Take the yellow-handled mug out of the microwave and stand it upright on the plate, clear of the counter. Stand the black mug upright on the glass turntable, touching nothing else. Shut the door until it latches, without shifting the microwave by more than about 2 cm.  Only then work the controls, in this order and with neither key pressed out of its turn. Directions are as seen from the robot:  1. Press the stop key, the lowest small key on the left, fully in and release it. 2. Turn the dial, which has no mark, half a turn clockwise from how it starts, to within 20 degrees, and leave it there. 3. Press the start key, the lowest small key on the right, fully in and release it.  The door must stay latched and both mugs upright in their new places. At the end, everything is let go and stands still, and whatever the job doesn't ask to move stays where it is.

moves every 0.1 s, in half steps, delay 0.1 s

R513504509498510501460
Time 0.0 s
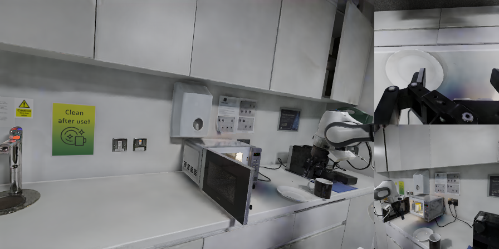C505 R663571470498597523407506463087e707504343

R528506518496520502460
R551512534495534503460
R569514547493544503461
R579514560493552503470
R583512565491556504480
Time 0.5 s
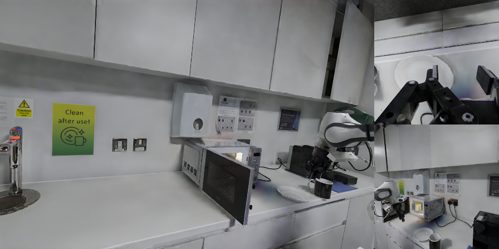C505 R669573472498598521403503476052e704502344

R585512568491558504489
R586512570490558502500
R587512572490558502500
R589512573490556502500
R590510575490556502500
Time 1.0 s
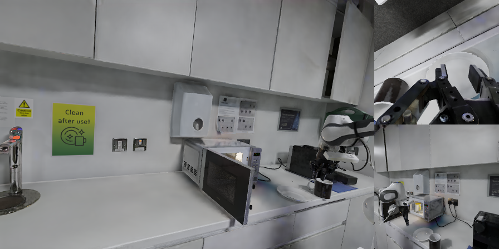C505 R683576482501599516400499510036e695495353

R593510576490556502500
R573506561491542500500
R573508561491540500500
R574508563492542502500
R566506555494538501500
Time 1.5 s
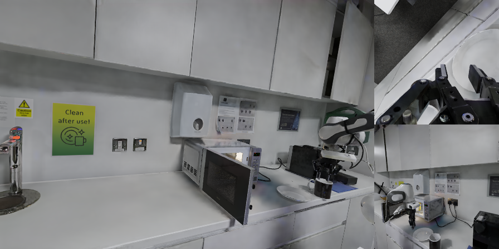C505 R696579491502599510407498537036e691488367

R574506560494538501500
R578508563495540503500
R573506561495538503500
R579508565495538503500
R581508568493540503500
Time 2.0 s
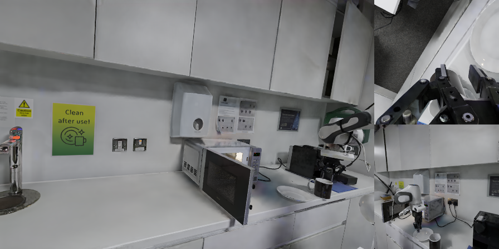C505 R707581498503600507416498555036e690485378

R578508567494540505500
R573508565494536505500
R564508556493532503500
R553504548493526503500
R543502540495524503500
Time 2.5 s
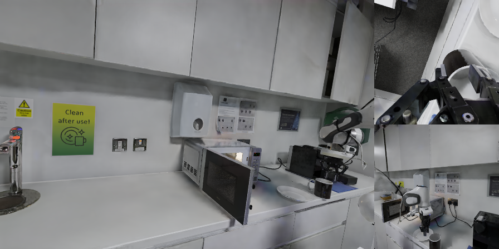C505 R721583508502600504431499572036e691484394

R534498530495520503500
R529496524495516503500
R525494519495514504500
R523494516495514504500
R522496514495514504500
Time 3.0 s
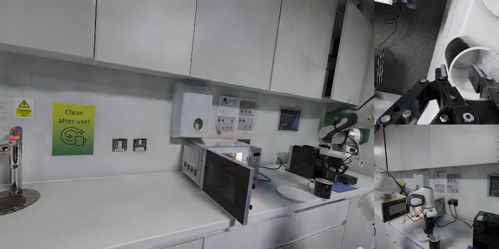C505 R726584513502600503437499578036e692485401

R522496514495514503500
R518496514495512503500
R512496512495510503500
R508494507496506502500
R507494506497506504500
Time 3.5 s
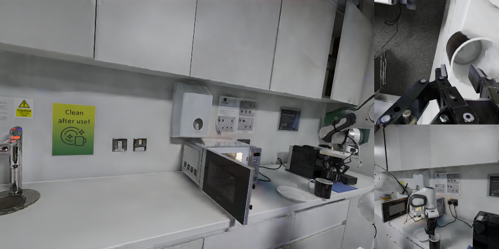C505 R729584515502600502440500580036e692485404

R505492502497506504500
R505492502497506504500
R505494502
R504496503
hold
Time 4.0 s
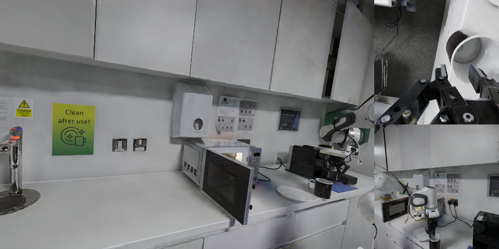C505 R730583515500600501442500582036e692485405

hold
hold
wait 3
R497518495
R498534490
R497552488
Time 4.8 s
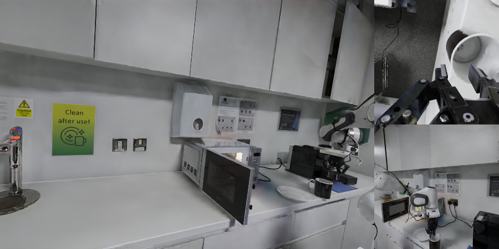C505 R730584515500600500443500582036e692485406

R498564492
R500566496
R501564497
R501546497
R502528499
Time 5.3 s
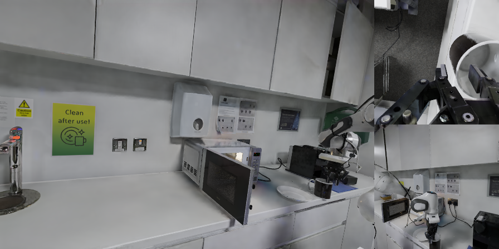C505 R729593514500600498443501582036e693486409

R502514499505498497500
R500506500506498499500
R499504498506498499464
R499506498506498499464
R500504496504498498466
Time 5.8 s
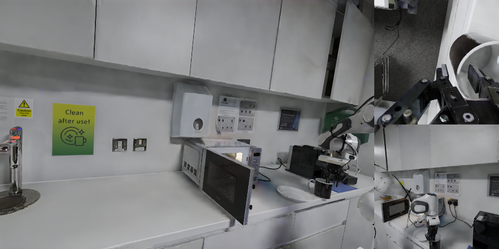C505 R730596515500600499443501582029e693486410

R499502494502498499476
R497498495502498499485
R497494495502498499493
R497498495500498500494
R498496496500498500494
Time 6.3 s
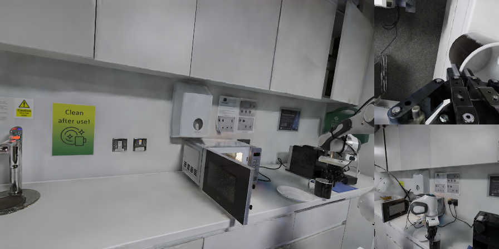C505 R730597514501600501443500582006e693486409

R499496498
hold
hold
R501496502
R501478502500498500494
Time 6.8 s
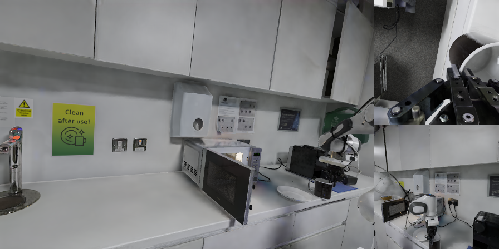C505 R729597514500600501443500582006e693486408

R501458502500496500494
R504456509500484500494
R507456514499472498494
R511466524499460498494
R514478529497452499494
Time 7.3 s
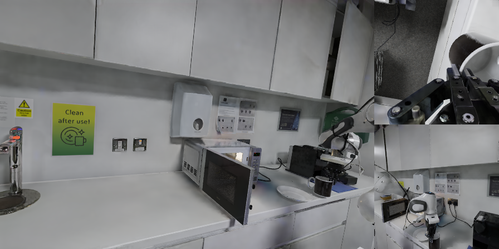C505 R729593514500600502436499577006e692486407

R515486533497448499494
R515492537496446500494
R515496542496446500494
R514498544496446500494
R513498547496446500494
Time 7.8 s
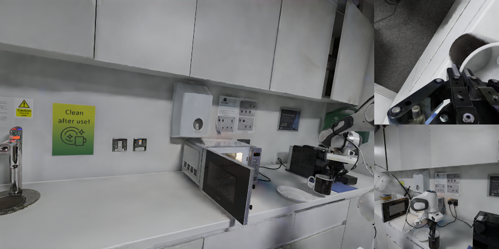C505 R731590517501600502414499551006e693486408

R511498548496446500494
R509498549496446502494
R509498549496446502494
R507498548496446502494
R507500548496446502494
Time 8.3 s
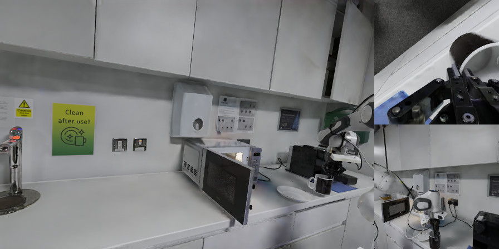C505 R733590521501600502402501518006e693487413

R504500547497446504494
R502500547495446504494
R502500546495446504494
R501500548496446502494
R498500547496446502494
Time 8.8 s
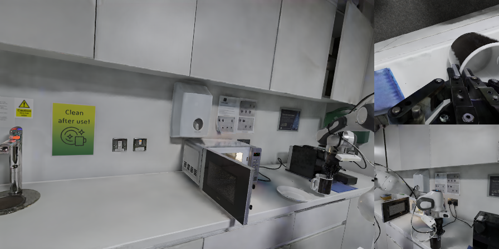C505 R734590526501600502402501482006e693488417

R495502546497446504494
R493502545497446504494
R493502545497446504494
R493502545497446504494
R493504545497446504494
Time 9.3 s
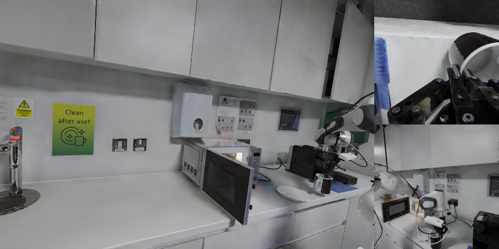C505 R733590530501600502414502449006e693490421

R493504545497446504494
R492504544495446504494
R492504544495446504494
R492504544497446504494
R490504544497446504494
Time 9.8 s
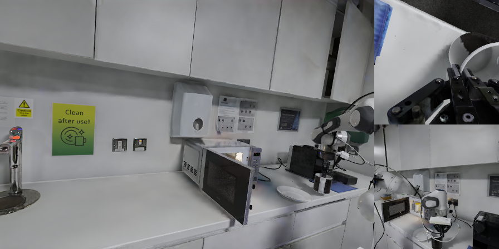C505 R732590534501600501437502422006e693491424

R489506543497446504494
R489506543497448504494
R491506542497448504494
R494514538497458504494
R496522533495468504494
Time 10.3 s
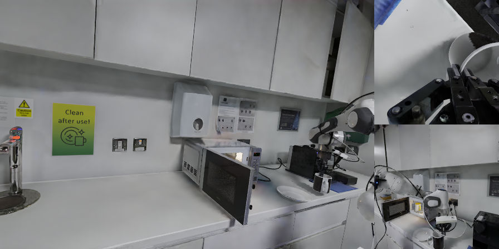C505 R730590539501600501467502406006e694492427

R497524530496480506494
R497524526498488505494
R498524525498494505494
R498522525
R498524525
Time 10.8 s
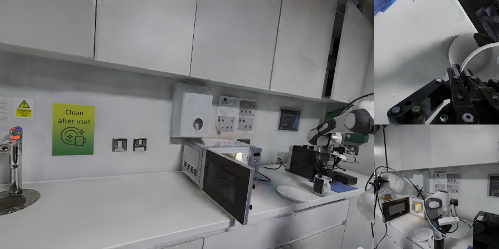C505 R729594539501600499479500402006e694494430

R498524525
R499520527
R499514527
R498510525
R498508525
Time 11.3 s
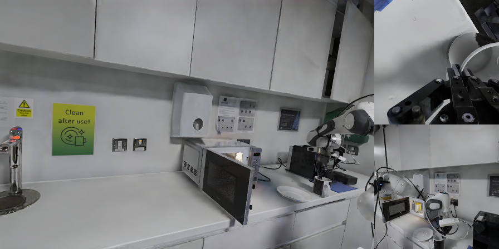C505 R729596539501600499479499402006e694494431

R498506525
R498506525
R499506522
R501506517
R503504512
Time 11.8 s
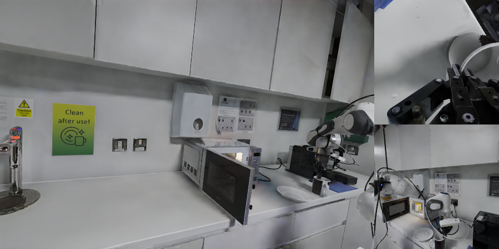C505 R729596541499600500479499402006e695495432

R501502506
hold
R498502496
R497502495
R497502495
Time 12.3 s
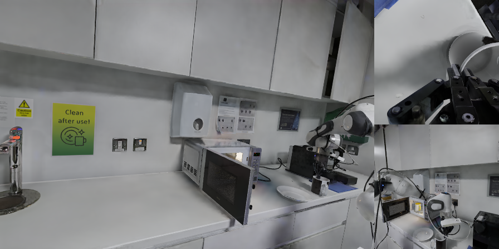C505 R729596543499600500479500402006e695496434

R497502495
R497502495
R497502495
R497502495
R497502495
R497502495500500500530
R497502495500500500530
R497502495500500500529
R499502494500502500519
R500502496500502500511
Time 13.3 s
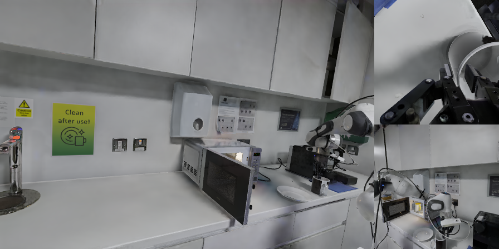C505 R729597543499600500479500402030e695496434

hold
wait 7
R500482500
R500466500
R499444498
R499426498
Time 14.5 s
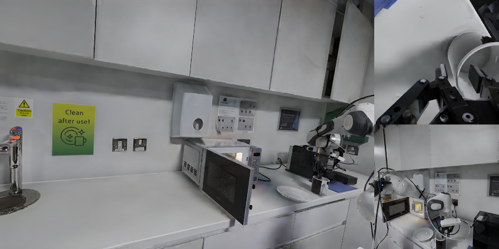C505 R729595543499600501478500402036e695495433

R490420493
R481422491
R459420484497504499500
R439418478497506499500
R420436476500514500500
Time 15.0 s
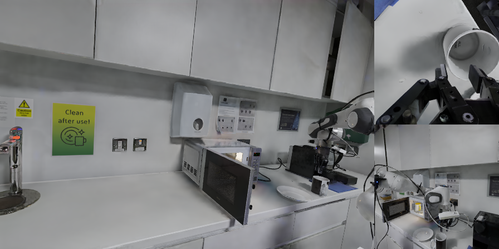C505 R726582541497600502477501403036e694492427

R409454472502520499500
R405476467503526501500
R431492470500520500500
R432500472502522499529
R431504475506526499529
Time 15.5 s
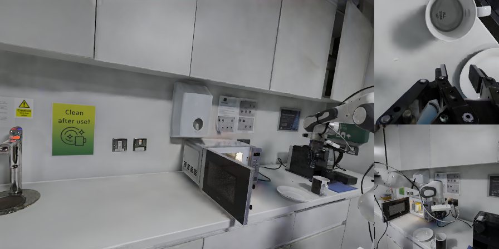C505 R710574537495600503466502406037e690488418

R418506476509530500526
R433504480506522499517
R429502476507524501508
R425500477507526501500
R416502475510530502500
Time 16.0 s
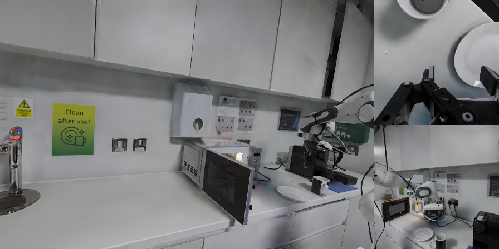C505 R697575533495600507451503413065e688486412

R433502480507524501500
R429500480509524500500
R426500479510526502500
R416500477510530502500
R433500480507524501500
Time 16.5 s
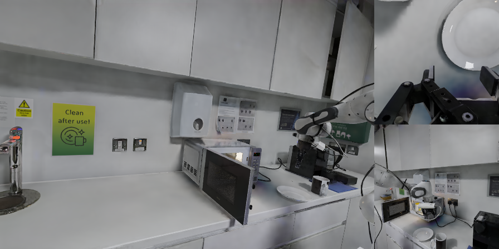C505 R683575530494599512437506422065e686485405

R431500479507524501500
R427500481510526502500
R417500479510530502500
R435500484507522501500
R432500481507524501500
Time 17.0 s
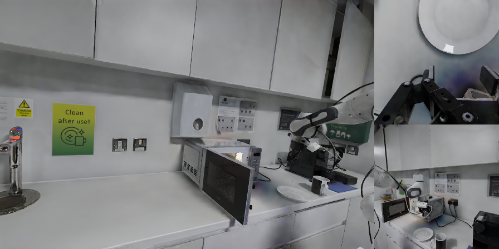C505 R668576526493598517425506434065e685485399

R431500484509526500500
R421500482511530499500
R438500485508522498500
R434500482508524498500
R432498483509526500500
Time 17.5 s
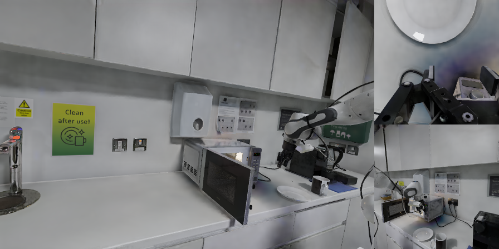C505 R654576522494598521415506447065e683484395

R422498484511530499500
R439498487508522498500
R436498486508522498500
R431498486511524499500
R421500486511530499500
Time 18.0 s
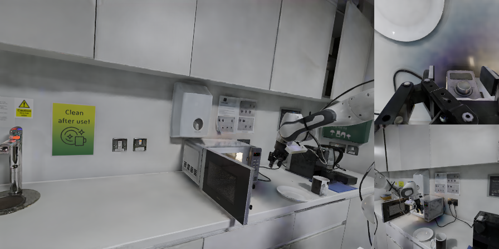C505 R640576519495597525408506461065e681484393

R437500488508522498500
R432500488508522498500
R429498489509526500500
R417498488512530501500
R433498494509522500500
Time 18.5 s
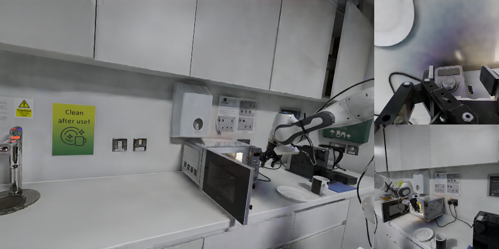C505 R627577514498595530403505478065e679485392

R427498495509522500500
R422498499507524501500
R409498499510528502500
R422498503507522501500
R418502505508520503500
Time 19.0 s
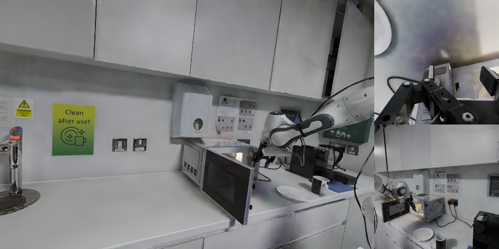C505 R614577510502594535400504494065e677485392

R415502507508522503500
R401504506509524505500
R417504508506518504500
R413508512511510504500
R412510519515506504500
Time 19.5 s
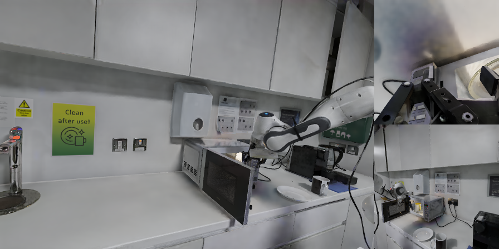C505 R600577507504591541400501507065e674485396

R404512521520504506500
R396518529527492510500
R398524537531480510500
R414526547533470509500
R428530549535464508500
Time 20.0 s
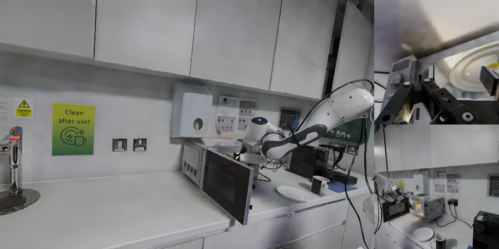C505 R586579509500583556400497504065e672486402

R441532548532462507500
R449534546532460507500
R453532546532460507500
R456528543529462506500
R461522536520470506500
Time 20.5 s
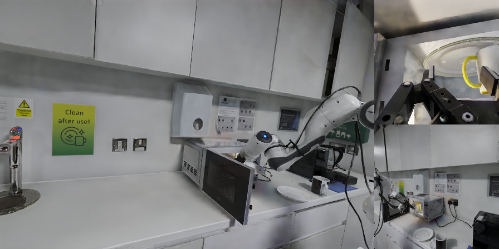C505 R578584516482568571402496479065e671488411

R459514535518474505500
R458508533516478506500
R460506532516478506500
R462508531514480507500
R466506527509484505500
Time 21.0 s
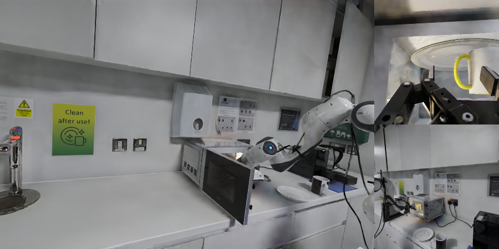C505 R575587519471559575406499465065e671490418

R466506527509484505500
R466506527511484504500
R466506527511484504500
R471504523506488504500
R474502519504492505500
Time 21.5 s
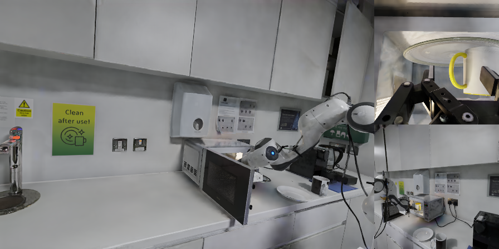C505 R573589522465554577409501458065e670491421

R477500517502494504500
R478498515502494504500
R478498515
R482500513
R486502507
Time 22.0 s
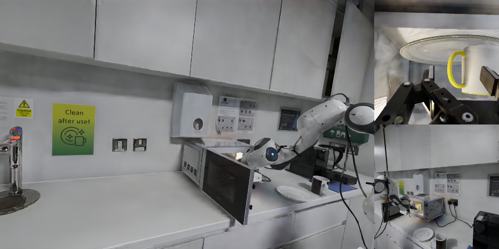C505 R571589523463552577410500456065e670492423

R490504502
R496502500
hold
R501496497
R503496496
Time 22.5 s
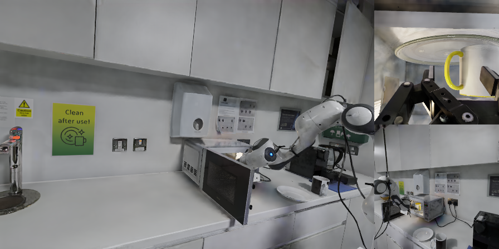C505 R570589524461553576411499455065e670493425

R504496498
R504496498
R504496498
R504496498
R504496498
R504496498
R502500519500496500464
R500504538500488500464
R498510556500484500467
R495518569498484501477
R488528568496488502486
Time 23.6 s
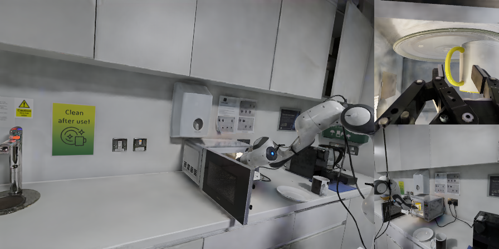C505 R570588527458551575413501450038e670494427

R477532559496492502495
R470532549496496502500
R468530544
R467526542
R468526544
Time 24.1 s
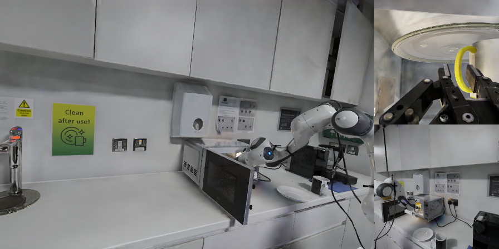C505 R568590536455551573414499448029e670499435

R468526544
R468528546
R475526536
R481524526
R488520517
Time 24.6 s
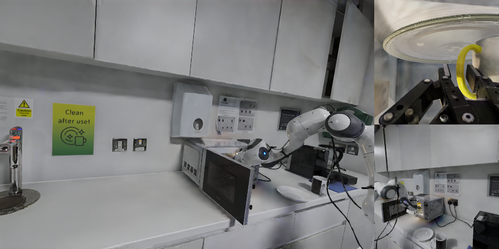C505 R564592541454551573415498448029e668503441

R493516512
R494514511
R493514510
R495514509498498496471
R496512506498498496471
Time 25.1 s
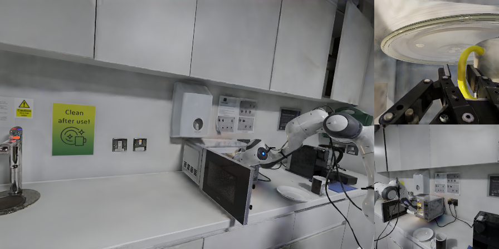C505 R563593542454551573415499447027e668504442

R497508504497498499474
R499502503500498500483
R500500500500500500487
R502500499500500500487
R502500499500500500487
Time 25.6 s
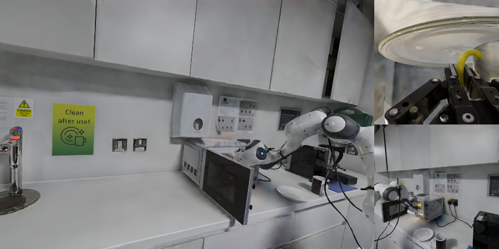C505 R563594543454552572416500447013e667505443

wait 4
R504490494
R508480489
R513474481
R518466472
R521464470
R525462468
R527462468
R528462469
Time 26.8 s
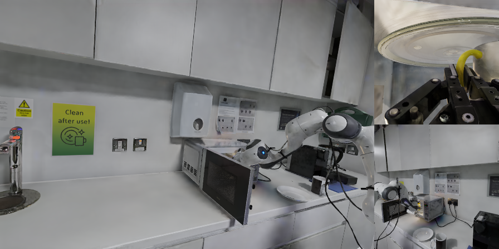C505 R563593541453553571416499445013e668504442

R524464476
R521468479
R519468484502506504490
R518470487502506504490
R516470488502506504490
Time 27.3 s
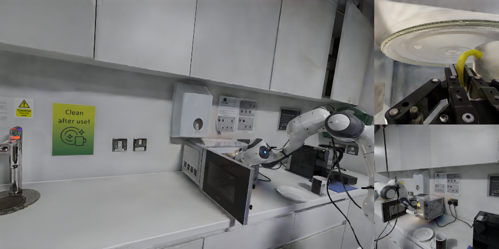C505 R564593539453554570417500444013e668503440

R516470488502506504490
R515470489502506504490
R510472493
R507480497
R503490501
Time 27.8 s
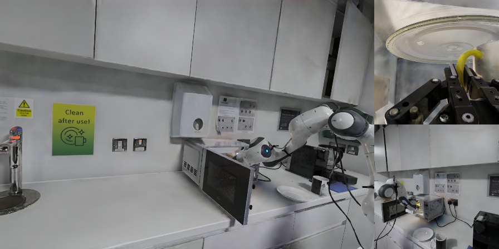C505 R566589537454553571416499446013e669500438

hold
R496506506
R496508506
R494506505
R494506505
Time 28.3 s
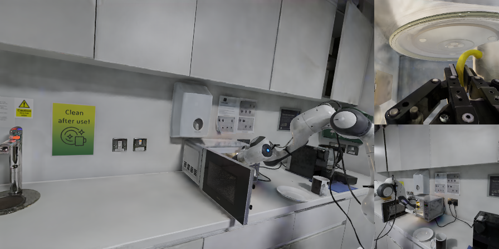C505 R567588537455552572415500447013e670499436

R494506505
R493506503
R493506503
R494502505
R494500505
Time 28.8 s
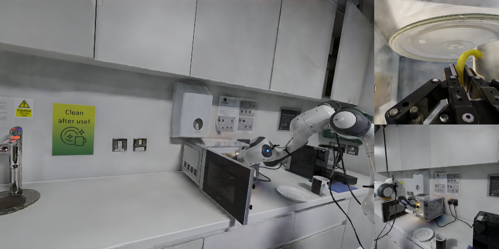C505 R567589537455553572415500447013e670499436

R494496505
R495496504
R496498502
hold
hold
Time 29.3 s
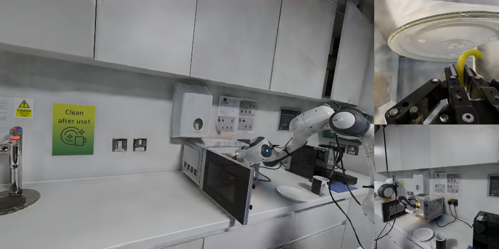C505 R566589538455552572415499447013e670500437

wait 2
R509498481
R517496461
R531494435
R548490414
R551486425
R564480419502506499490
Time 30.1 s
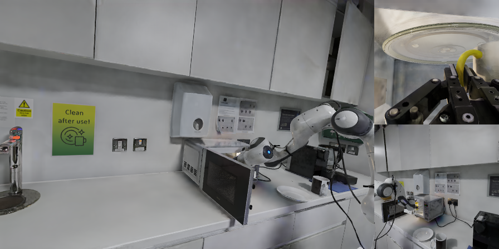C505 R566590532453553571416499445013e670498434

R572478413502510499490
R565482427502510499490
R574484421502512499490
R579484419504516498490
R586484415504518500490
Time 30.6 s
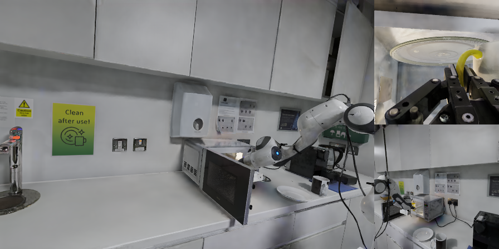C505 R572589520454554571415498447013e671492423

R602484421504528500490
R615482431506538499490
R615482444506540499490
R625482455508546498490
R632484465507550497490
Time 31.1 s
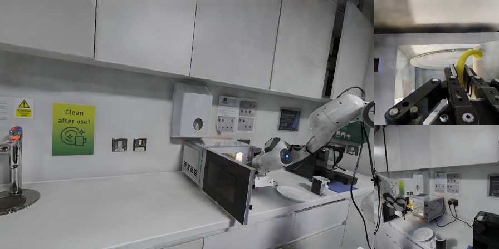C505 R583589508464555576409497459013e673487407

R611486477509540496490
R614486480508544494490
R619488482508548494490
R630488481506554495490
R637488478506556495490
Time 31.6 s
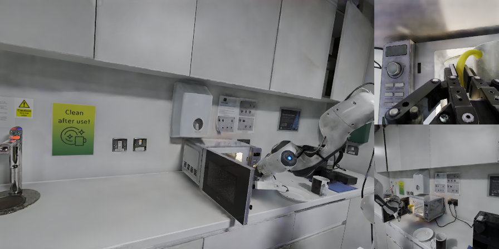C505 R598588505485555582401497485013e674485393

R610486480508540494490
R610484480508540494490
R613486478508544494490
R624488477506552495490
R628488476506556493490
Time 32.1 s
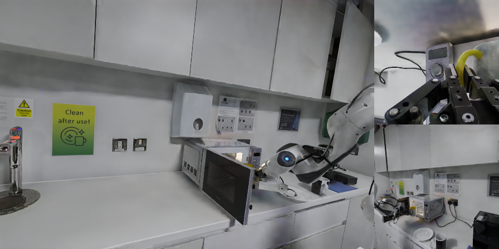C505 R614589503509555583401497512013e674486384

R628490476506556493490
R625490475506556493490
R623492475504556494490
R621494476504556494490
R617496476505556496490
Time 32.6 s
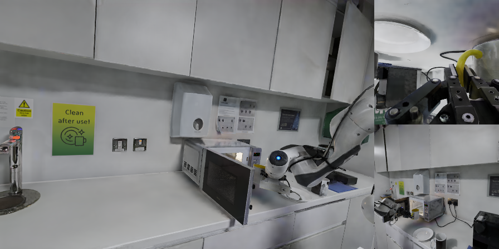C505 R633589501537555575411499545013e674486381

R611498479505556496490
R607502483505558497490
R602506487504560498490
R597510490504560498490
R593514492502560499490
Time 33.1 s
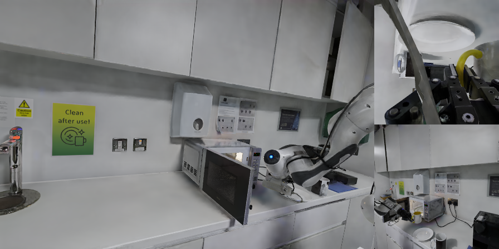C505 R650590497560553560429500571013e674486383

R591516491502562499490
R589516492502562499490
R589522492501560497490
R590528493501558497490
R581538499501546497490
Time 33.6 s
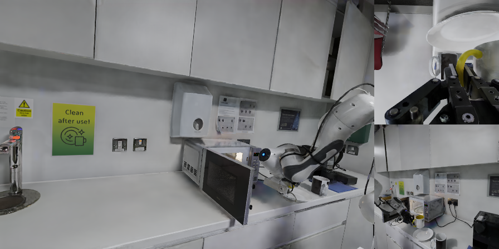C505 R664593496576553537457500590013e673486395

R572544504501534497490
R560540505501522497490
R547534507502514495490
R538526506504508494490
R531520505504506494490
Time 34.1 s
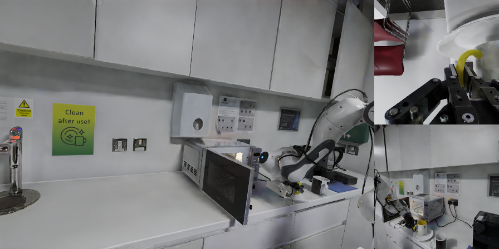C505 R673601497580555524471501596013e674487407

R529514504504506494490
R526510503504504494490
R523510502506504493490
R523510502506504493490
R522512501505504496490
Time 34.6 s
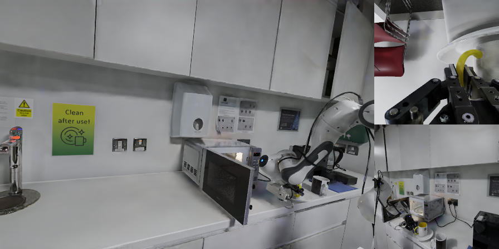C505 R674605498580555523472501596013e674487411

R522510501504504494490
R522508499502504495490
R522508499502504495490
R522508496502504495490
R522508496500504496490
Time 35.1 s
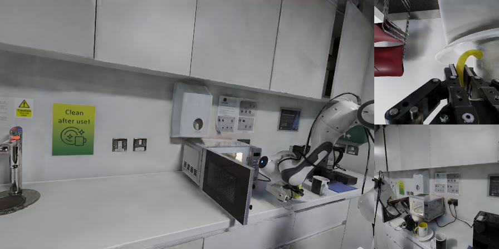C505 R674606498581554524471500596013e674488413

R522506494500504496490
R520506495
R515506495
R511504495
R505504496
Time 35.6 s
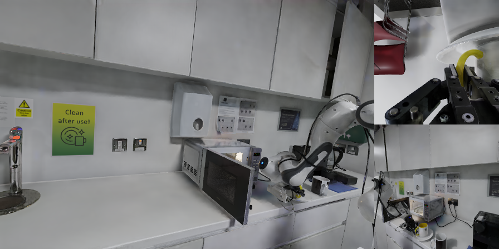C505 R677606498582552523473500596012e675488414

R502504495
R502504495
R502504495
R502504495
R502504495
R502504495
R500504496
R500504496
R500504496
R500504496
R500504496500500500514
R498502496501500502514
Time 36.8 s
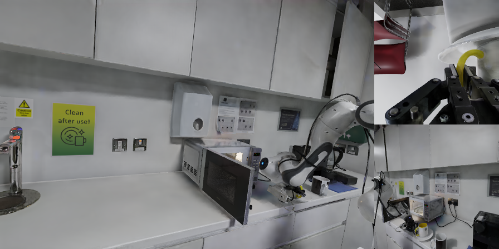C505 R677606498582552523473500596012e675488414

R498502496500500500514
R495498503501500502506
R492494506
R493494508
R493494508
R492494506
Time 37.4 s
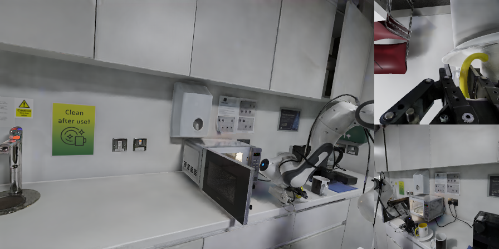C505 R678608497583552522474500596026e675488414

R494494505
R495492504
R499492503
R493490499
R487490495
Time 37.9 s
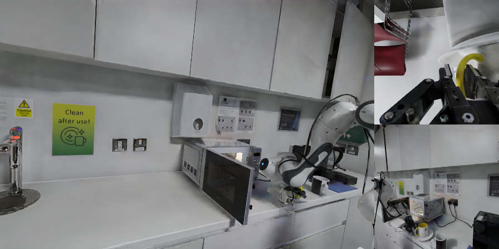C505 R677608498582553523473499596026e675488414

R479486492
R473484490
R470480488
R469480486
R466478485
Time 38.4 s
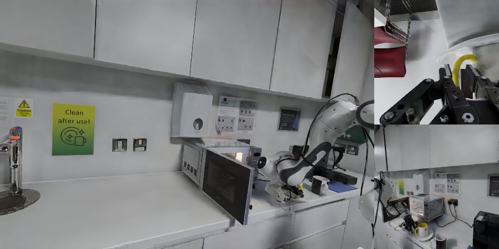C505 R672607497581554523473499596026e674488414

R464478484
R462478485
R459478484
R482468486498496496500
R504458489498490496500
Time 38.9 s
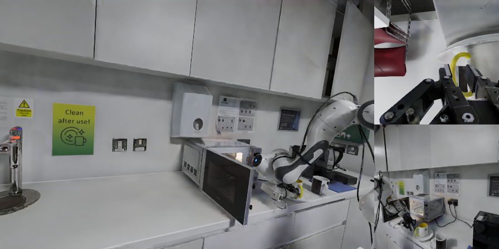C505 R665604495581554524473498596026e673488411

R535434490496480497500
R555412490496472500500
R583392488496462500500
R605380484498456501500
R619400484499454498500
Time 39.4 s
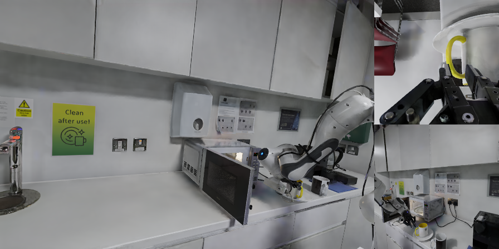C505 R668594497576557532461499592026e674486396

R622428483501456497500
R600460482500464496500
R595492491499466494534
R592514499497468493534
R576518502497476493532
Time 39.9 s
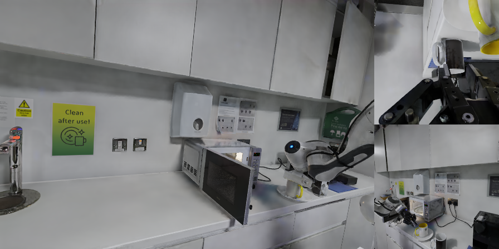C505 R685583497565558549442496582033e678489368

R582528506497478493523
R583534512497478493514
R571530511497482493505
R578538510497482495500
R572542513497482495500
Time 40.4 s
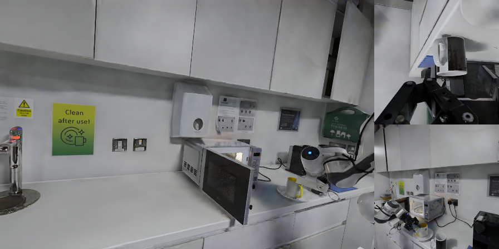C505 R698586500559557557432497574060e678489366

R564542510496484497500
R559546508495488498500
R551544509495490498500
R543540511496490500500
R537534513496490500500
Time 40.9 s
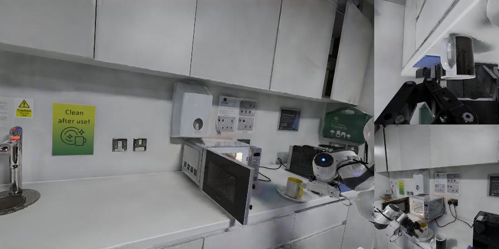C505 R708591502555556562426498568060e677488371

R531528514496492500500
R528524513496492500500
R524524513497492499500
R523522511497494499500
R524524509496494500500
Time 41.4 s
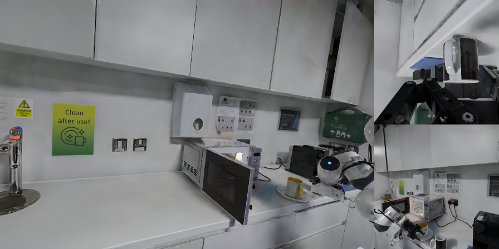C505 R713594504553556564424499565060e679486376

R522524510496494500500
R519520507496494500500
R514516507
R509514505
R508512503
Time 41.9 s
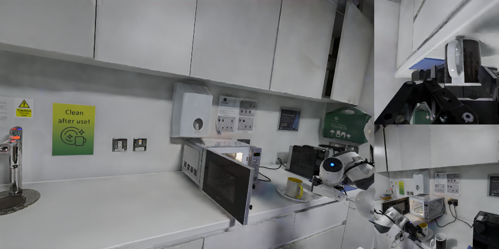C505 R715595504552556564423499563060e680486379

R507512501
R507512501
R507510501
R504508503
R501504502
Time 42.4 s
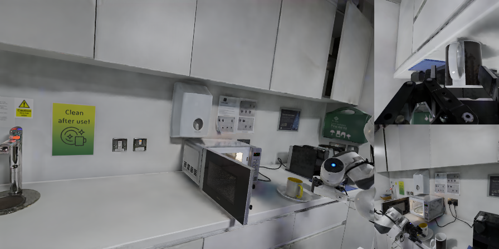C505 R716597504551557564422500563060e680485380

hold
hold
hold
hold
hold
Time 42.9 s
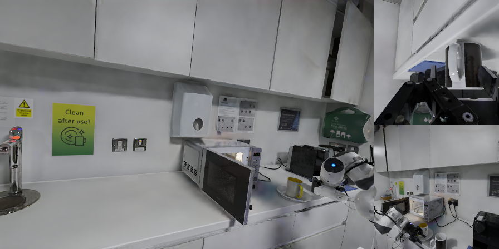C505 R716597505551557564422500562060e680485382

hold
hold
R509514509502498499482
R518528520502496499482
R526542532500496500485
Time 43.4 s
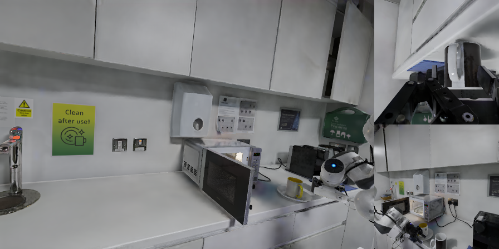C505 R716597505550556565421500561053e681485383

R534552539498498501495
R536548543
R532540545
R529532544
R527524543
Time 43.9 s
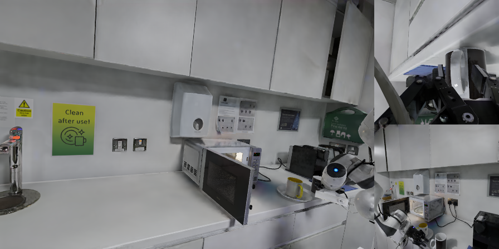C505 R720603510549557566420499560043e684484393

R528520542
R528518540
R523514529
R516512519
R510508511
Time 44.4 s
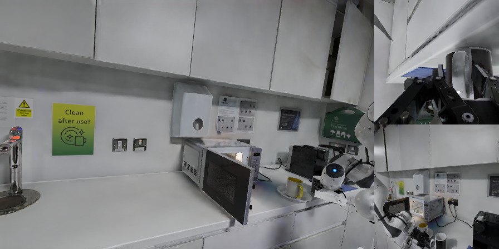C505 R724606516548557566420499560043e687485401

R506504508
R505502506
R506502504
R504502503501500497460
R501502502501498497460
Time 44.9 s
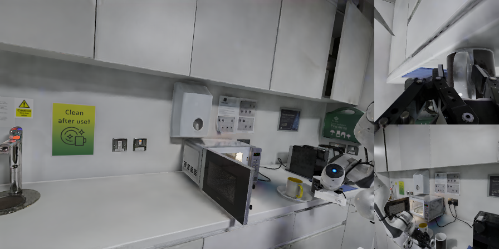C505 R725607517549557566420499560042e688485403

R497502504502498499460
R496500502500500500469
R498500501500500500478
R498500501500500500482
R498500501500500500482
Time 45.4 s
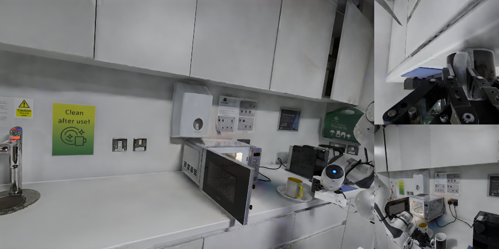C505 R725607517549557566420500560018e688485404

R498500501500500500482
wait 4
R500488500
R500478500
R499468498
R498458496
R497448493
R496442491
R499444489
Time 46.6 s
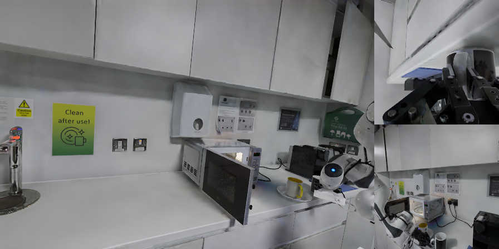C505 R724606517549558565420499560018e688485403

R502450490
R505460487
R505468487
R505472487
R505472487
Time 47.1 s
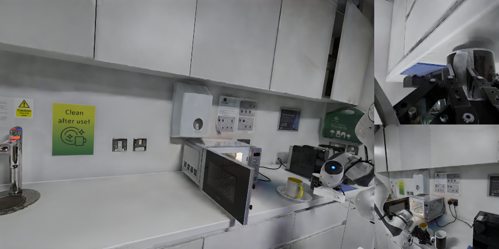C505 R724603518549557566420499560018e687485400

R505472487
R505476487
R504484489
R504494494
hold
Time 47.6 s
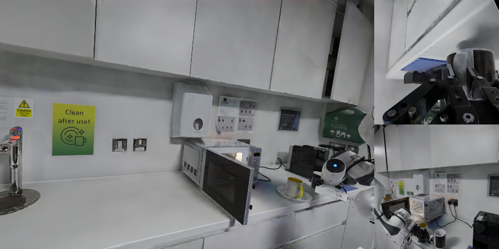C505 R724599516549556567420500559018e687484396

R501506502
R500506504
R501506506
R501506506
R501506506
R501506506
R501506506
R501504506
R499502507
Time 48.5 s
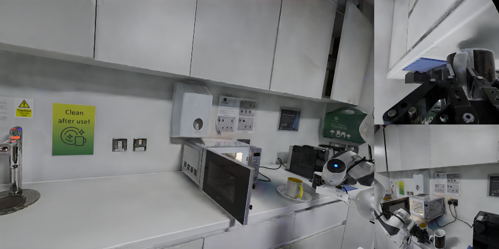C505 R724599515549557566420500560018e686484395

R500500509
R499498507
R500498504
hold
hold
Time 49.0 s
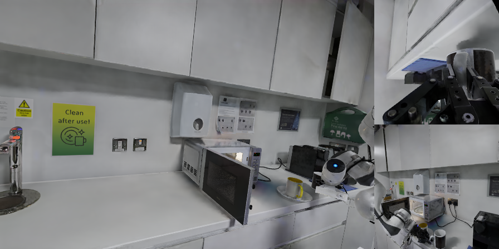C505 R725599516549557566420500560018e687484396

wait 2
R490480502
R481462507
R466430512
R453400513
R435376508
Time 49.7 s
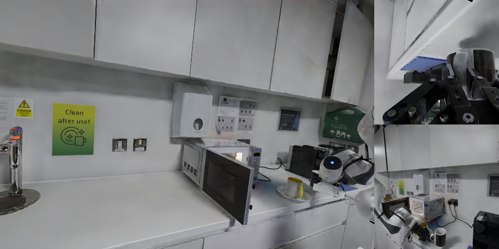C505 R722596518549558565421499561018e685484395

R421362502
R414384485503494496490
R409412472502494495490
R410440458500494496490
R438468458
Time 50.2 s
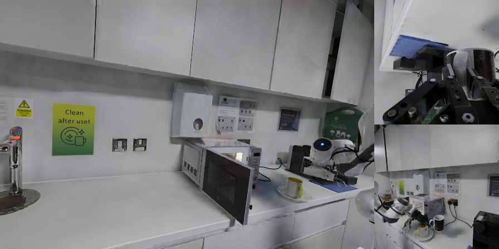C505 R706576522547557567419497559018e680485381

R440480453
R438488452
R425490449497500495490
R439492455
R439490454500498496490
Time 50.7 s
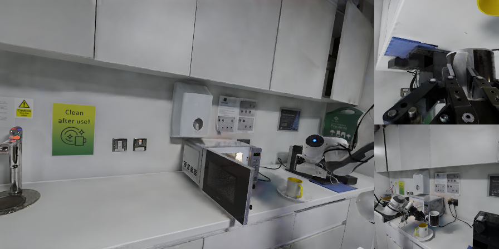C505 R692573518546557568418498557018e678487373

R438492452
R428492450500498496490
R446492455
R441492455
R441492455497498495490
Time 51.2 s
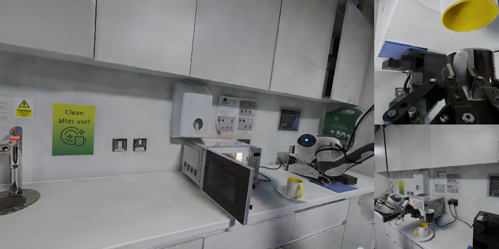C505 R678572513544557569417498555018e679489367

R429492452
R447492458
R445490462500496496490
R441490464500494496490
R429490462500494496490
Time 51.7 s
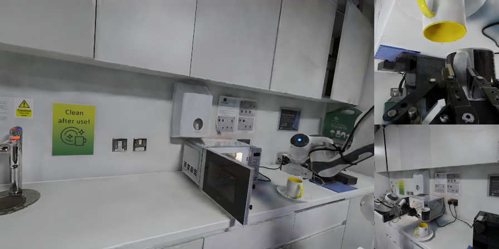C505 R664572508542558570415498553018e680490364

R445490468
R441490468500494496490
R437492470501492497490
R426496469501488497490
R443496473501492497490
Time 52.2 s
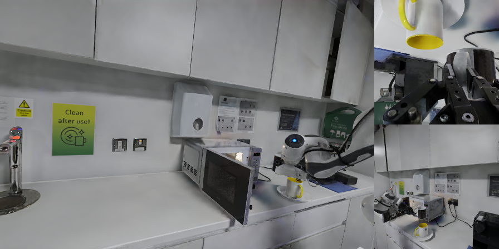C505 R651573503538557573412499547018e680490363

R440498475501490497490
R435502475502488499490
R421506473502484499490
R437506479500488500490
R431512479501484502490
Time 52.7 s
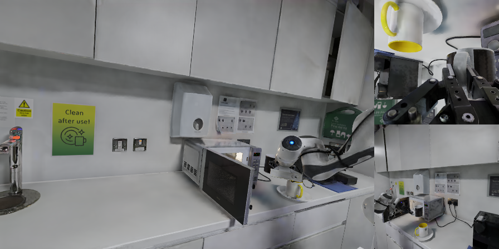C505 R637573499531556577407500537018e681490362

R425514482499480503490
R414518481499474503490e506490526
R434514487501480502490
R430514487501478502490
R425516486500474500490
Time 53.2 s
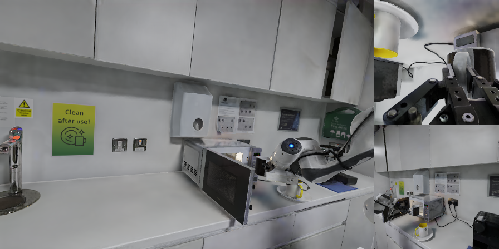C505 R624576495520557580403500524018e681490364

R411520484501470502490
R432514488501478502490
R429516489501478502490
R423516492503476501490
R410518491503470501490
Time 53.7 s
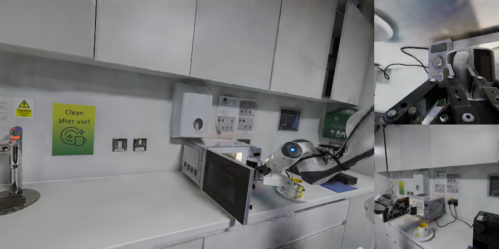C505 R611579492506557582400500507018e679489367

R429514495501478502490
R429514513499480503490
R426512530499480503490
R415514540501478502490
R416516557499480503490
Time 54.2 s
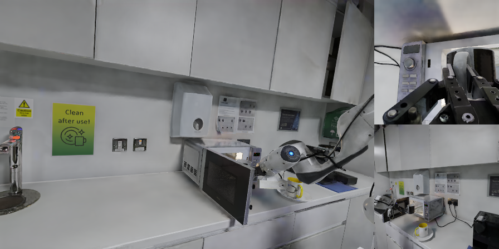C505 R597582491493556582400501491018e676487375

R419516571497484504490
R426516579497488504490
R431514588497492504490
R435514592497494504490
R439512591
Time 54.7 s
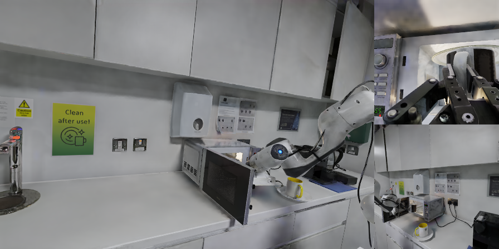C505 R585583502485557581402501481018e672486394

R439512592499496503490
R442514593
R454512572
R457514573
R460514574
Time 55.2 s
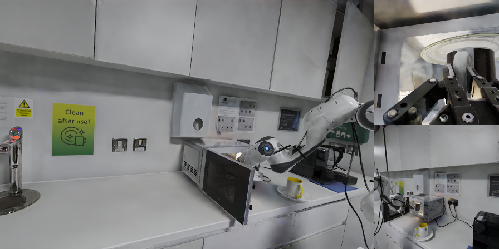C505 R576585517483557580402498480018e671489414

R458514579503496496490
R457518582503496496490
R466518564502496495490
R469524556502496495490
R470524545504496494490
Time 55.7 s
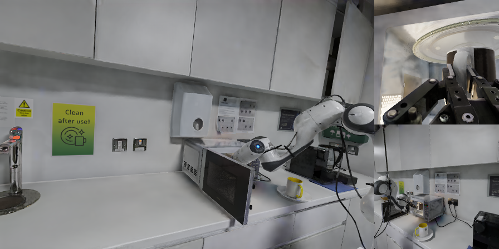C505 R571586529482558580402497480018e670494427

R474520534504498494490
R475522527504498494490
R477522522504498494490
R478522519504496494490
R483518517504496494490
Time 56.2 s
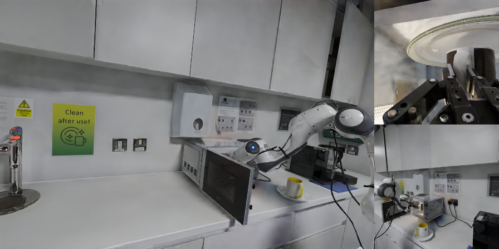C505 R568590535482558579402497480018e669498434

R485520511506498493490
R488520508506498493490
R490522502506498495490
R491526500505498496490
R492526497
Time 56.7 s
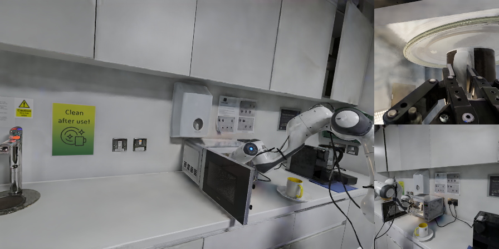C505 R567591537482557580402498479018e668500437

R494524496
R494524496
R495524494
R495522494
R495522494
R495522494
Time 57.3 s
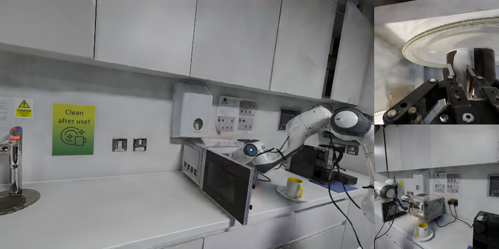C505 R567592537482556580402499479018e668501437

R497520495
R498514496
R502508499
R502506499
R502506499
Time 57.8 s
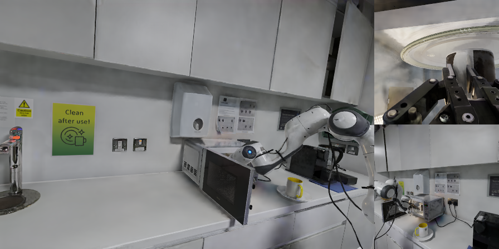C505 R566594537482556581402500479018e666501438

R502506499
R502506499
R502506499
R502506499
R502506499
R502506499
R502506499
R502506499
R502506499497500499525
R502504499497500499525
R502504499497500499525
R500496500500500500517
R498480501503498501508
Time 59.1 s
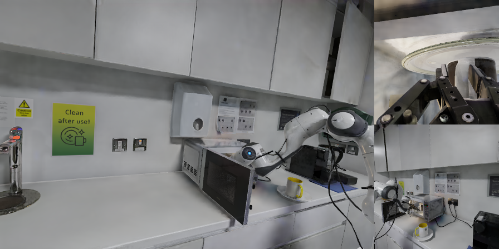C505 R567598537483558580402500479039e666502439

R496472502
R498472501
R501478497
R503484496
R505492496
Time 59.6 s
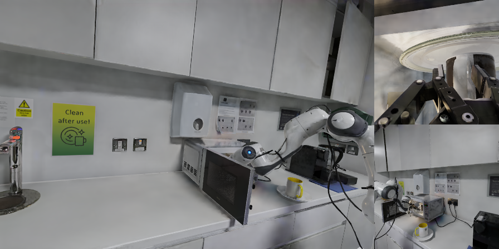C505 R566595537482557580402499479043e666502439

R506498495
R506504495
R507504486
R509500481
R510494473
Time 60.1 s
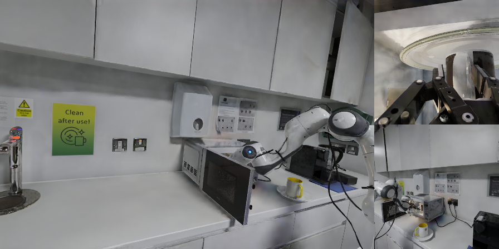C505 R566594537482557580402499478043e666501438

R512490468
R512486464
R514486460
R515486457
R516486455499506503500
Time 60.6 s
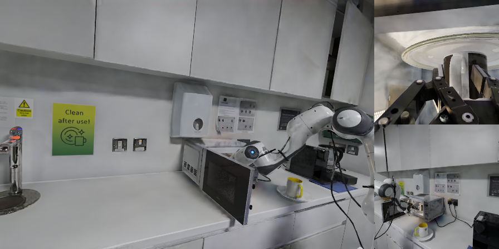C505 R567593531481556580403501476043e667499434

R517484452499506503500
R518482449498506505500
R523472450495508504500
R527462450493508503500
R534444440487508501500
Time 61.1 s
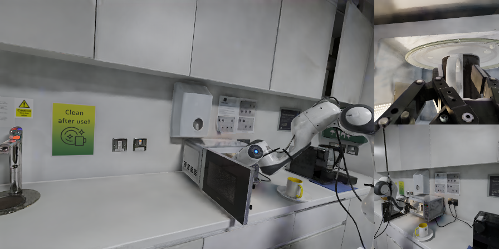C505 R568591523482558580403501477043e668494426

R541428428484508499500
R550410413483508497460
R555398401482508495460
R559388395484506494460
R560384392484506494470
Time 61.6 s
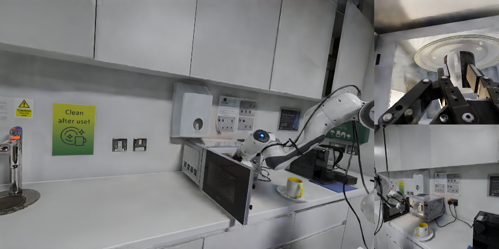C505 R573579510485569571402498481026e671488407

R555380390486504493479
R548378389486502493488
R538380392484500494500
R525382393482498495500
R514386398482496495500
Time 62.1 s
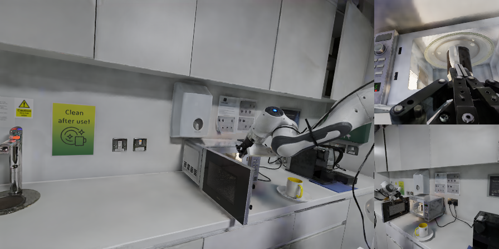C505 R580556491487575564402499482000e678486378

R504386401480494494500
R484390399480496494500
R467396396478500495500
R446426404479506497500
R432452411479510497500
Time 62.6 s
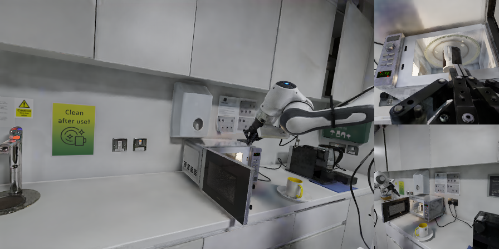C505 R581535473488580559402500481000e686488367

R423474421481514498500
R412498431482520500500
R404510441482524500500
R402516451484528499500
R401518458485528501500
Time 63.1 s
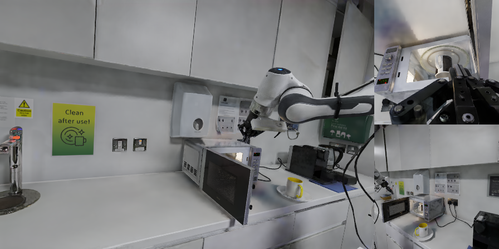C505 R569532457493583555401500488000e682487371

R400518461485530501500
R400518461486530502500
R403526462486530502500
R405536463484528503500
R417540468484526503500
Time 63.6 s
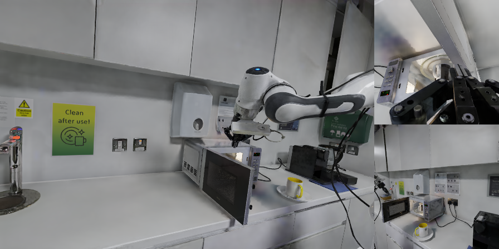C505 R555536447502584554400501502000e671486385

R436560481485522505500
R455574488486518504500
R473568495487514501500
R486562498492510502500
R492556497495508503500
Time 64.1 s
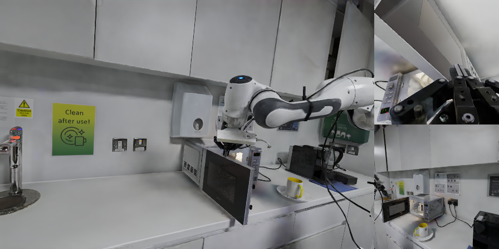C505 R547547445505587549401500511000e663488400

R496550497496506502500
R498546501499506503500
R499538503499506503500
R499530507499506503500
R500526509499506503500
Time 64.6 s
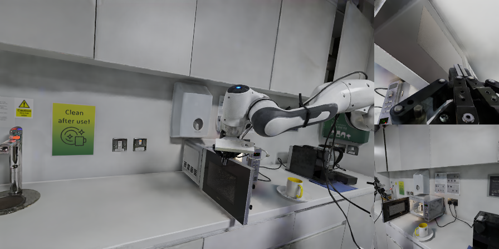C505 R547555443506588547401501511000e662489401

R500522509499506503500
R500522509499506503500
R499522507502506504500
R499518507502506504500
R498512505502506504500
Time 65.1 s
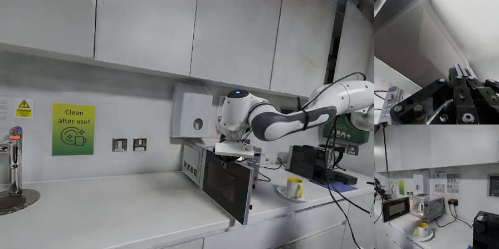C505 R547559444506588547401501511000e662489401

R499506507501506502500
R499502507501506502500
R497500508501506502500
R498500505499506503500
R498500505
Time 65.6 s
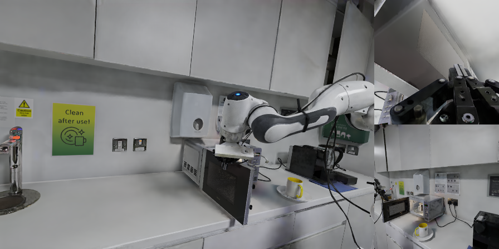C505 R548560444506588548401501512000e662489401

hold
R496500500
R495500498
R494500496
R494500496
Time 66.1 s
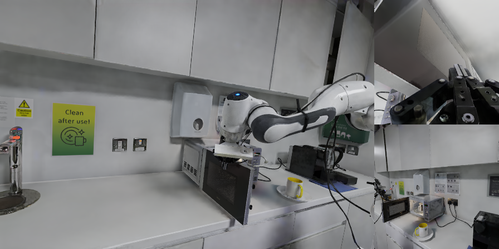C505 R548560445507588548401500514000e662489402

R494500496
R496500495
R496500497
hold
hold
hold
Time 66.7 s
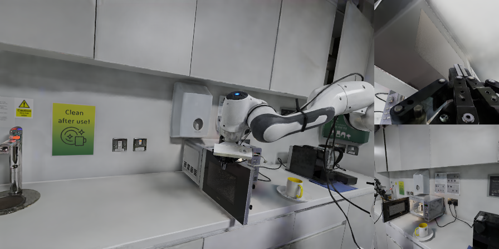C505 R547560445506588547401500514000e662489402

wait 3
R521500508
R540500514502500499500
R562500524504498498500
R579498532506496499500
R597498538511494499500
R611498543515494499500
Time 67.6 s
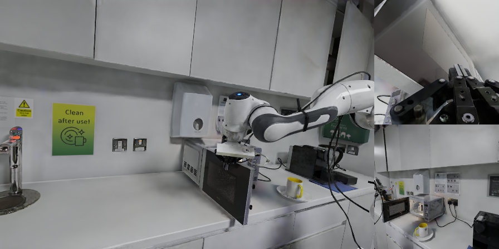C505 R551561447506589544401500514000e665488398

R594498536515494499500
R599498542516496497500
R601500546514494498500
R603504551513492499500
R608506560513492500500
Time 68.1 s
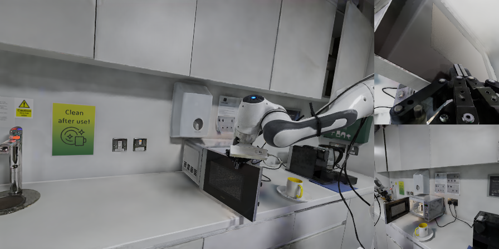C505 R565561453506587549401500512000e673486383

R608506562515492499500
R607506563515492499500
R583504545511494499500
R578504548511492499500
R574504554509492500500
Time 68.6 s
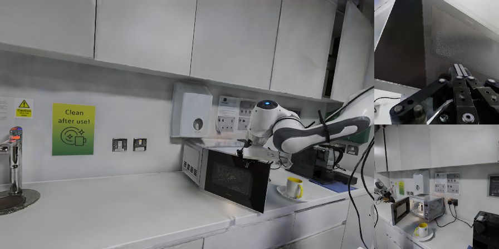C505 R579561464506584555400500510000e680487373

R579506565511490499500
R567506553509492500500
R566506560511492499500
R563504568513492499500
R567504581514492498500
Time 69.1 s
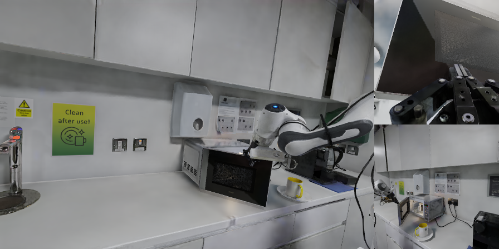C505 R588562474503582557400499507000e683487371

R557502566512492497500
R556502573512492497500
R553502579512492497500
R552502588514492498500
R548506599512492497500
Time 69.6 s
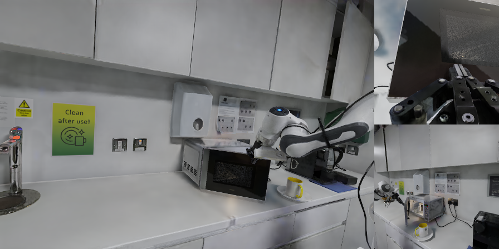C505 R596562486502579561400499505000e683487372

R544510603512490497500
R535512598510490498500
R527512600508490498500
R520510603508490498500
R511506581507492497500
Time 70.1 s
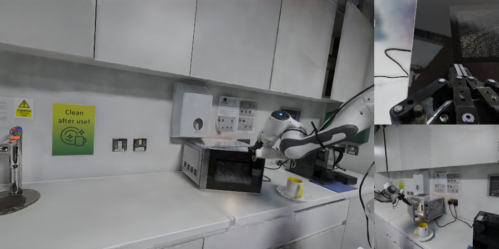C505 R602563502500575566400498502000e681486378

R503504587507492497500
R499502591508492498500
R494502591506492499500
R492504587507494501500
R488504578505494502500
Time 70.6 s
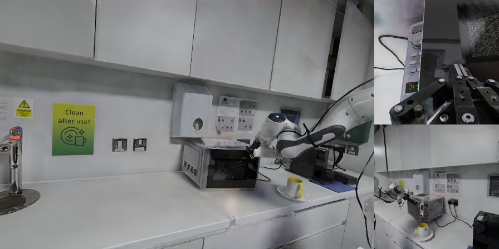C505 R604563517500573568400500499000e677485388

R486504569505496502500
R485502549504496503500
R485500543504498503500
R487500537504498503500
R488498536505498502500
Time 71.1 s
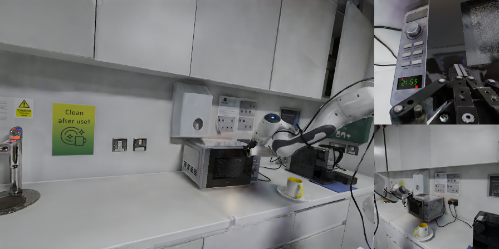C505 R602564526499572569400501498000e676485397

R491498533
R492498535
R491498537
R490498540
R490498544504498503500
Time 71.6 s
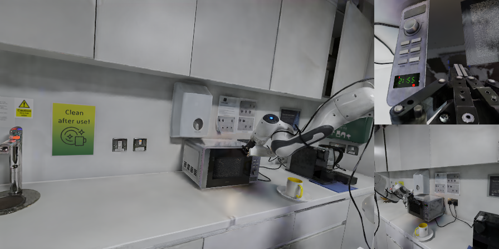C505 R601564528499571570400501497000e675485399

R490498544
R492498539
R494498534
R496498533
R496498533
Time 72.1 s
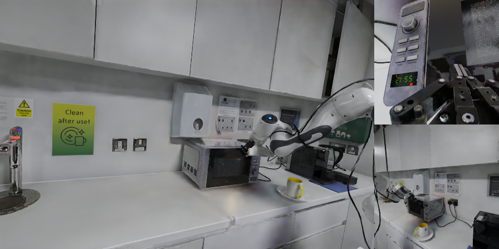C505 R601564530499571570400501497000e675486401

R496498533
R496498533
R496498533
R496498533
R496498533
R496498533
R496498533
R496498533
R496498533
R496498533
R496498533
R502492519
R508484503
R514480491
R517476481
R523472474
R525476468
R527482468
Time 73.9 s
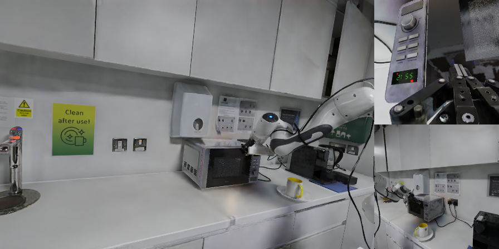C505 R601562529498571570400499498000e675485399

R529488467
R527490468502494499500
R526492466502494499500
R524490467
R523492469
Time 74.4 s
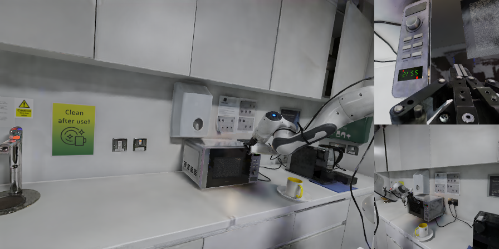C505 R603560526498571571400499498000e676485395

R521494475
R519496480
R517498483
R516498486
R514498487
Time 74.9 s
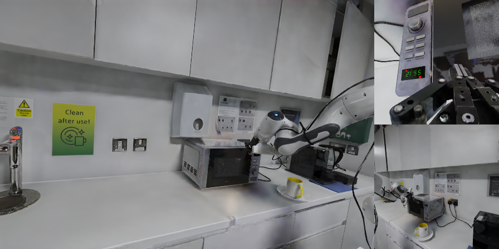C505 R604559524497571571400499497000e677485392

R511498490
R506498495
hold
hold
R498502505
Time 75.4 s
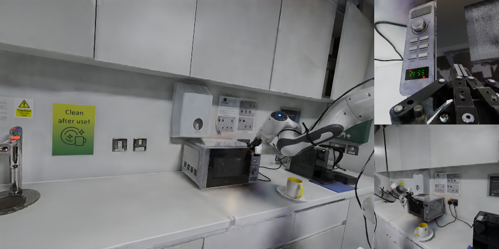C505 R605559522497570571400500496000e677485388

R498502505
R498502505
R498502505
R498502505
R495502504
R495502503
R495502503
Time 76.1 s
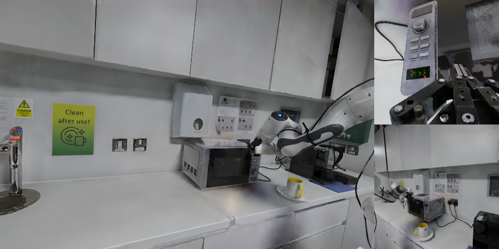C505 R606559522497570571400500496000e677485388

R495502503
R496504502e499500507
R503512501499498494500e500500509
R513524500499496485500e504500514
R525540497499494474500e507498519
R541556494498492463500e511498524
R554570492498490454500e513498527
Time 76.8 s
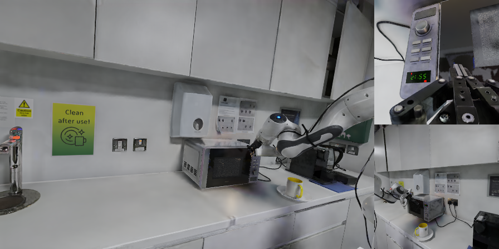C505 R607563523500571571400506493000e677485391

R564578490501486446500e514498529
R572582493502484439500e511500532
R577580495504482434500e508500536
R577574499507480430500e504502538
R575564505513476428500e501502539
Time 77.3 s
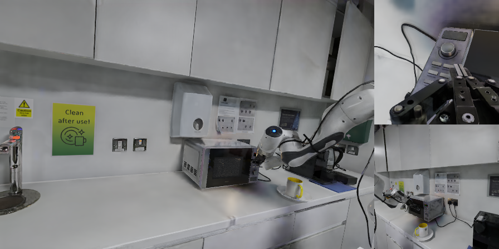C505 R619578522517568572410540484000e679485397

R571554511516474426500e496504539
R563542517520470424500e491506537
R551528520525468426500e486506535
R535514523528466427500e482508533
R520502524532464432500e478508528
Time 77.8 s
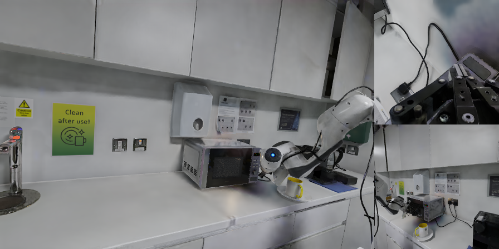C505 R632588525530549582442578475000e677486404

R502492523532462436500e476508524
R488484521533462443500e476508520
R478478519534462449500e476508515
R469474514532464456500e476506511
R465472510529466462500e478506506
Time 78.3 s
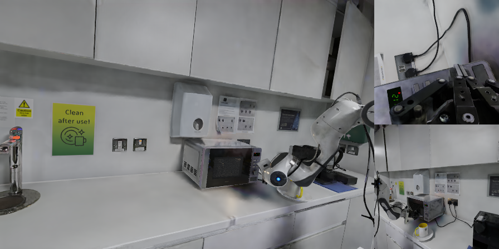C505 R632589529523522595482597482000e672487409

R462472504526470470500e481504502
R465474501522476476500e483502497
R472476497517482485500e489502494
R480480496514488491500e493500494
R487482495510492498500
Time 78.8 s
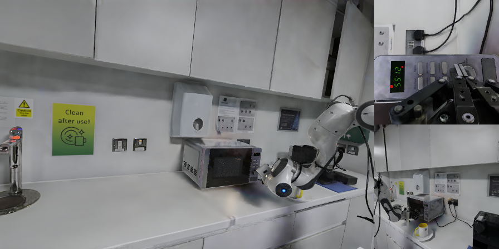C505 R628587530513509599500600491000e669488410

R491484495508494498500
R494484496507494501500
R494486496507494501500
R496488495505496502500
R496492495
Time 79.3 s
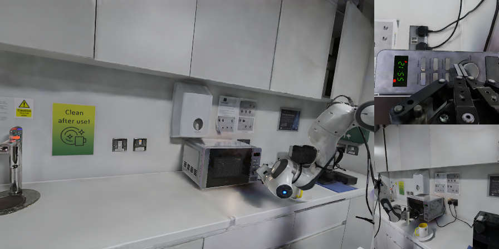C505 R627586530510506599503600494000e669488410

R498494496
R501496497
R502496499
R504498498
R501496497
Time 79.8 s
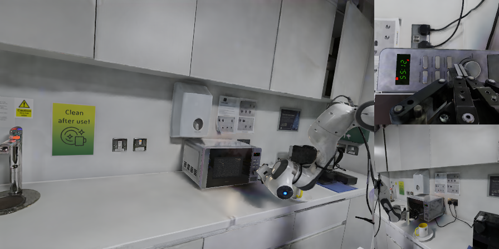C505 R626585530509505599502600495000e669488410

hold
hold
hold
hold
hold
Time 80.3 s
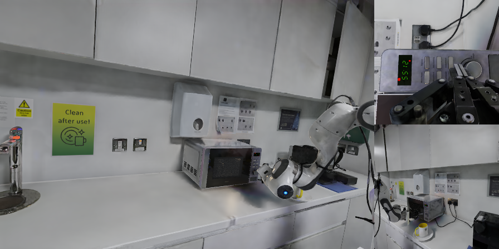C505 R626585530509505599501600495000e669488410

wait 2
R493502519
R487500533
R486500535
R482502546
R482508551
R482514551
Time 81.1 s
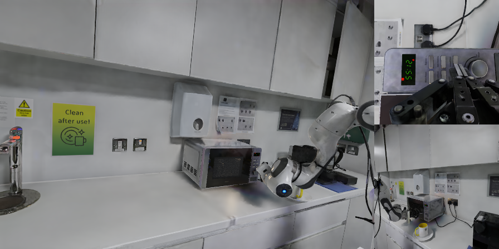C505 R625583532509504600500600496000e669488410

R484516547
R485518543
R486516540
R485516538
R485516538
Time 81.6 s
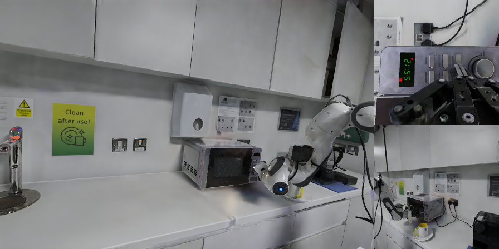C505 R624583536509504600500600496000e666489412

R487516537
R487516537
R487516537
R487516533
R489516529
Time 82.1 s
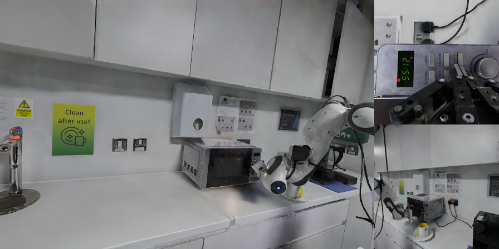C505 R623582538509504600500600496000e665490413

R491516524
R492516521
R492516521
R492514521
R494512520
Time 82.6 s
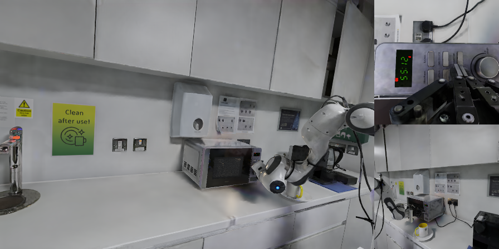C505 R622583539509504600501600496000e664491413

R494510516
R495506509
R495502509
R495500509
R495500509
R495500509
R495500509
R495500509
R495500509
R495500509
R495500509
R502500490
R510500473
R519504456
R528508436
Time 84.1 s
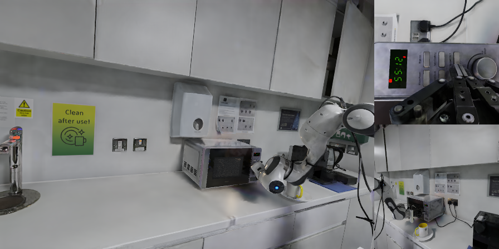C505 R622585540509505599502600495000e662491414

R531520439502500499540
R530526446503500501540
R525532464504500503540
R518534478504500505534
R513526485506500504526
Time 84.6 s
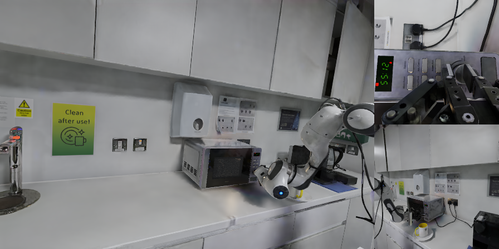C505 R626591536510507599504600492025e662491414

R505516497506500504517
R501506506506500504507
R495498513507500506500
R496494511507500506500
R496494511505500506500
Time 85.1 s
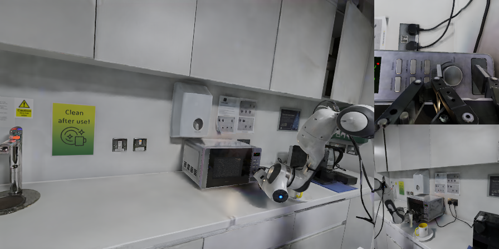C505 R626595537509507599504600493046e658493416

R495494509504500505500
R496494511504500505500
R494494511
R497496508
R499498503
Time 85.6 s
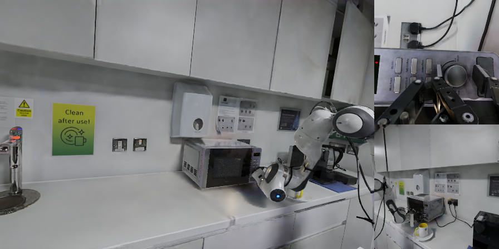C505 R625594540509505599504600495045e656495417

hold
R502498495
R502498495
R501498493
R502498495
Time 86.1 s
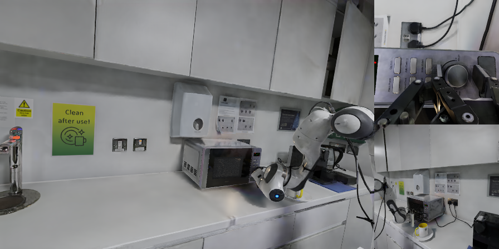C505 R624595541509505599503600495045e655495418

R504498494
R504498494
R504498494
R504498494
R502496495
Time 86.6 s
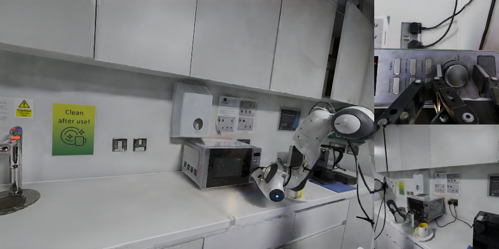C505 R624595541509505599502600495045e656495418

R502496495
R500494496
R500494496
R500494496
R501494497
R499496498
hold
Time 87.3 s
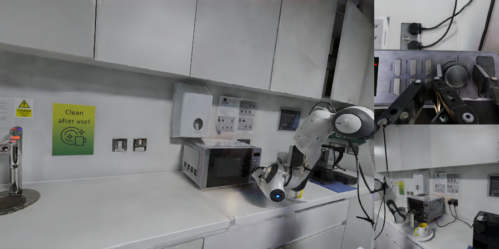C505 R625595541509505599502600495045e656495418

hold
hold
hold
R500500500500500500460
R500500500500500500460
R500500500500500500460
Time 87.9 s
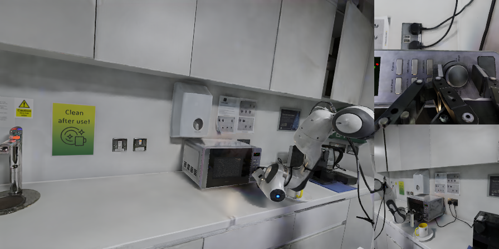C505 R625594541509505599502600495038e656495418

R500500500500500500467
R500498500500500500471
R500498500500500500471
R500498500500500500471
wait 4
R500500500494508511490
R500500500491516524490
R500502500486524535490
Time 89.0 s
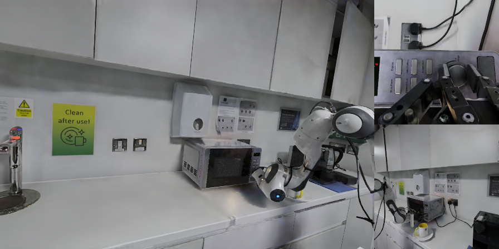C505 R625594541510505599500600495029e656495417

R500502500480528542490
R500502500477528546490
R500502500477528546490
R500502500475526545490
R500502500475526545490
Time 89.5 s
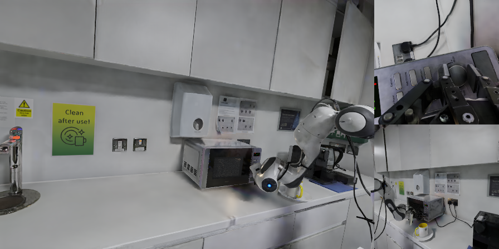C505 R625595540522519596477596486029e658493417

R500502500472524544490
R500502500472524544490
R500502500470522540490
R500502500468520539490
R498502501468518539490
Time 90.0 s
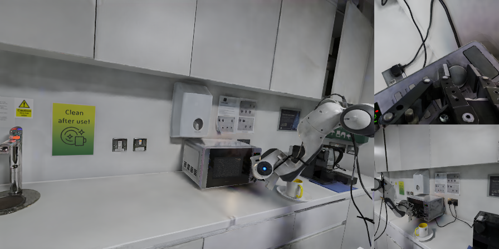C505 R624595540527540587450584477029e663492416

R498502501468516539490
R498502501468514539490
R498502501468512539490
R498502501469510539490
R498502501469508539490
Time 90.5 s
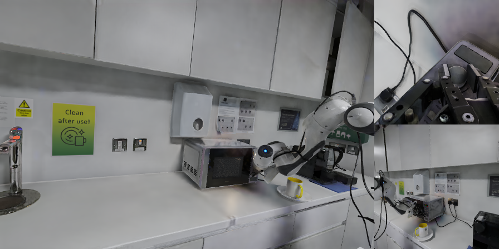C505 R624595539522562575429563468029e668490416

R498502501469506539490
R498502501469506539490
R498502501472504540490
R498502501472504540490
R498502501475502541490
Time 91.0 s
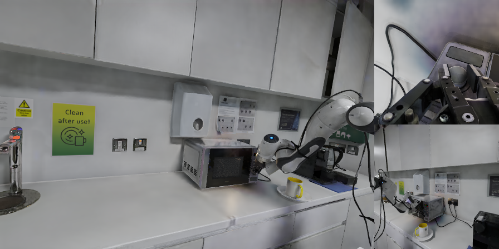C505 R624596539508579561416538462029e672489416

R498502501477502540490
R498502501479500541490
R498502501479500541490
R498502501487500528490
R499502503492500517490
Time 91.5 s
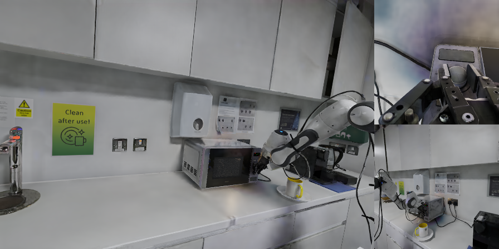C505 R623595539488587548409510459029e674489416

R501504502499500507490
hold
hold
hold
hold
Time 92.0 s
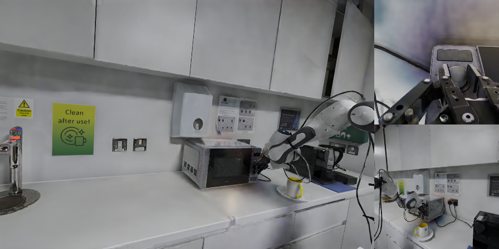C505 R623595539484587546409505459029e674489416

hold
hold
hold
hold
hold
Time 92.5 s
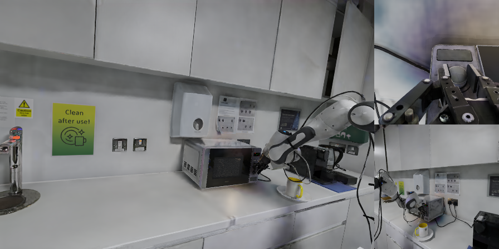C505 R623595539483587546409504459029e674489416

hold
R501502502500500500517
R501502502500500500517
R501502502500500500517
R499500503500500500511
R496496506
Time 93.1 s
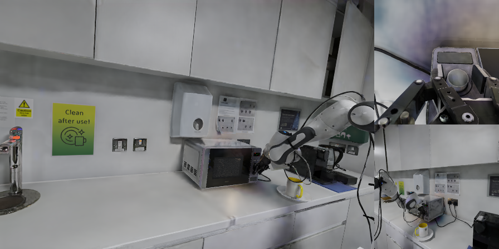C505 R624596538483587546409504459045e674489416

R494496507
R496496506
R496496506
R496496506
R498496505
R498498505
hold
R507502486
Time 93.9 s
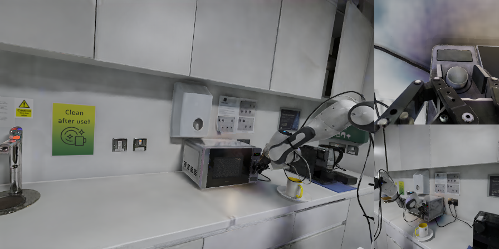C505 R623596539483587547409504459046e674489416

R516502468
R518504463506500489500
R522502457512500479500
R519498460519502469500
R517494466523502465500
R515494471526502461500
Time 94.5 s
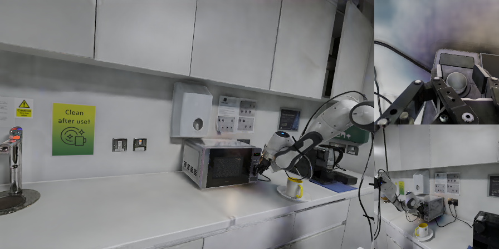C505 R625597537493585552411518457046e675488415

R515490475530502460500
R511486486532502461500
R507482492534502460500
R505482496537498461500
R502482499537496461500
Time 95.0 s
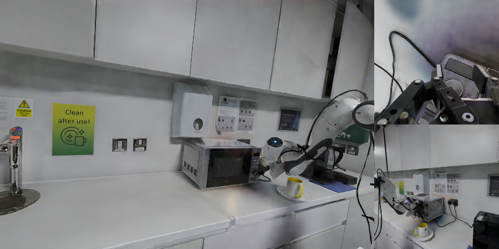C505 R627597533513574566422548461046e675488413

R500486500538492463500
R500490500538490463500
R500496500538488463500
R501500497536486463500
R500502496536484463500
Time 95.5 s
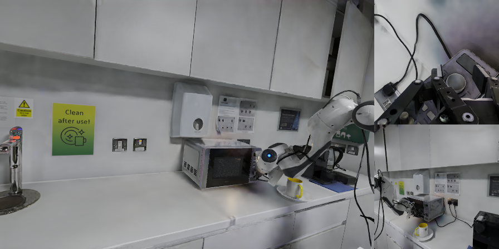C505 R627595534526553581441575469046e671489413

R499500494534482464500
R499500494533478462500
R498498492531476463500
R498498492530474464500
R498498492528472465500
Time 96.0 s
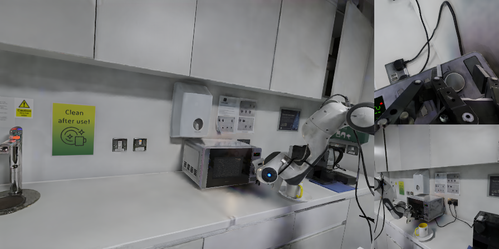C505 R628595535526530592467592479046e666490415

R498496490527472463500
R495496489525470464500
R494498492522472467500
R492498493519472469500
R488498503514480478500
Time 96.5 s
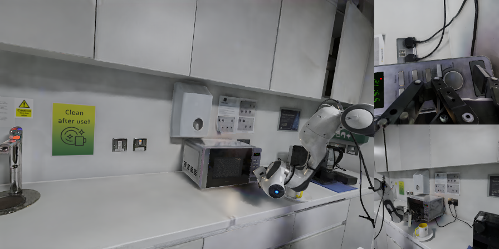C505 R628595536516511598493599490046e662492417

R487496510509486487500
R485496516506490493500
R484494514505492496500
R485494516504492498500
R483496517504494498500
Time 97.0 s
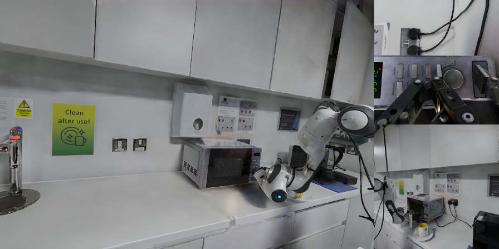C505 R627595537512506599501600494046e661493418

R484498518502494499500
R483500521502494499500
R484500518
R486502513
R488502508500494500500
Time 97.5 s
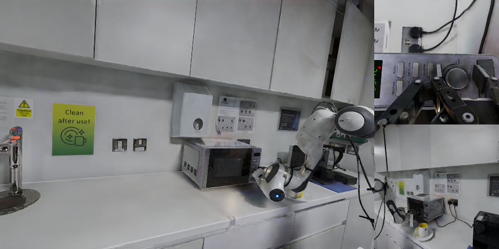C505 R626594540512505599502600495046e660494419

R491502504500494500500
R491502504500494500500
R492502502
R494502501
R495502498
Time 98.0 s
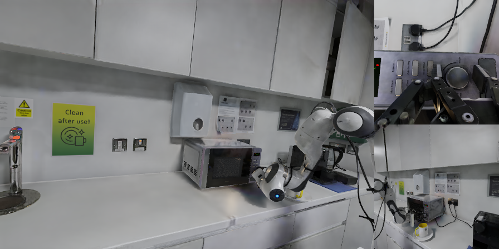C505 R625594541510504599503600495046e659494420

R497502499
hold
hold
hold
hold
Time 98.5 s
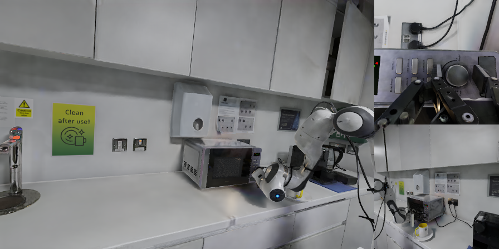C505 R625594541509505599502600495046e659494420

hold
hold
hold
R500500500500500500460
R500500500500500500460
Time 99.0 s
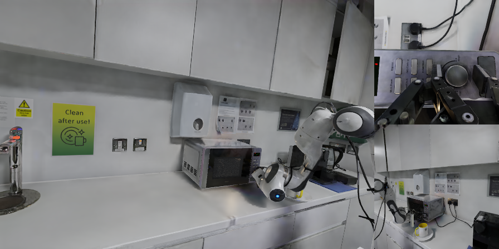C505 R625594541509505599502600495045e659494420

R500500500500500500460
R500500500500500500466
R500498500500500500471
R500498500500500500471
R500498500500500500471
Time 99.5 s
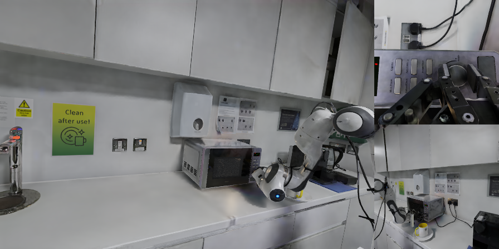C505 R625594541509505599501600495029e659494420

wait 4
R499500498494508511490
R499500498491516524490
R499500498486522535490
R499500498481526540490
R499500498477528541490
R499500498476526542490
R498500496476526542490
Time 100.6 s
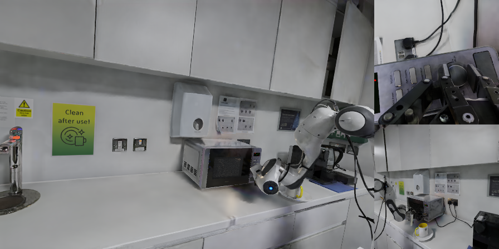C505 R625595541520516597481597488029e660494419

R498500496475524541490
R498500496473522541490
R498500496472522540490
R498500496469520539490
R498500496469518537490
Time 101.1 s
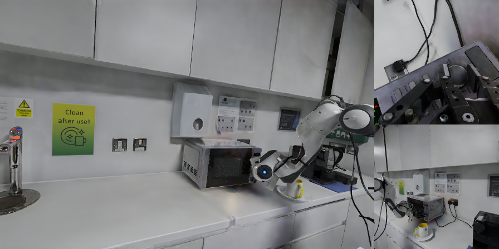C505 R624595540527536589454586479029e663492417

R498500496469516537490
R498500496468514535490
R498500496468512535490
R498500496468510535490
R498500496468508535490
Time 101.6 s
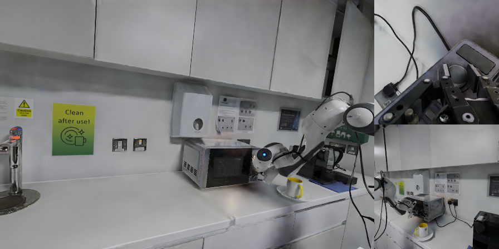C505 R624596540524557578433568471029e668490417

R498500496469506537490
R498500496469506537490
R498500496470504536490
R498500496470502536490
R498500496473500537490
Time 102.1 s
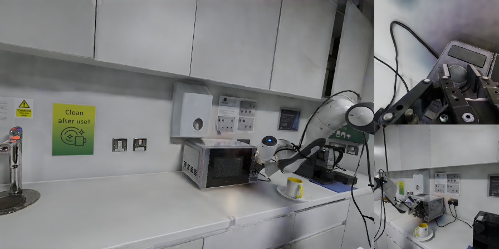C505 R624596540512576564417543464029e672489417

R498500496473500537490
R498500496476498538490
R498500496476498538490
R498500496478498539490
R499500498486496526490
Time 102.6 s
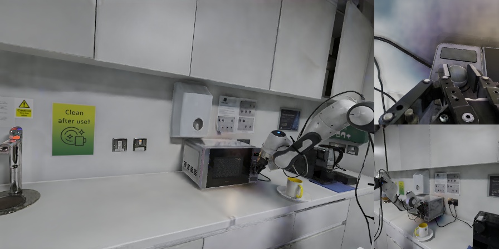C505 R623596539492586551409515461029e674489417

R499500498493496514490
R499500498498496505490
hold
hold
hold
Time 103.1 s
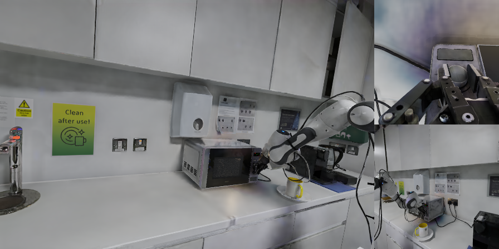C505 R623596539485587547408506461029e674489417

R499500498501496502517
R499500498501496502517
R499500498501496502517
R502504495498496501511
R500506491
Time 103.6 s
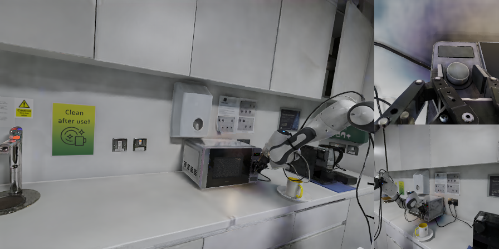C505 R623595540484586548408505460045e674489417

R500508491
R498506492
R499504494
R500502496
hold
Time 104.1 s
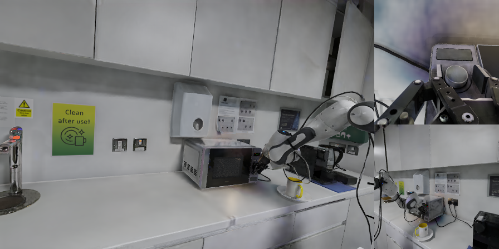C505 R623596539483587547409505459046e675489417

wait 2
R509498482
R517498466
R522494461507500490500
R523486460513500481500
R521478468520502471500
R518476476524504467500
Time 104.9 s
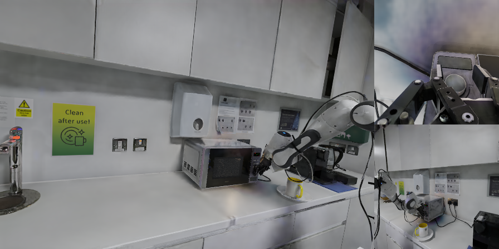C505 R625597536489587549411513457046e676488415

R517476483529504462500
R515474491530504460500
R513472499532502461460
R506466504534500460460
R502466510537498461460
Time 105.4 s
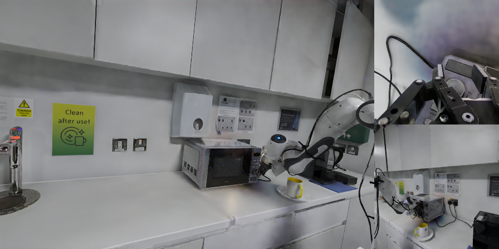C505 R628596532509578561419541459039e677487412

R501466511539496462466
R499466512540494463476
R499466512540492463485
R500470509539488464495
R499478507539486464500
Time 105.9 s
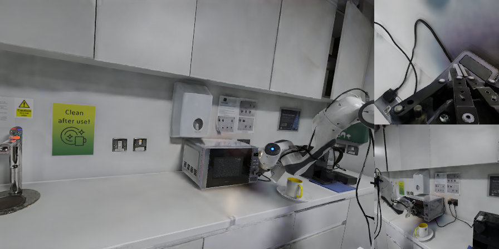C505 R630592533524559577436569466000e675487410

R499482507537484465500
R498484505537482465500
R496484506534480464500
R494482505534478464500
R494482505532476465500
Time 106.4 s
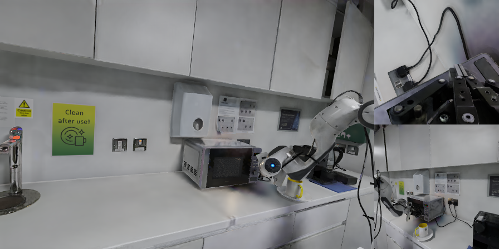C505 R632589534527536589461589476000e673488411

R491482504530474466500
R491482504528472465500
R490482502526470466500
R487482506524470467500
R488482508524470467500
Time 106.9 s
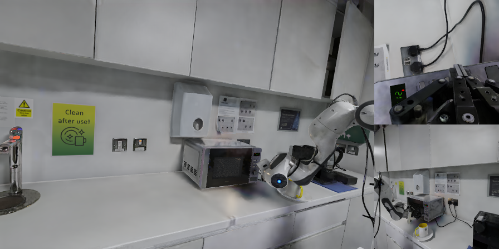C505 R632586535519516597488598486000e671488412

R483486521518478476500
R481490531511486486500
R477492535507492492500
R475492536505494496500
R475494536505494497500
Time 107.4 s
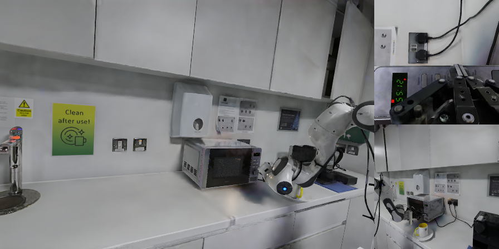C505 R632585537512507599501600493000e670489413

R476496533504494500500
R478496533504494500500
R478496533503494501500
R478496533503494501500
R478498533503494501500
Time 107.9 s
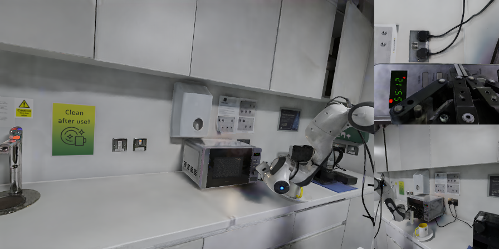C505 R630585540512506599502600494000e669490415

R477498531
R480500527
R482500522
R484498518
R483498517
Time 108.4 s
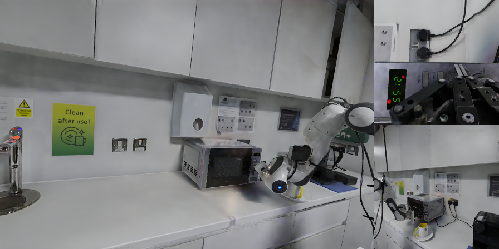C505 R629585542512505599502600495000e667491417

R485498516
R485498516
R487500515
R489500510
R491500509
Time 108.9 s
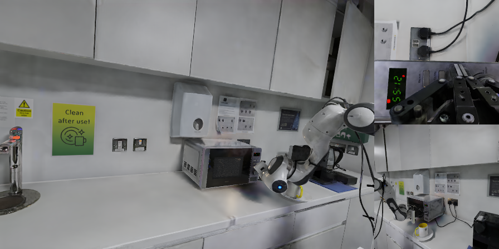C505 R628584543510505599503600495000e667491417

R491500509
R491500509
R491500509
R491500509
R491500509
R491500509
R491500509
R491500509
R498500490
R507500472
R516494450
R523488427
R527464401502498504540
R529438383503498505540
R531422377504500505540
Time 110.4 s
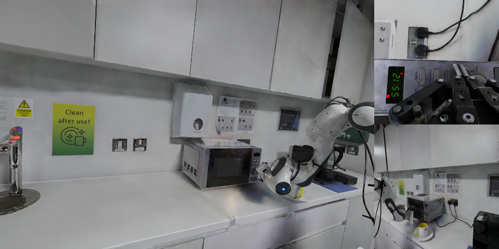C505 R629585538509506599504600493007e670489414

R533416376504502503540
R532426390504502503540
R530438404503502501540
R527460430503502501540
R523476450500504500540
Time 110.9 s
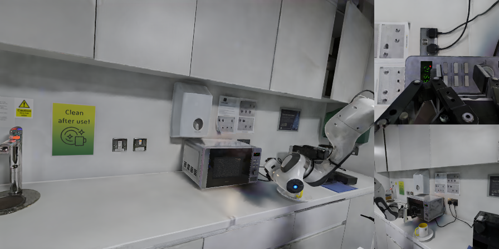C505 R631574523508505600502600495052e682485399

R517488466500504500531
R514494474500504500522
R511496477500502500514
R510496478500502500505
R509494481
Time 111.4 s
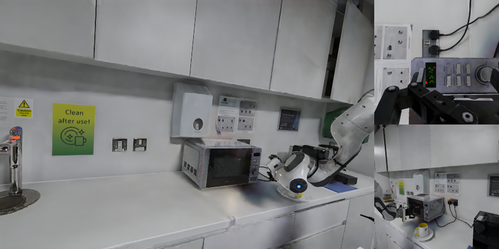C505 R633573520508505600502600494087e685484396

R508492483
R507492490
R505494496
hold
hold
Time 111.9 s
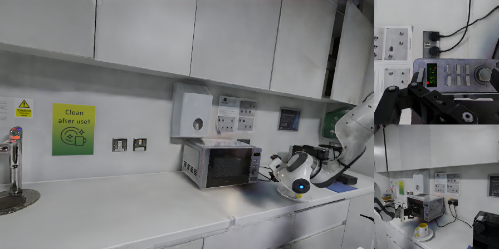C505 R634572517509505599502600495087e687484393

R497502504
R497502504
R497504504
R497504504
R497504504
R497504504
R497504504
R497504504
R497504504
R497502504
R497500504
R497498504
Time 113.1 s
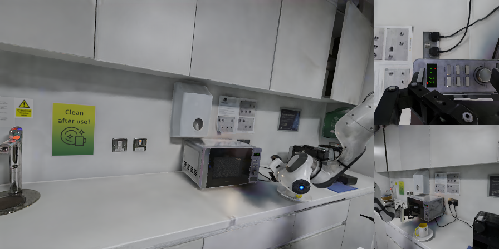C505 R634572517509505599502600495087e687484393

R497498504
R497498504
hold
hold
hold
hold
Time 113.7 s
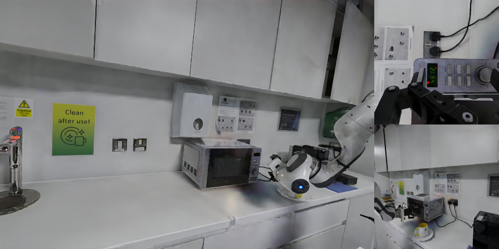C505 R634572518509505599502600495087e687484394

done
